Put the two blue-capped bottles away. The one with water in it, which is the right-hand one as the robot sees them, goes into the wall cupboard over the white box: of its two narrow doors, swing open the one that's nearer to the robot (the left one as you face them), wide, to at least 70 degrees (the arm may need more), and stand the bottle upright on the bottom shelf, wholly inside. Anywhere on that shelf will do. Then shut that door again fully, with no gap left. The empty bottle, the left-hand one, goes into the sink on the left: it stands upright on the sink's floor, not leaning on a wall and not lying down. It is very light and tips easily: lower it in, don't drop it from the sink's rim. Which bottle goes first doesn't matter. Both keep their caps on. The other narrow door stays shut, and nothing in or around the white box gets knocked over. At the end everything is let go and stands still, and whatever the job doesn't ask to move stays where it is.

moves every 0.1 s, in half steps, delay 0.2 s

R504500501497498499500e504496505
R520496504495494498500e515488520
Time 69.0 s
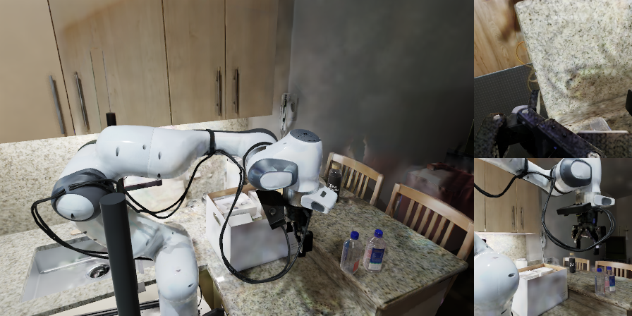C521 R542635426503599515479486597088e421568402

R543494508490486495500e535474541
R567498515485478494500e560462562
R584506528483470495500e579460574
R599516540484462497500e596462577
R610530555487454498500e616468572
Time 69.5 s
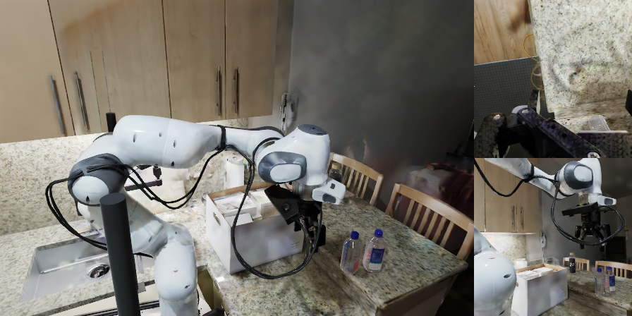C521 R551634428506600508466495594088e429564408

R617548569494448500500e631476560
R616564583501444502500e639488547
R614574592510442503500e645500528
R610574604517442500500e646512506
R601566609527444497500e637522486
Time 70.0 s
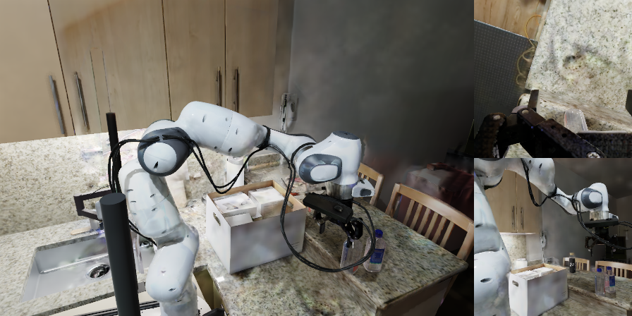C521 R582649448504600505423500564088e462558422

R592550608532450493500e622530473
R585528598537456491500e606536459
R583504594542458486500e598538441
R584492589545466484500e590542435
R563484561535478486500e562536447
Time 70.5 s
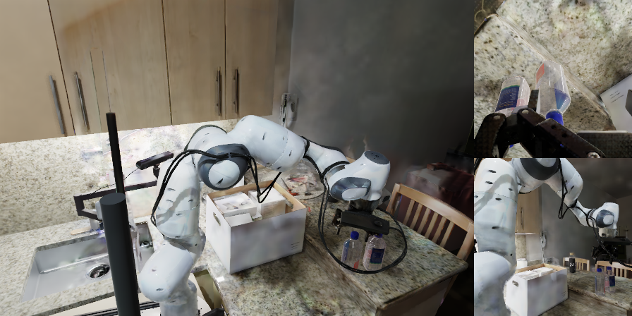C521 R605659474503594533403495524088e490564418

R538476537523486488500e533522467
R522476522514492491500e514510480
R509492507506498498500e505504490
hold
hold
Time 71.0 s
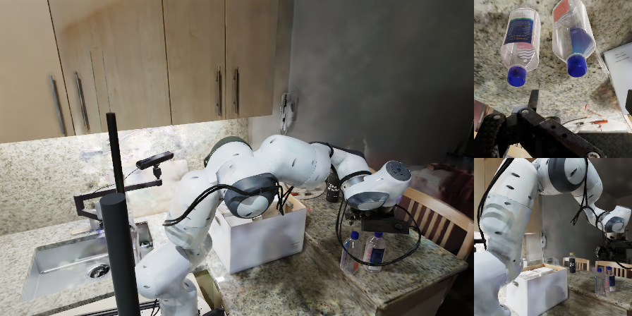C521 R615656482506586551401500512088e502570409

hold
hold
hold
R497526510502488499474
R496552518504478499474
R498568526506478500477
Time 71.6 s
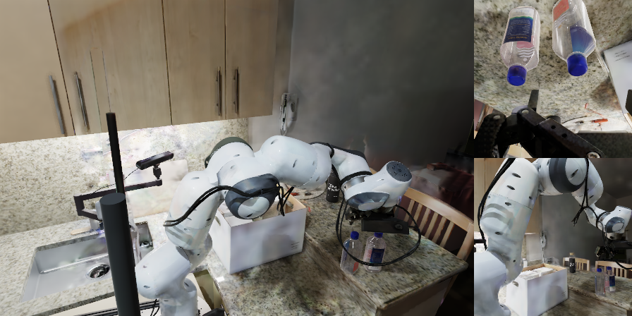C521 R614657483505586552400500509085e504572408

R503556522504484501487
R500540519502488499500
R500520513500492500500
R501520510
R501520510
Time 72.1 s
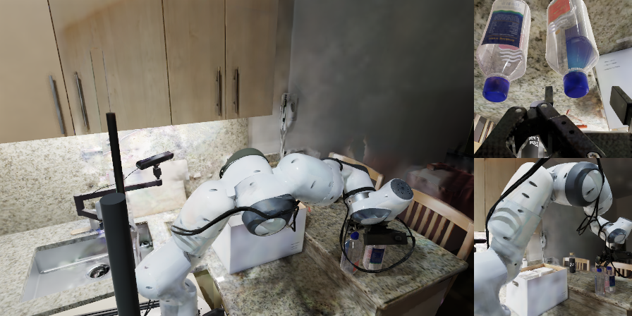C521 R614670488497584555400499495062e512578405

R499524515
R502520512
R501514508
R502514506
R501514508
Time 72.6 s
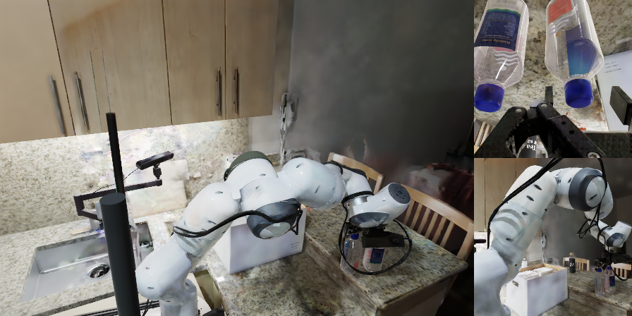C521 R614674491496583555400499494062e514581406

R501514508
R500512506
R501508502
R502504499
hold
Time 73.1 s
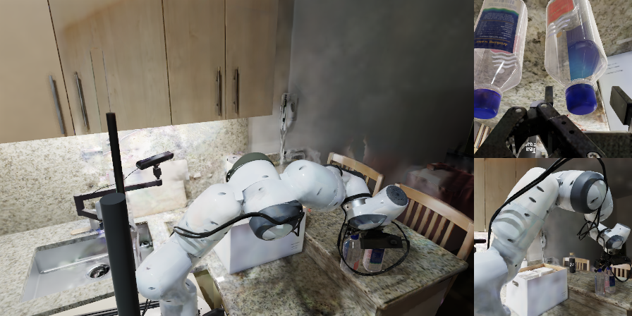C521 R613677493496583555400499494062e516582407

hold
R501500502499500498460
R501500504499500498460
R499500504500500500460
R498500501500500500460
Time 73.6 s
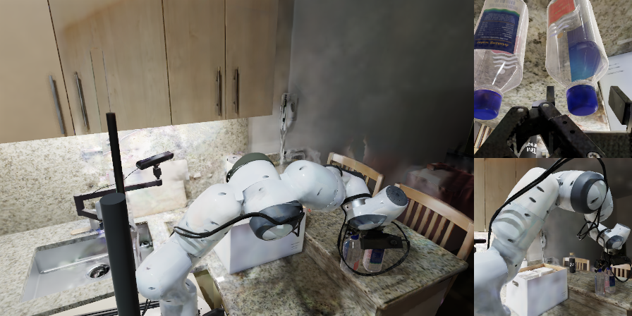C521 R614677493497584555400500494049e516582407

R500498500500500500460
R500498500500500500469
R500450500500500500470
R500404500500500500470
R496370499
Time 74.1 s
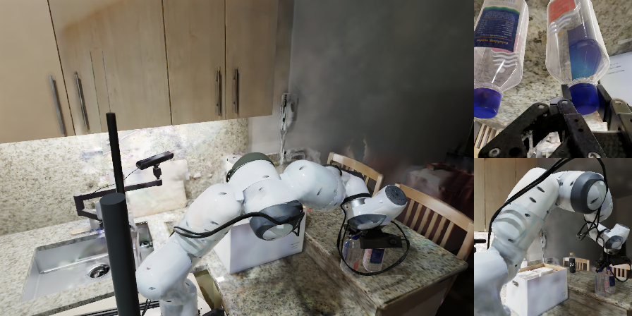C521 R614675494497584555400500494030e514580407

R493378498
R497390499
R499386498
R496382501
R496384501
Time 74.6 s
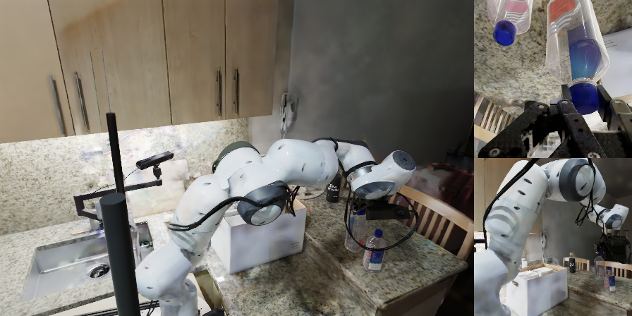C521 R614643493497584555400501494030e507574409

R498434501
R497482499
R499514503
R501504504
R501494502
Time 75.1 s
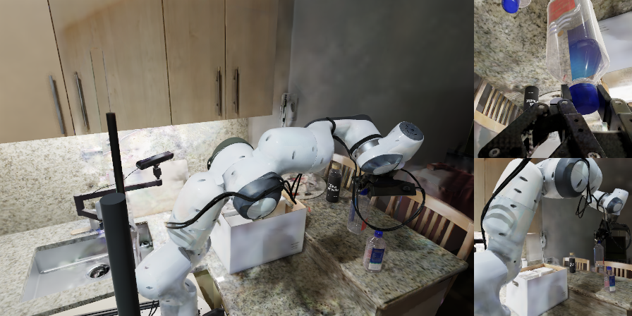C521 R614629493497584555400500494030e505572411

hold
hold
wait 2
R484500522501498502490e498498505
R439496580499488504490e493494515
R370492655497476510490e488490532
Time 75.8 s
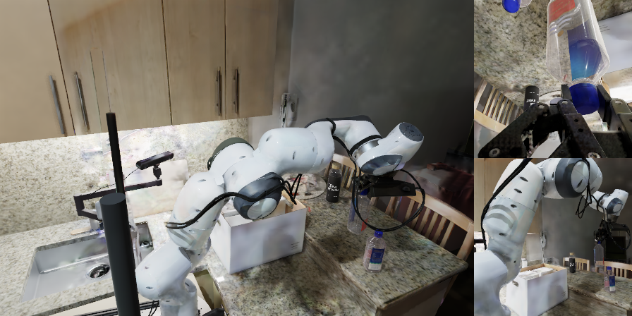C521 R613629495496583555400499494030e504572413

R298488710491466511490e478484546
R236488721487460511490e469480551
R335494623491478505490e478488529
R308494607491474503490e475486526
R226492612488458508490e472488529
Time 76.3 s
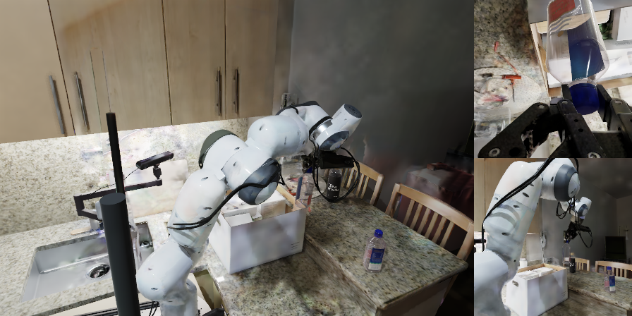C521 R562626542475586545406490467030e499569421

R263496604489470504490e473488531
R273500571487476492490e456482532
R245500523486462503490e473490514
R280500524488472502490e482494517
R308506514489480487490e459486521
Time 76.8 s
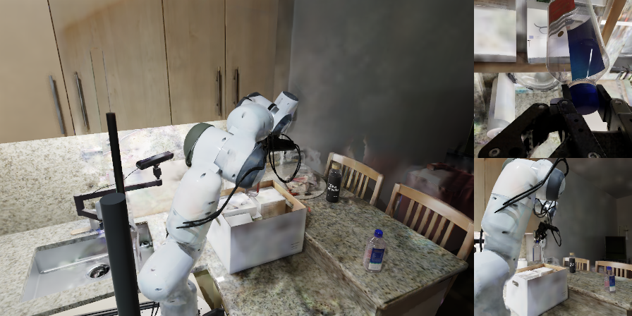C521 R508625559461588528420482442030e492565428

R322504475490474495490e477492506
R288506468488472496490e478494510
R372508485494486489490e471490508
R472504493e494498500
R514496497
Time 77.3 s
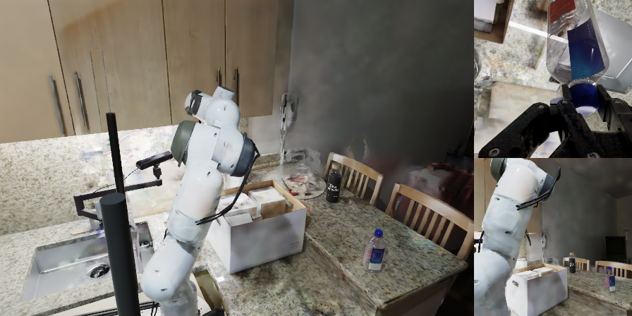C521 R449626558464593508435481426030e485563432

R508498499
hold
hold
hold
hold
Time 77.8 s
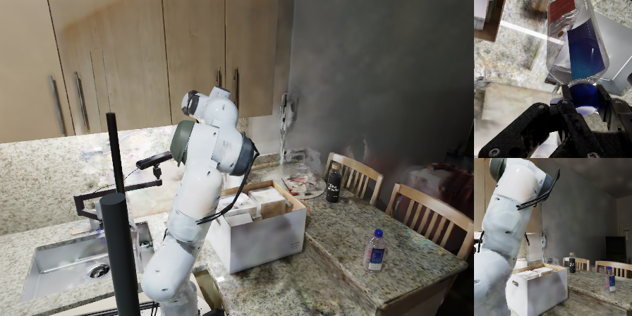C521 R451626558462592507436479426030e484563433

hold
hold
R499506504503500501490e510504499
R501522516506502504490e530512502
R498550530510500509490e562528513
R487586541512498515490e588548529
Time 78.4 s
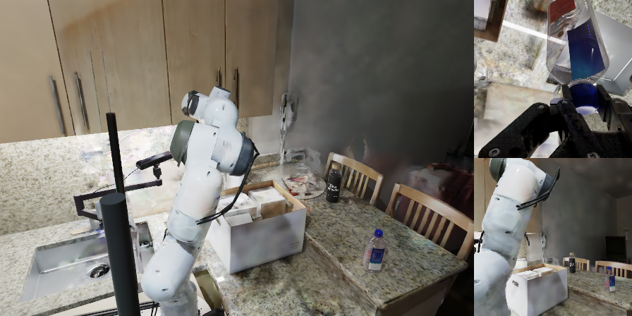C521 R451627559462592509435480426030e486564433

R461620545513496519490e601568547
R423652540512492521490e598586570
R379676523506488523490e585604591
R342688496502484525490e562616605
R318684464500482525490e540622609
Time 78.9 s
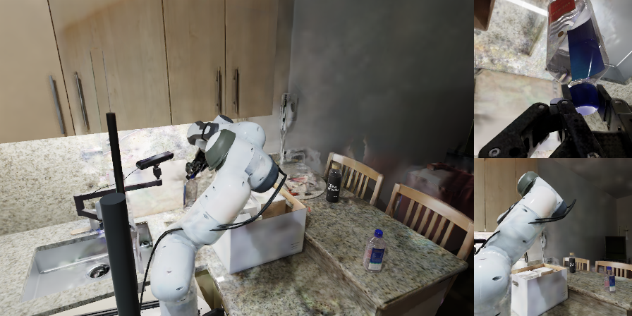C521 R437660567446583514443477421030e506582447

R313664431498482524490e517618598
R333632414497484522490e501604582
R369594421495488517490e492580562
R423552448497494510490e493548534
R474516481e498518511
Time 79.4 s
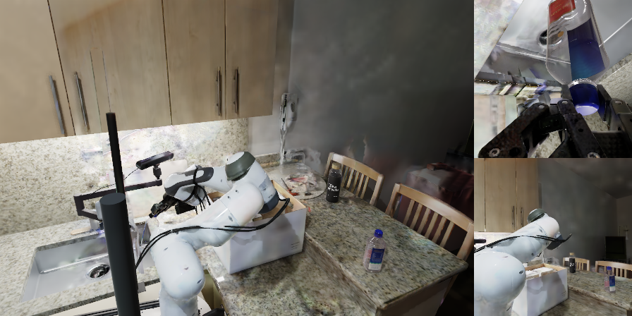C521 R392700550429571502463465414030e512607468

hold
R504496499
R497498497
R497498497
hold
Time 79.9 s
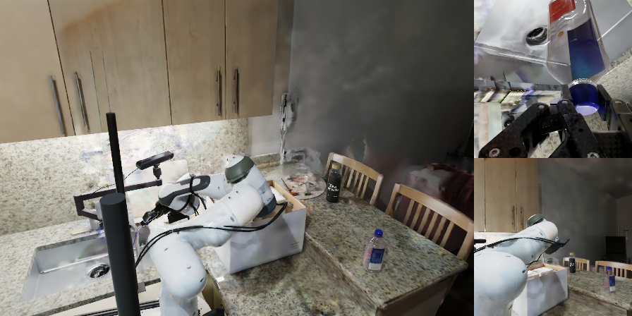C521 R389702548428570501463464414030e511611472

hold
hold
R487528494506488498490
R477554489513478494490
R473558495513482494490
R472556499513484494490
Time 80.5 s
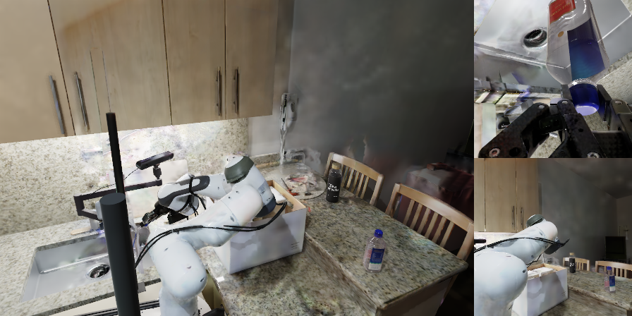C521 R387706546430571498470468410030e510613474

R477558495516480492490
R481556494513482494490
R473556497513482494490
R475558496514478493490
R477554495513482494490
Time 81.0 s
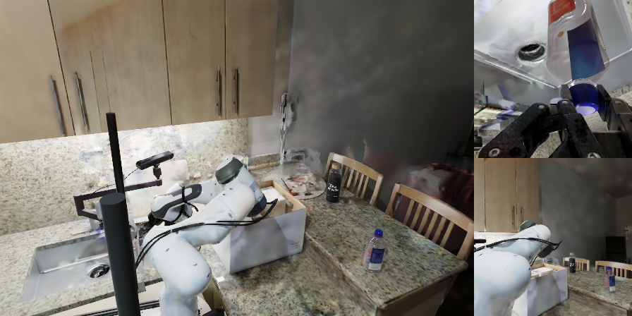C521 R381720544435576495485481403030e502618482

R475556496513482494490
R479560495514480493490
R477554495513482494490
R476548498511486494490
R485540499511486494490
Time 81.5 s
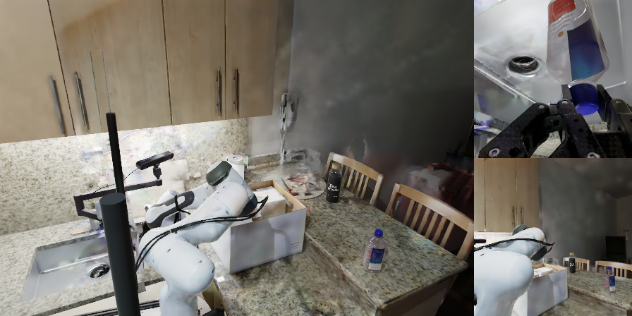C521 R375734541441580493502492400030e494622488

R486536496509488495490
R487532498508490497490
R489526500506492498490
R492518501504496499490
R496516501
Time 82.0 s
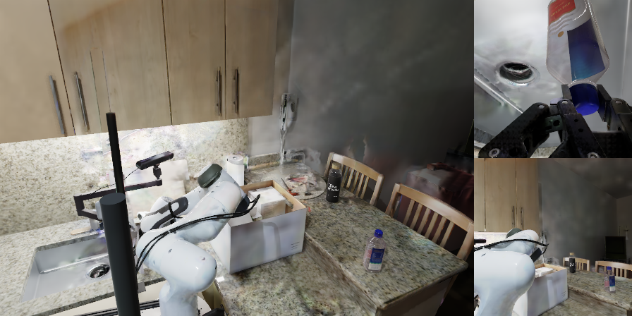C521 R372742540445583493512499401030e487626492

R498516501
R501518502
R498518501
R496518501
R496512501
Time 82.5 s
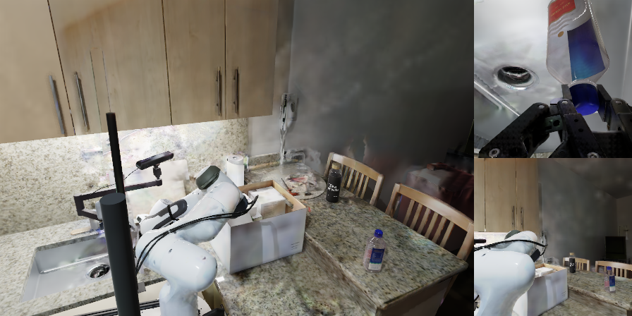C521 R372746540446584493512499401030e486628492

R499506503
hold
hold
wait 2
R498500501500500500526
R498500501500500500526
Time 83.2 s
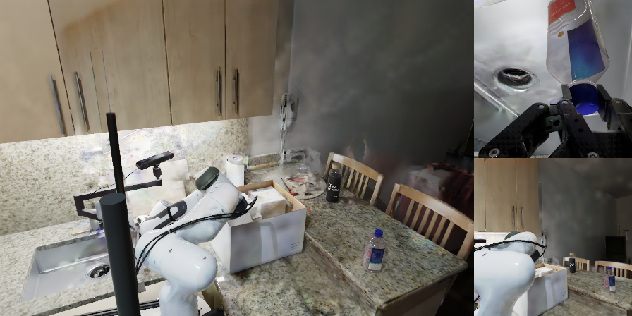C521 R372747540446584493512500401030e485629493

R498498501500500500526
R498498501500500500519
R522466503500500500510
R546434505
R573440496
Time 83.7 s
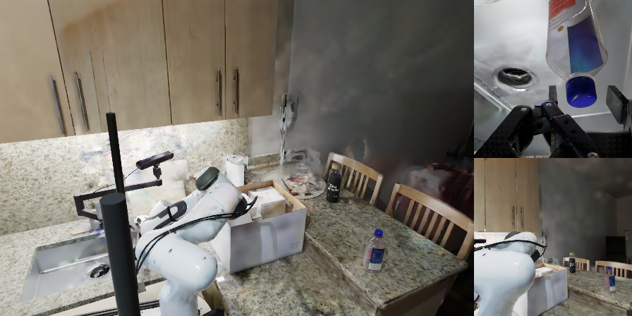C521 R372746541445583493512500401056e488628491

R573472485
R554498484
R527498493
R524492496
R527494493
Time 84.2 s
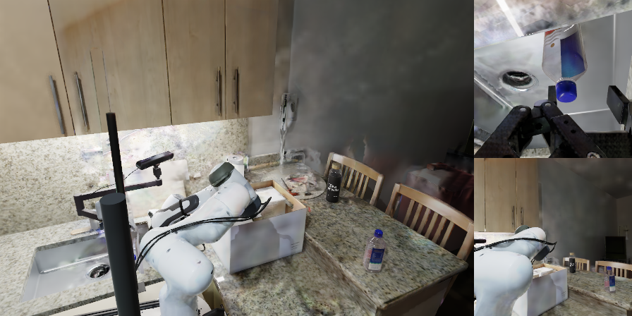C521 R387738540445583493512500401056e499622485

R533494493
R527494493
R519494493
R513496495
R515496495
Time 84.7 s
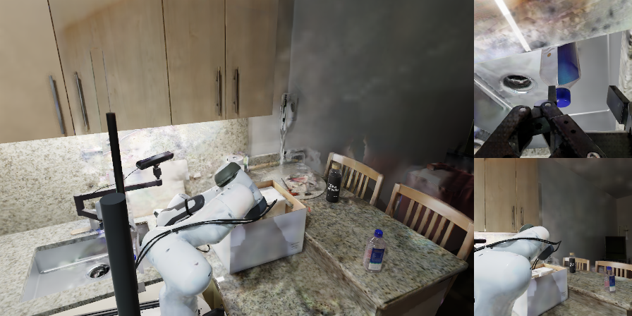C521 R393737539445583493512500401056e504621482

R515496495
R515496495
R513496495
R507496495
R501496496
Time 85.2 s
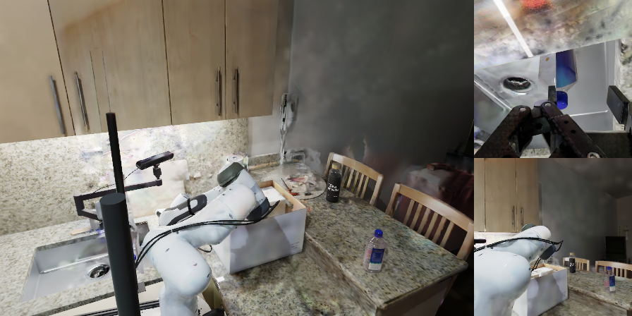C521 R396736539445583493512500401056e505620480

R501498496
hold
hold
hold
hold
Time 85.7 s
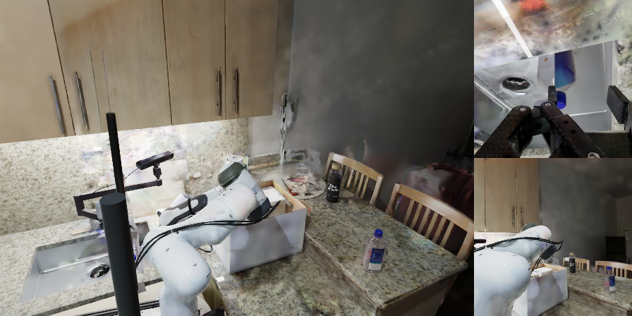C521 R397736538445584493512500401056e506620480

R498494507e500500500
R499476528503506501500e505500496
R499448558508514504500e510498492
R501420582510522505500e518498485
R508396601511528507500e523498481
R516372619514534510500e526500478
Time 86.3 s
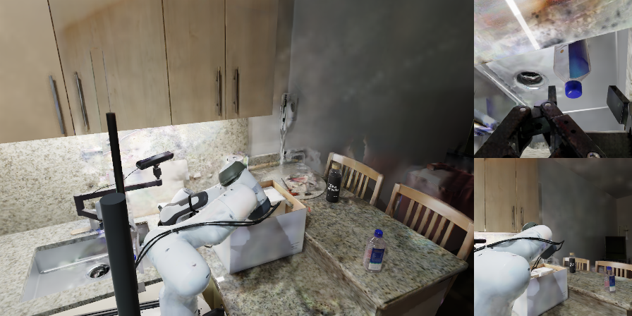C521 R396728547444583500505503400056e507619479

R531348631515538512500e531500472
R548324633516542516500e535498467
R567302633517546518500e536496464
R588286626518550521500e537494460
R607274613519552523500e536496458
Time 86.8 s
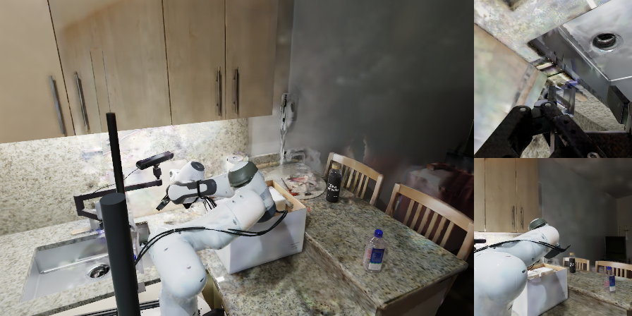C521 R407683583440572535466516407056e514616471

R628266595519552525500e535496454
R643262575520552527500e534494452
R651266551521548531500e532494451
R655278531521546531500e529496454
R654294510519542529500e525498455
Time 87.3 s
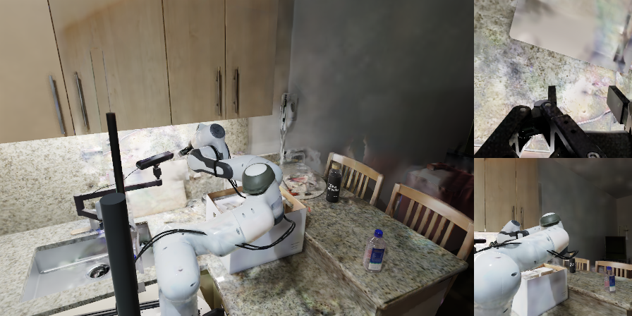C521 R440621607450548573424516437056e523613459

R642316493518538528500e520496459
R626342484516530526500e517498464
R605374480514524523500e514500472
R578410481510518516500e510504480
R545450489505512509500e507504489
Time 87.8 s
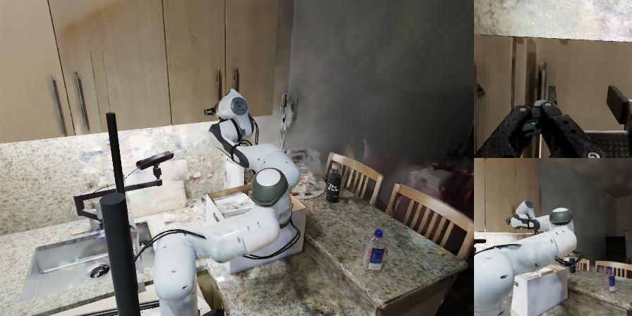C521 R476574605467524591406503466056e527610449

R518484496503504503500e503504497
R507500502
R506502500
R506500500
R506498498
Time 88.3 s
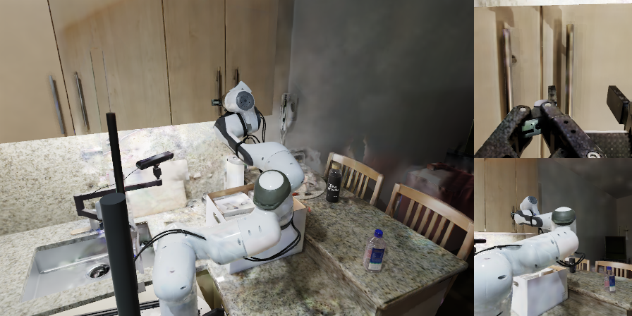C521 R480568604471521593405501470056e528610447

R504500501
hold
hold
hold
R493500528501502502484
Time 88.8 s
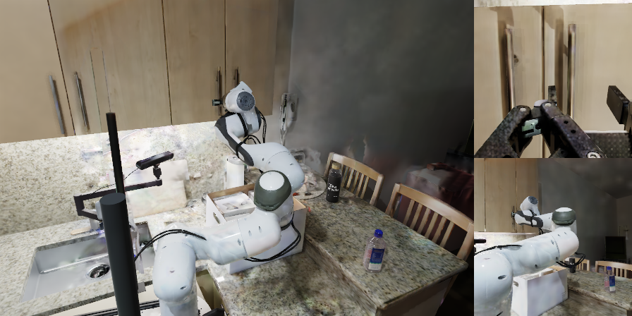C521 R481568604471520593405500470056e528611448

R485500554501502502484
R480498570500500500487
R487494547
R498498530
R500506523
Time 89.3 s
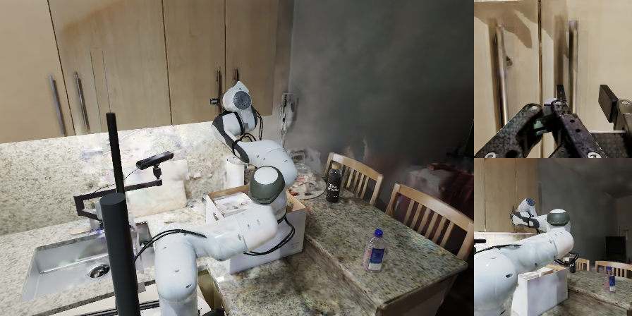C521 R477568614471520593405500470040e524611456

R493506530
R489500529
R495498521
R499500515
R499502515
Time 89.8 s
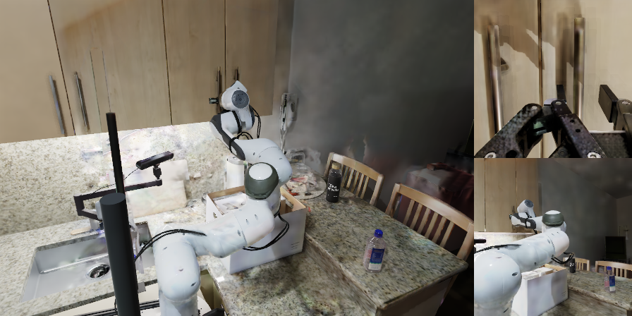C521 R476569620471520593405500470040e520611461

R497500516
R497500516
R498498511
R500498506
hold
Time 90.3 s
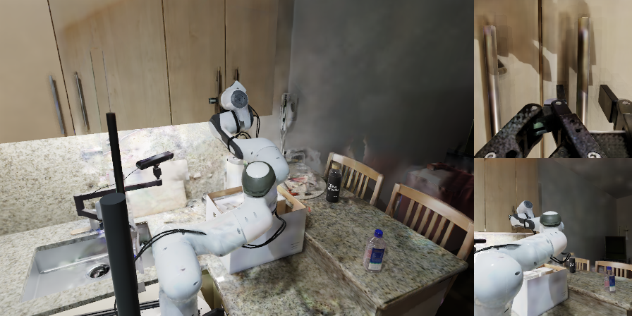C521 R475570623471520593405500470040e518611464

hold
hold
hold
hold
R500500500500500500460
R500500500500500500460
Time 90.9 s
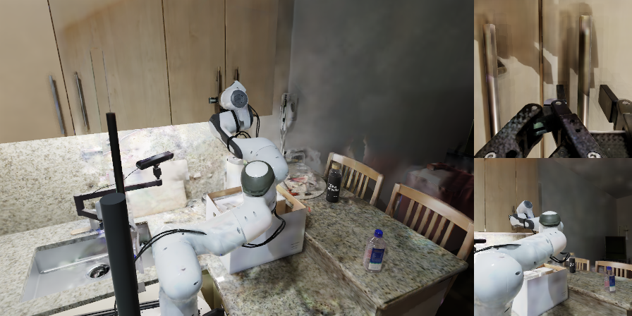C521 R475570624471520594404500470040e518611464

R500500500500500500463
R500500500500500500472
R504500488500502500482
R509500476500504500487
R514502449497508499487
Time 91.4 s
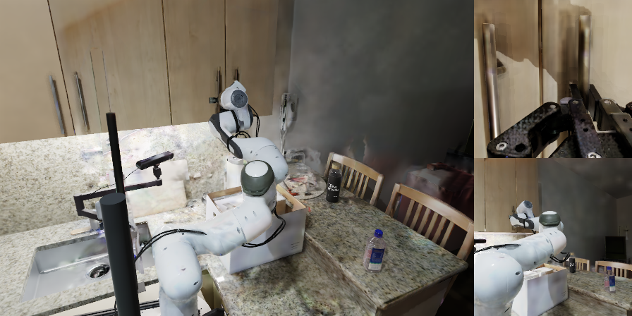C521 R475570623471520594404500470013e519610462

R516502429497510499487
R513502428497510499490
R507500430498510501490
R504500431498510501490
R500500434497510499490
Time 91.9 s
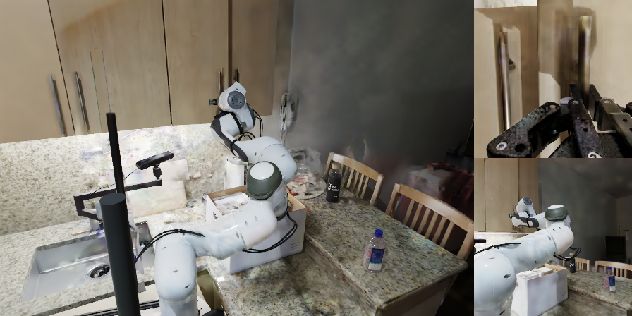C521 R478570609478522595403500477013e524605449

R497500429497510499490
R492500429497512499490
R490500434498510501490
R485500431498510501490
R481500433497510499490
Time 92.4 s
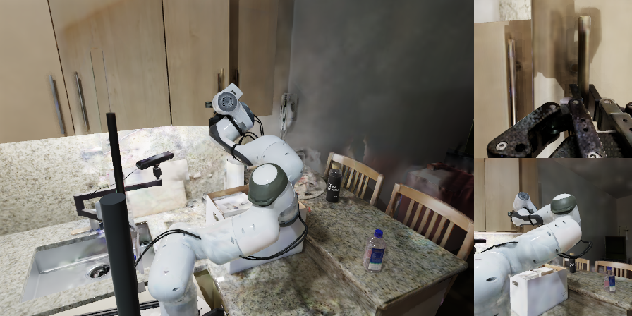C521 R477570592486524596401500486013e527599433

R480500437499510498490
R473498435499510498490
R467498435500510500490
R469498441498510501490
R463498441498508501490
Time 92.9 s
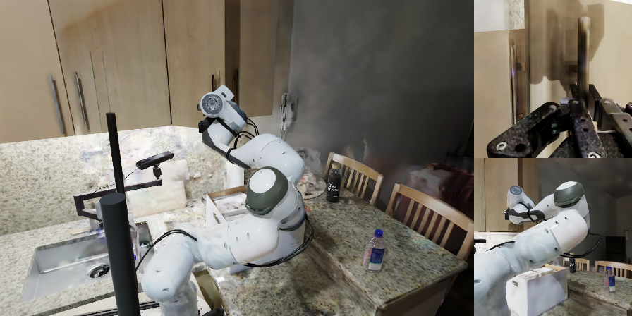C521 R471570577495526596400500494013e526594420

R457498443498508501490
R458498447497508499490
R450498447497510499490
R447498451498510501490
R448498453500508500490
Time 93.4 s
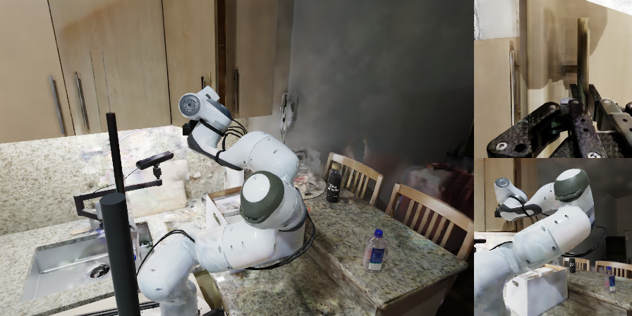C521 R462570564502528596400500502013e523590411

R441498457500506500490
R443498463498508501490
R444498467498508501490
R458496476
R468496486501502502490
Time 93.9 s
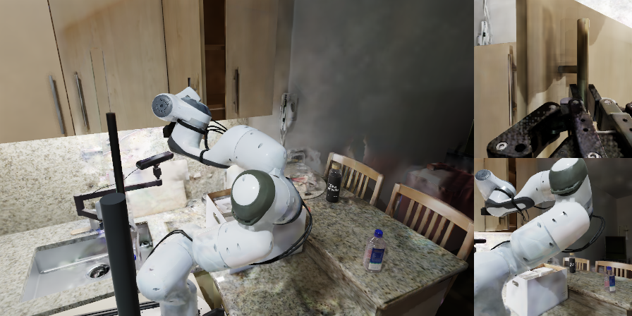C521 R449570554511530595401501511013e519585407

R471496491
R464496487500504500490
R464496489
R472496493501502502490
R477496493
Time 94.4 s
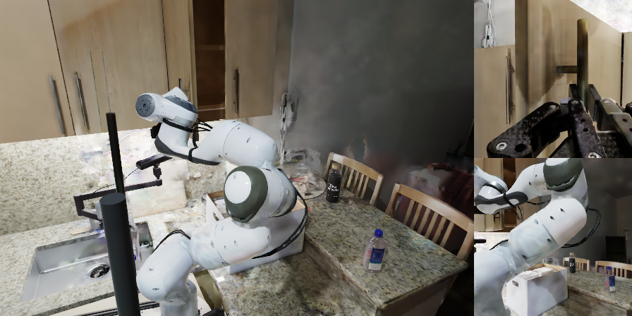C521 R443570551514531594401501514013e515581408

R477496493e500498517
R477496493e502500518
R477496495500500500490
R482496496
R487496498
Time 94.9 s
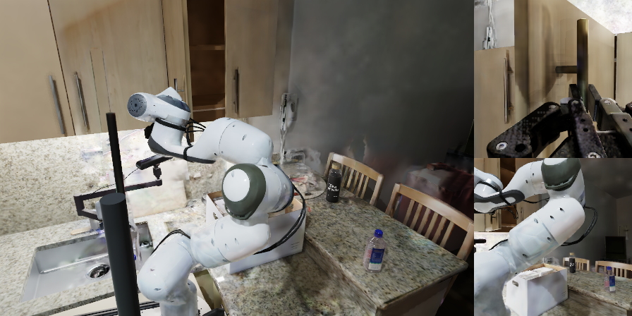C521 R439570550515531594401500516013e514580409

R491496499
R494496500
R494496500
R494496500
R494496500
R494496500
R494496500
R494496500
R494496500
R494496500
R494496500
R494496500
R494496500503500501515
R494496500503500501515
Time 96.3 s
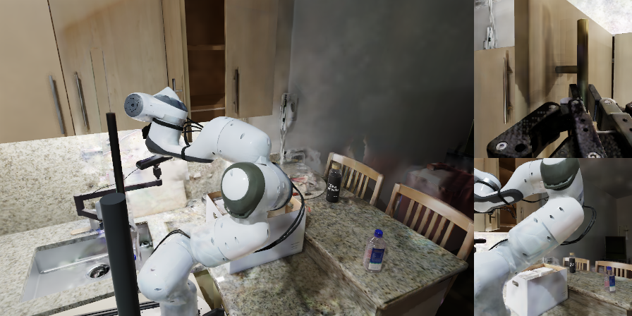C521 R438570549516531594401500516013e514580409

R491486474503498501515
R492478448502500499507
R518500435e539542478
R538530445e548558475
R544540457
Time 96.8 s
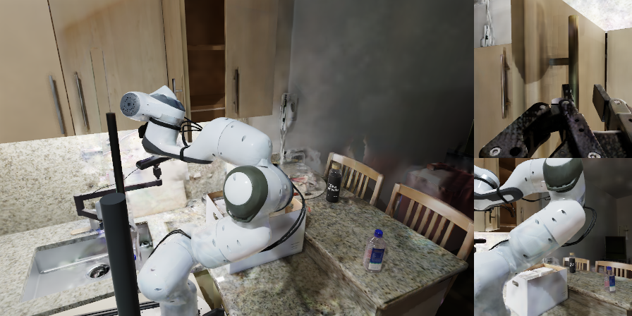C521 R437568542515531594401500516028e516582407

R528520471
R524512477
R519510476
R522516473e527544493
R521512476e527542499
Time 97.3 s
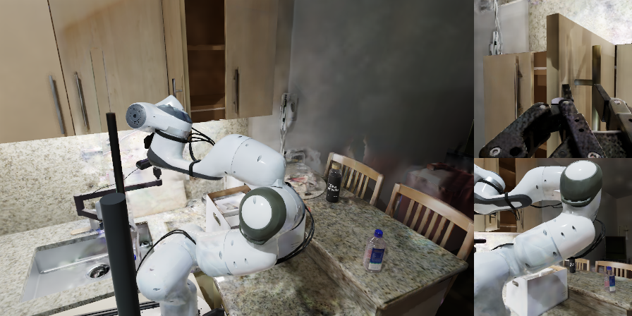C521 R444575535515531594401500516028e523592403

R514508485
R511506490
R513506489
R514504487
R512504485e515526501
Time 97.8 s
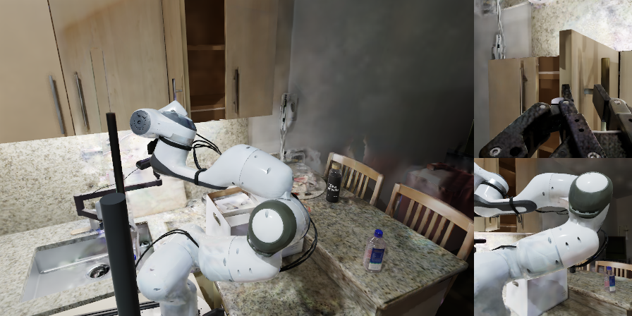C521 R447579531515531594401500516028e528599401

R512504487e515526506
R507502491
R505498496
R504496499
R504496499
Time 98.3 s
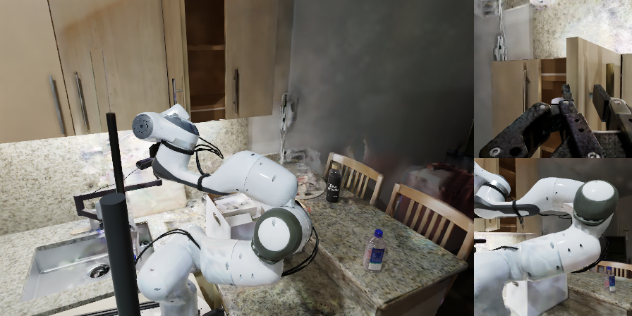C521 R449580529515531594401500515028e530603401

R504496499
R504496499
R504496499
hold
hold
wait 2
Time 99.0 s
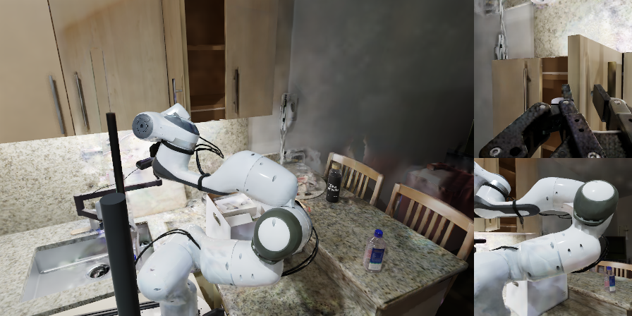C521 R449579529515531594401500516028e530603401

R504504501498500501500e500500500
R515512506494502506500e501502497
R529524515486504513500e501504496
R544534523478504522500e502506493
R556542527474504528500e503510490
R569550527472506535500e503514484
R579558526468508543500e504516482
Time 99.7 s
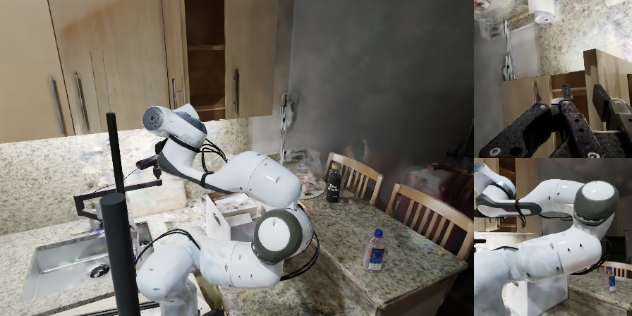C521 R458586533513546588403488521028e530605399

R585562526466508550500e502518480
R593560523468510555500e504518480
R600560518470512561500e502522476
R608560511470514567500e501524472
R618558510474516571500e500526470
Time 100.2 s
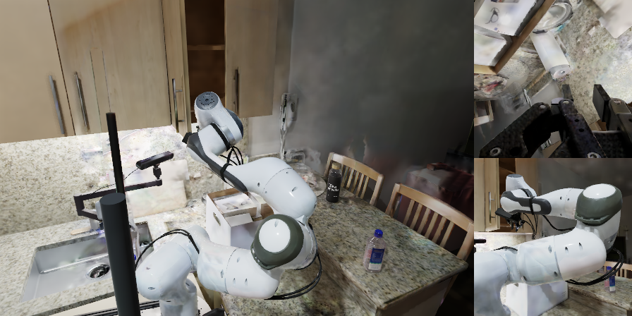C521 R482603539493571571421453539028e531610394

R629552506479518575500e498528471
R637550499485522577500e497530467
R653550489490526580500e496532463
R665550481493530579500e493530462
R675552473499534577500e491532463
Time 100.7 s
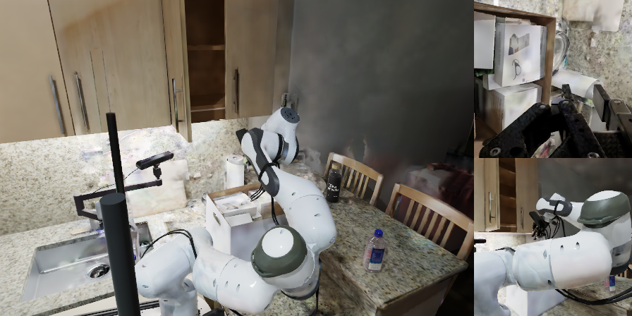C521 R513616539460567563470426560028e531618387

R685558461503538575500e489532463
R692566444506542572500e487532462
R697574427507544568500e485532463
R694580412509546563500e484530465
R686588402511546557500e483530468
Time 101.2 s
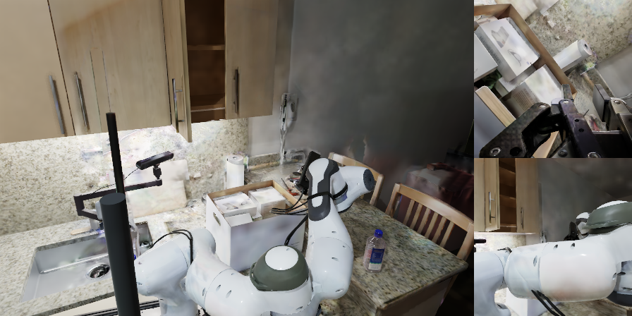C521 R567634525451529582552434554028e527628375

R674596387512548553500e481528469
R658598377510546547500e481526471
R642594372510544541500e482522472
R622590375508540535500e484520478
R602586384509536531500e485518482
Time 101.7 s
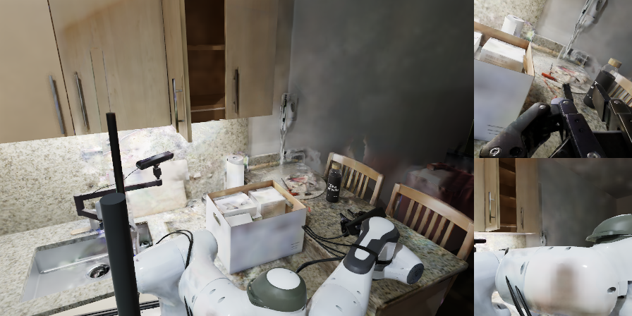C521 R611660494483503599593467517028e522636366

R578574397507532525500e486514484
R561560413504526518500e489510487
R542542437502518512500e493506492
R525522464503510508500e497504497
R512508487e501502502
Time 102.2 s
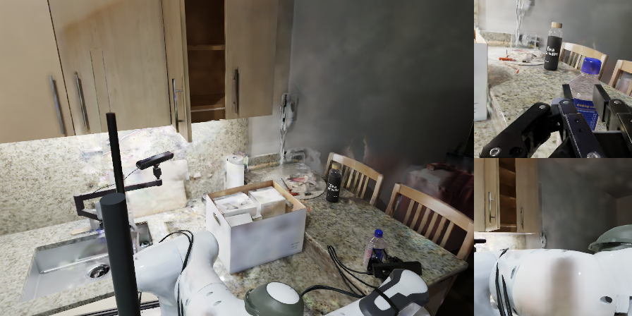C521 R630678469509497600599487490028e518641362

R506500498
R506500498
R506500498
R505500496
hold
hold
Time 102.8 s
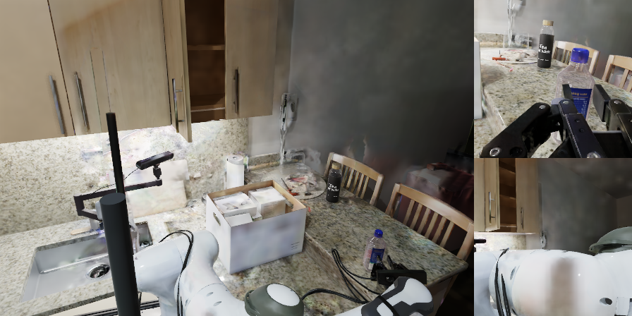C521 R631679467511496599599488489028e519641362

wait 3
R509516525494500506540
R515532550491500511540
R518532557489500510540
R520530552491500510540e535480547
R517532543491500511539e533478546
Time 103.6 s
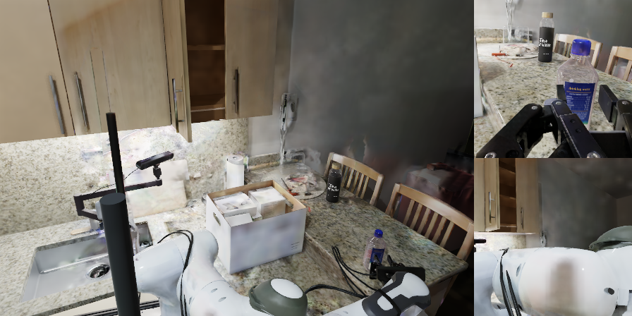C521 R634684476511502599599493489049e522640366

R515528543494500508530
R515530554496500506521
R512532547498502505512
R509528544
R507516527e514496529
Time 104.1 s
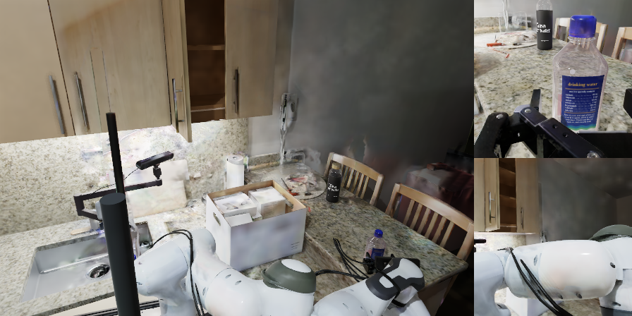C521 R637691487511508599599499489088e529638377

R507510521e513490525
R505506520
R501510527
R502512523
R503508514
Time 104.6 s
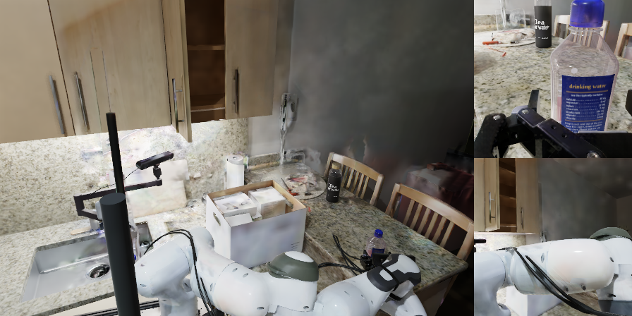C521 R638694495511509599599500489088e533638383

R504504511e508494516
R503506516e508492518
R503506516
R501506515
R499506504
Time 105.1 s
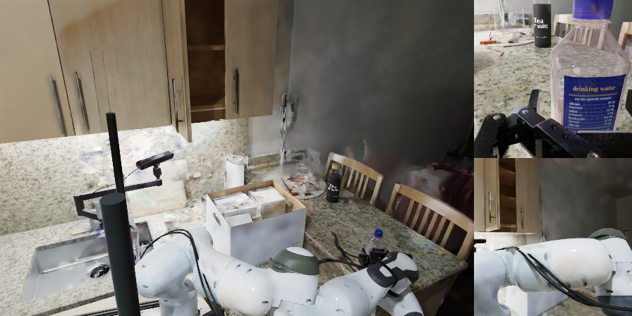C521 R639695499511508599599499489088e534638387

R501504502
hold
hold
hold
hold
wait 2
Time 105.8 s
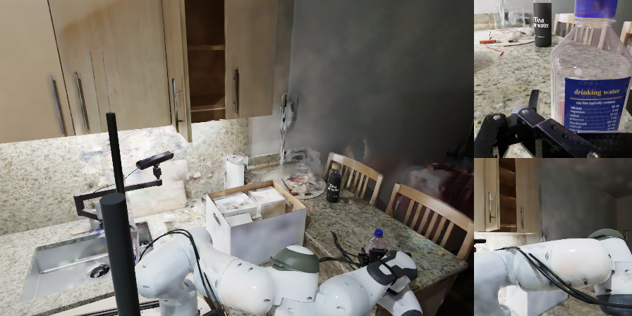C521 R639696500511509599599500489088e535639388

R500500500498500501460
R500500500498500501460
R500500500498498501460
R500500500500498500460
R499500498500500500460
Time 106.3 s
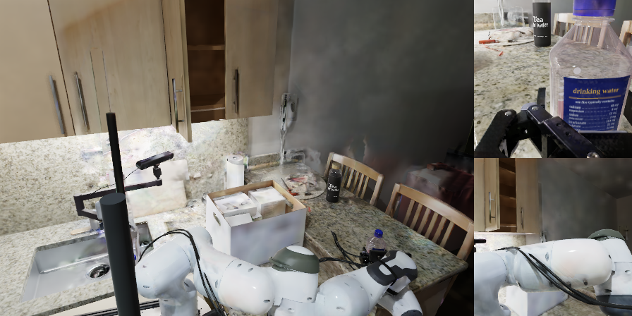C521 R639696500511509599599500489066e535638388

R500500500500500500460e502486506
R500456500500500500460e497460499
R498412501500500500460
R500422500
R497472497
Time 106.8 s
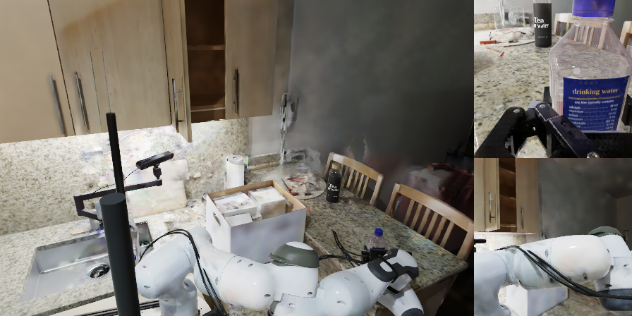C521 R639688500510509599599500490064e535635388

R497512499
hold
R504486499
R502490499
hold
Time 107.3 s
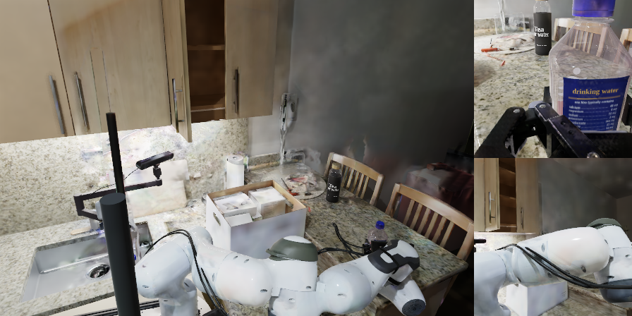C521 R639685499511509599599500489064e534631387

hold
hold
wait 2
R494486519500496500490e503496508
R475450574502486499490e509486531
R444400651502474499490e518472564
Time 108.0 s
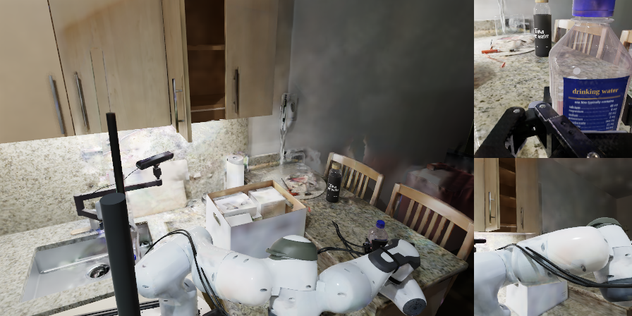C521 R638684500510508599599500490064e534629391

R405356721500464500490e521458598
R359322759498454501490e517448621
R409394652498472501490e507470576
R377382653498470501490e500468580
R296336681501454502490e490462594
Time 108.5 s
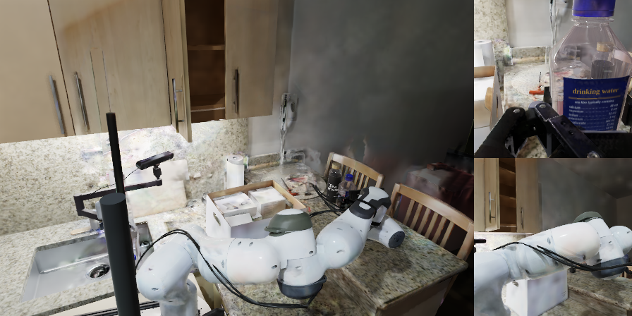C521 R612648552479507598598499521064e537621409

R320360664498462501490e488462589
R312358673492472496490e475452612
R252344626498456501490e470464595
R289372594498462501490e474470571
R286368610494476496490e456454592
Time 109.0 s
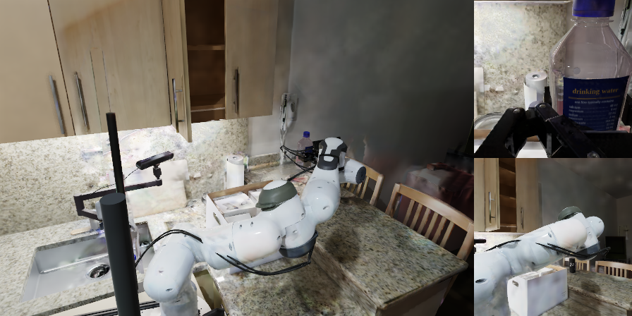C521 R558611587442505581581500558064e532611432

R254370560496462501490e454468580
R299394538497468499490e465476557
R318394548496484495490e452466563
R326414505496474499490e461478547
R299404496496470499490e457476547
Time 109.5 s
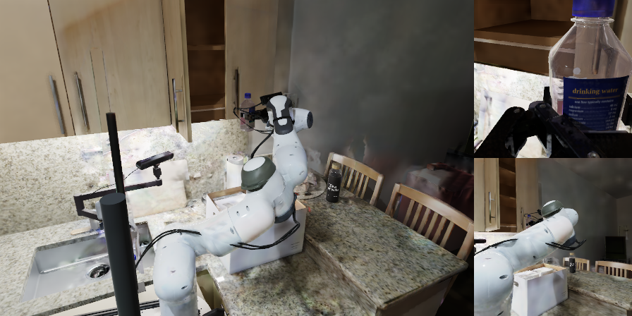C521 R504580607426509566566500575064e522601451

R376430514497490497490e462476537
R472484504e491496510
R520510497
R508506497
R489496504
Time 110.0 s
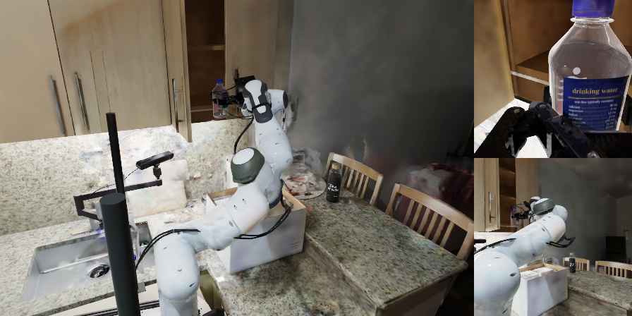C521 R478567606417511554555501584064e515598458

R494496506
R503500503
hold
hold
hold
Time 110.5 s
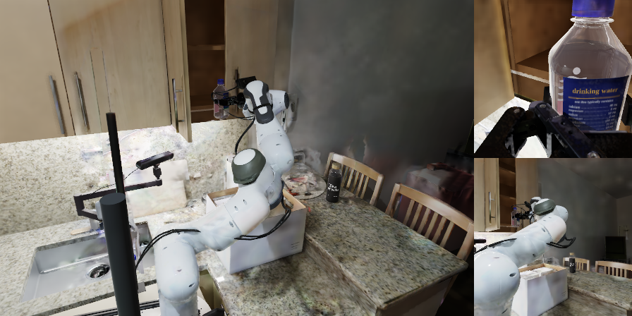C521 R477566606417511555555501584064e515597458

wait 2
R478468516501506502490
R456434532503512501490
R438410541503516501490
R444416539500516500490
R454460539500510500490
R451492542501506502490
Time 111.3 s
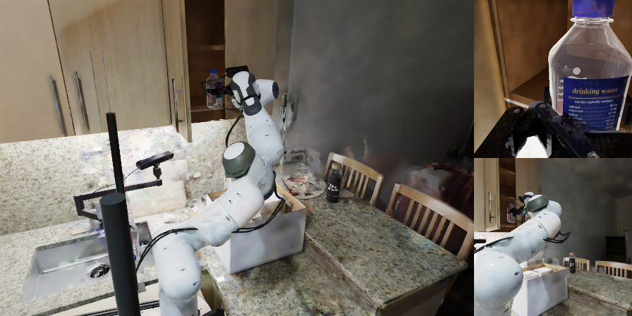C521 R466551612423510563563500578064e508593462

R459508535
R461502533503504501490
R456496532502504499490
R461500533
R453502535
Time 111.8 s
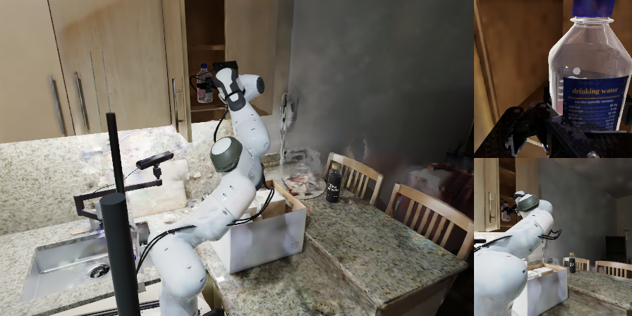C521 R454550621425509566566500575064e499591469

R459506533
R463506528
R461504528
R473502526
R471504525
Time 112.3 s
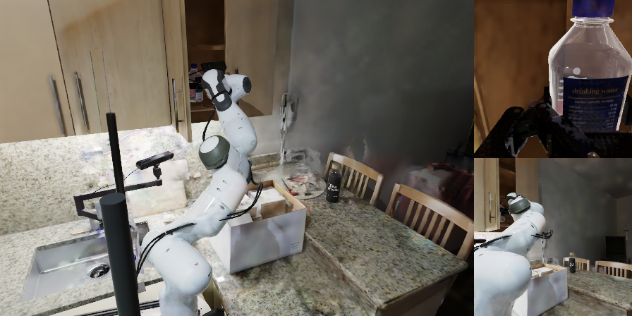C521 R442551628426509566567500575064e489593476

R472504522
R488504513
R494506508
R492510507
R487510511
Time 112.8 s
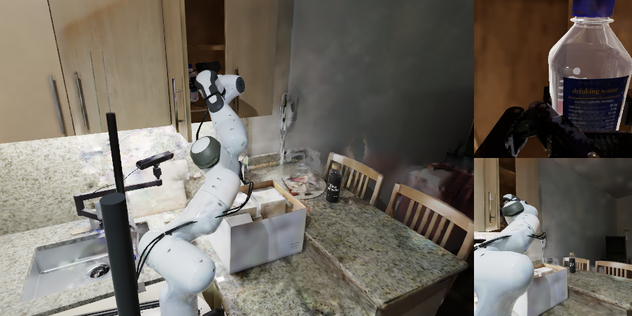C521 R437552632426509566567500575064e483595481

R487510511
R493506509
R496512506
R501514504
R501512502
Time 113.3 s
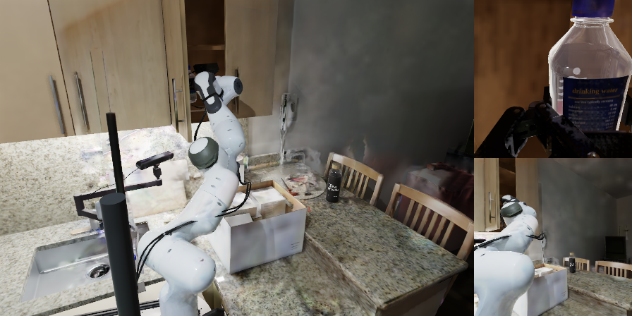C521 R434554634426509566567500575064e481596482

R500504500
hold
hold
hold
R500500500500500500524
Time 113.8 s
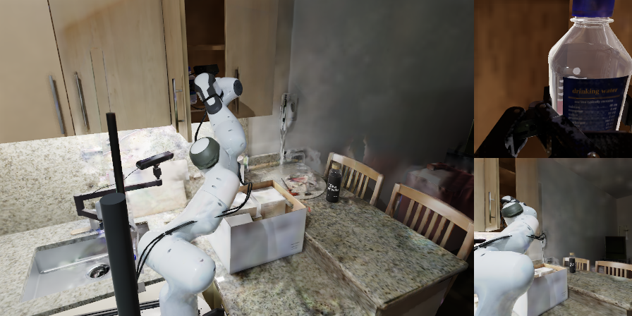C521 R434555634426509566567500574064e482597482

R500500500500500500524
R500498500500500500524
R500500500500500500517
R519482483498500501508
R541460465
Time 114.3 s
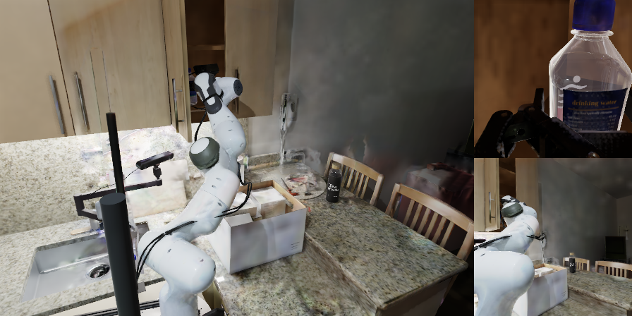C521 R434554634426509566567500574088e483596481

R554444447
R549450447
R524478473
R504498492
R492506503
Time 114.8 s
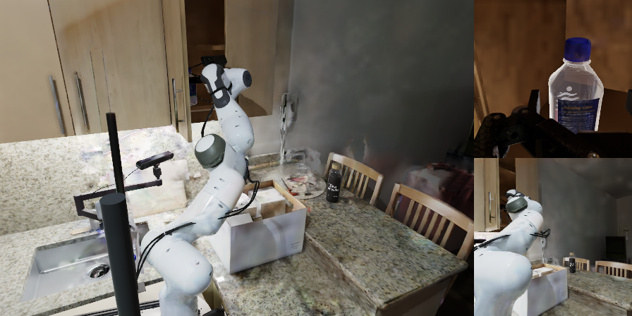C521 R446543625426509567567500574088e488591476

hold
hold
hold
hold
hold
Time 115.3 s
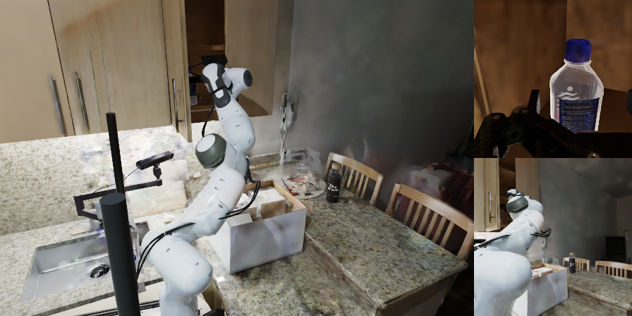C521 R445544625426509566567501574088e490591474

hold
R501504496501498496500e505500496
R502512482505494490500e519500489
R505520460510486480500e541502477
R511524433515478471500e562504464
R517520407522474465500e576506450
R522508380530470458500e586506436
R525500354538468451500e591508420
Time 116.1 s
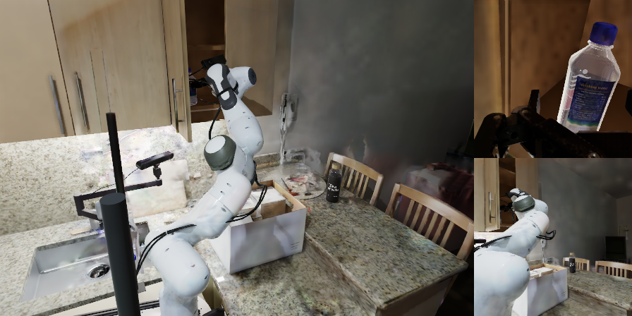C521 R446548613420518557553479582088e499591467

R537490333543470447500e590510405
R545484319547474441500e585512392
R550486313550476436500e574514383
R552488319547482435500e561514382
R552496334543488436500e547516386
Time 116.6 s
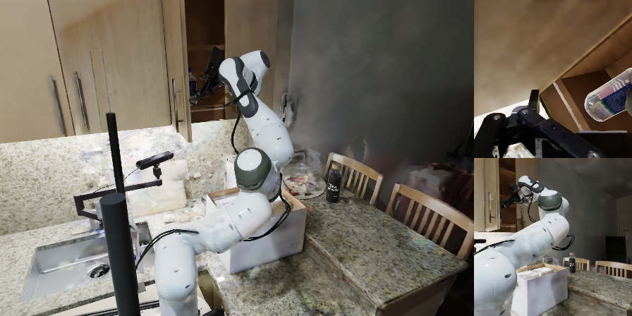C521 R456545570422541548507430571088e518593444

R549500354538494440500e535518393
R543504379531496449500e524516409
R534504414520498461500e513512434
R520504453511500477500e507508466
R506500485506500492500e504506492
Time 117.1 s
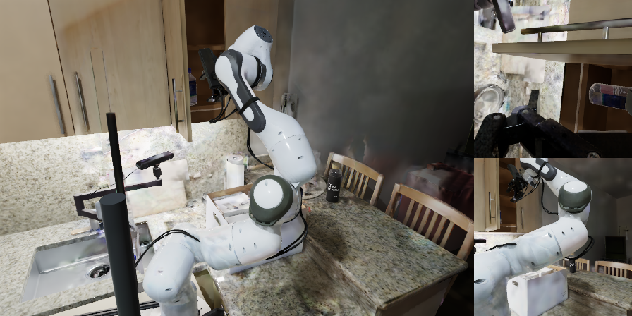C521 R468545535445559559463419546088e527595420

hold
R499498504
R501496502
R501496502
hold
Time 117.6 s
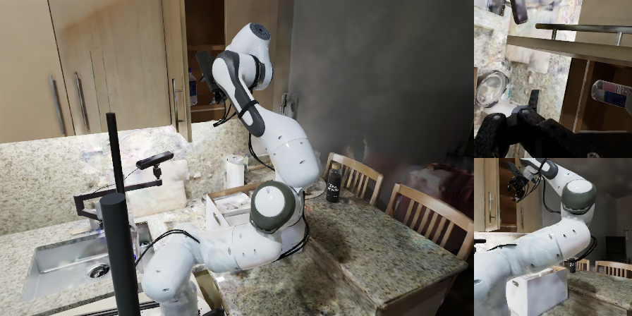C521 R469546533447560560460420545088e527595416

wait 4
R483508487506498485500
R464514476510496473500
R453520474512498466500
R459518480512498466500
R462516488512496466500
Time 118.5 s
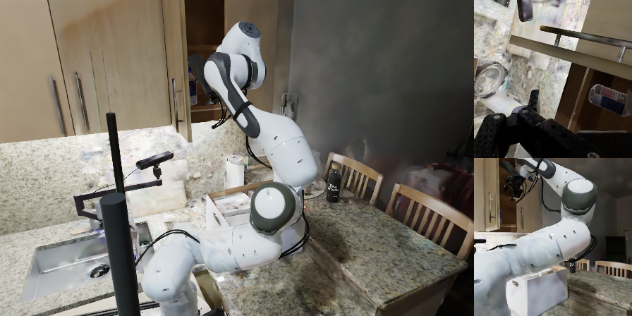C521 R463547529455564563446425538088e526594415

R459514491512496466500
R461516497512496466500
R462514500512496466500
R462512507512496466500
R462510511513496466500
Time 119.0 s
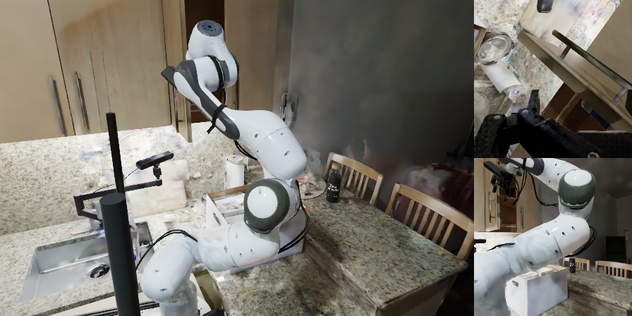C521 R452551527472568568423442527088e523589412

R462510518514496468500
R462510519512496468500
R464510525512496466500
R461506528512498466500
R462506537512498468500
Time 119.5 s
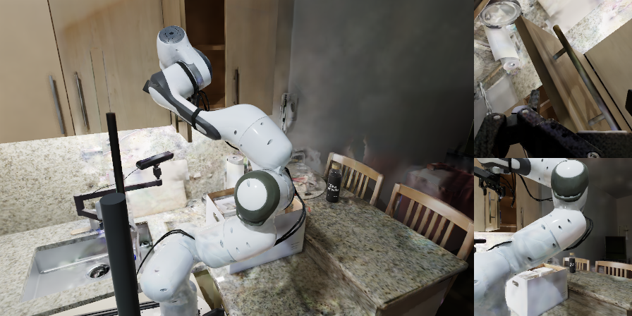C521 R442553531489565576408465517088e517582413

R463506540512496466500
R463506547512494466500
R463504551512496468500
R494502551511496477500
R525502548509496484500e508506523
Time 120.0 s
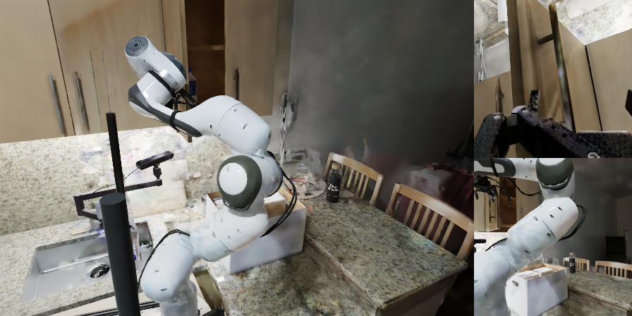C521 R432554541505556583401493510088e510576416

R557500544506494494500e536528517
R560506538506492498500
R555506532506494498500
R552504533506496498500
R552504539506494498500
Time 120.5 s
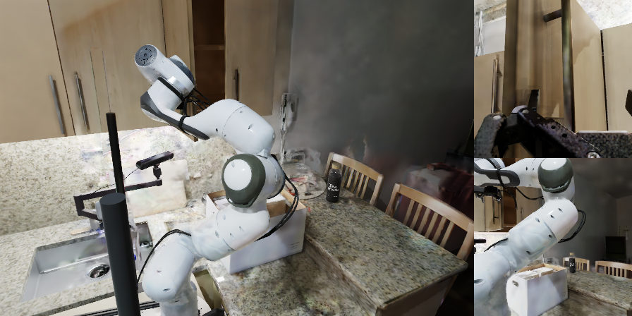C521 R443553551504549587400500505088e513579420

R547504539506494500500
R549504544506494500500
R544504548506494500500
R537502546506494500500
R539502550506494500500
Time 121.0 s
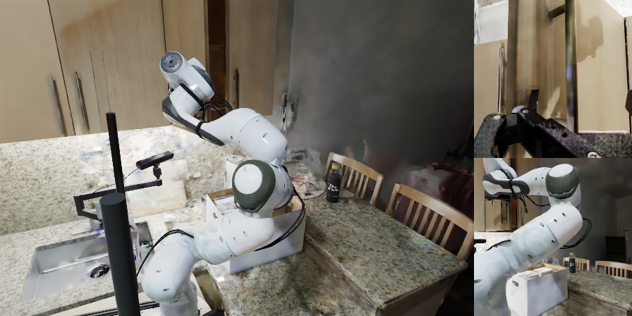C521 R455553561501544590400500501088e519584421

R540502554506494500500
R535502551504494501500
R532502557506494500500
R529502560506494500500
R526500557506494500500
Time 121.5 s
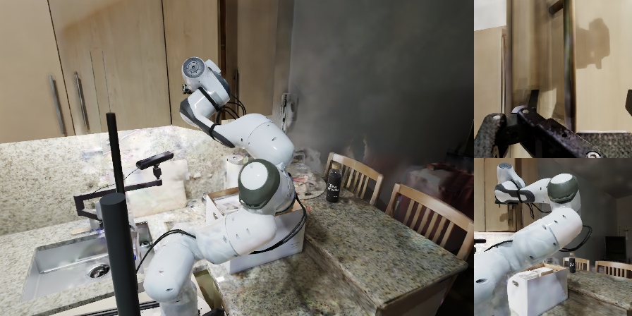C521 R464554574495539592400500495088e521588427

R525500561506494500500
R522500564506494500500
R520500559506496500500
R516500564506494500500
R512500566506494500500
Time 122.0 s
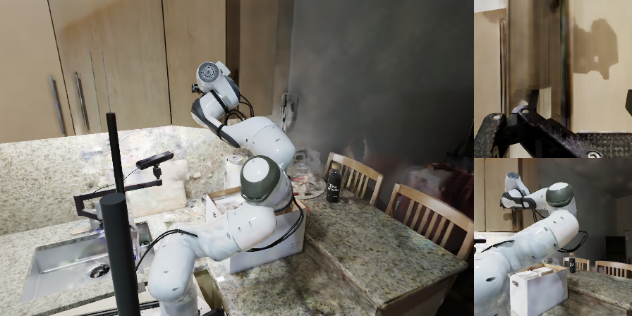C521 R470554589490534594401500490088e521592437

R513500561507494502500
R508500565507494502500
R504498566509494501500
R505498562506496500500
R499498564506494500500
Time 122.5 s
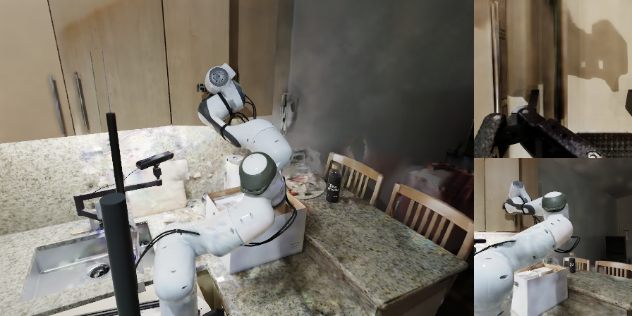C521 R471554603485528595401500485088e519595448

R498496554506494500500
R499496551507494502500
R499498540505496502500
R500498530504498501500
R500498523504498501500
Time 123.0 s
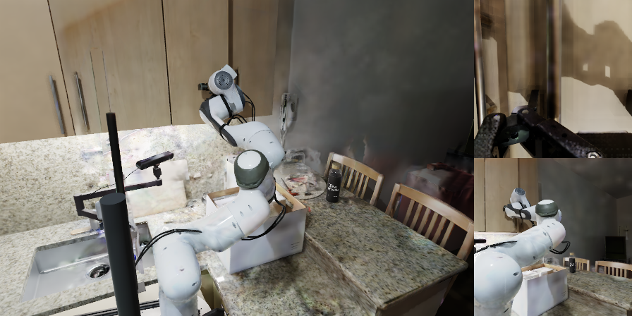C521 R469554618480523595402499479088e514599461

R501498516
R503498516504498499500
R503498514
R502498512
R502498512503500501500
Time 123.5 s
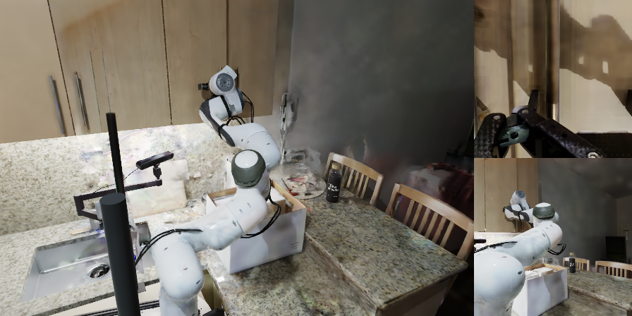C521 R468554622478520595403500478088e511601466

R503498509
R503498508
R503498508502498499500
R504498505
R504498505
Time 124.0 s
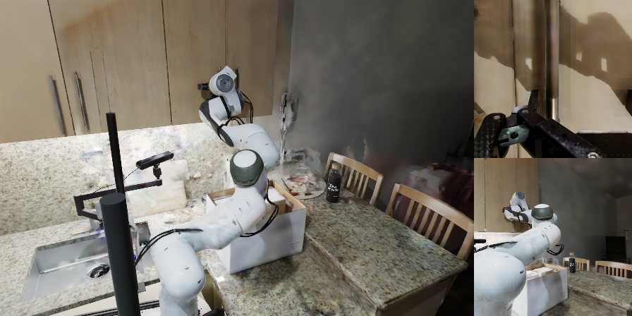C521 R467554624478519596403500477088e510602468

R503498503
R501496504
R503498503
R505498502
R504500501
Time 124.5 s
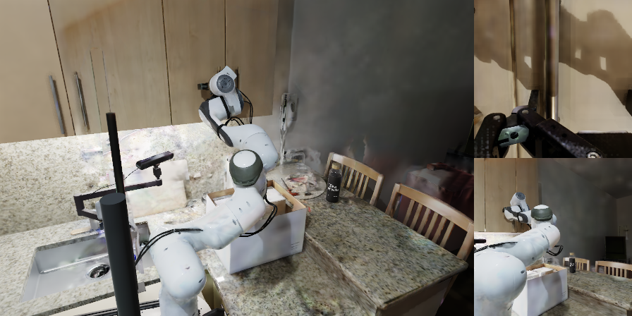C521 R467554625477518596403500476088e509603469

R504500501
hold
hold
hold
R499498503
R498500507
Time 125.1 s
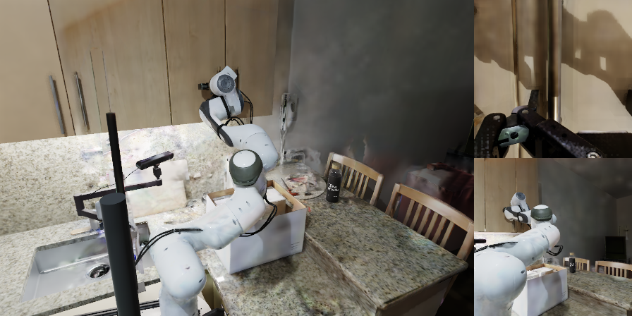C521 R468554625477518596403500476088e509603469

R498500507
R498500507
R498500507
R498500507
R498500507
R498500507
R498500507
R498500507
R498500507
R498500507
R498500507
R498500507
R498500507
R505474473
R515448440
R522434412
R525444407
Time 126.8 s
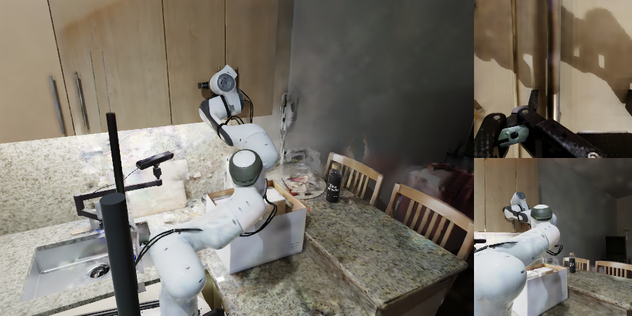C521 R468548621476517596403500476088e511601466

R510472450
R501496485
R494506506
R497500503
R504498499
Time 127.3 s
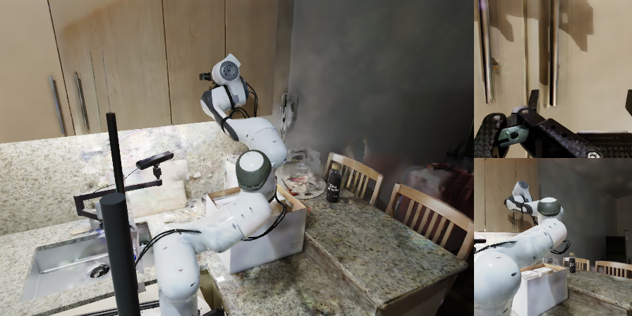C521 R471541610477519595403500476088e515597457

hold
hold
hold
hold
hold
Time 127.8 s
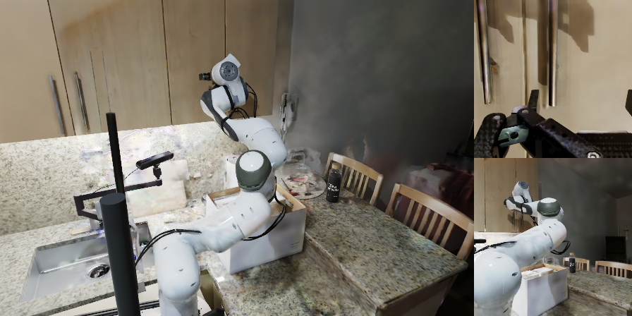C521 R472541609477518596403500476088e515598458

hold
hold
hold
hold
hold
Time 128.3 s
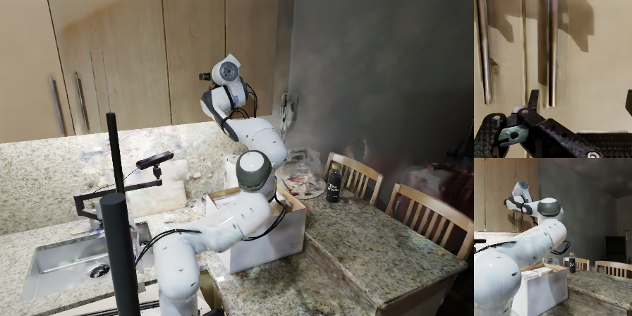C521 R471541609477518596403500476088e515598458

hold
hold
hold
hold
hold
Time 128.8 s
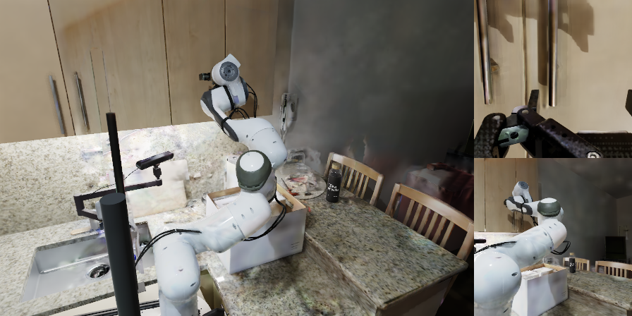C521 R471541609477518596403500476088e515598458

hold
hold
hold
hold
hold
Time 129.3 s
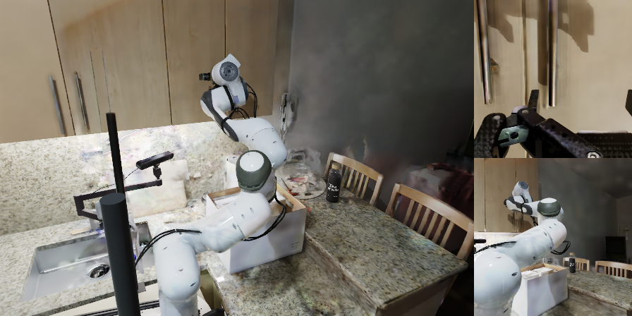C521 R471541609477518596403500476088e515598458

done
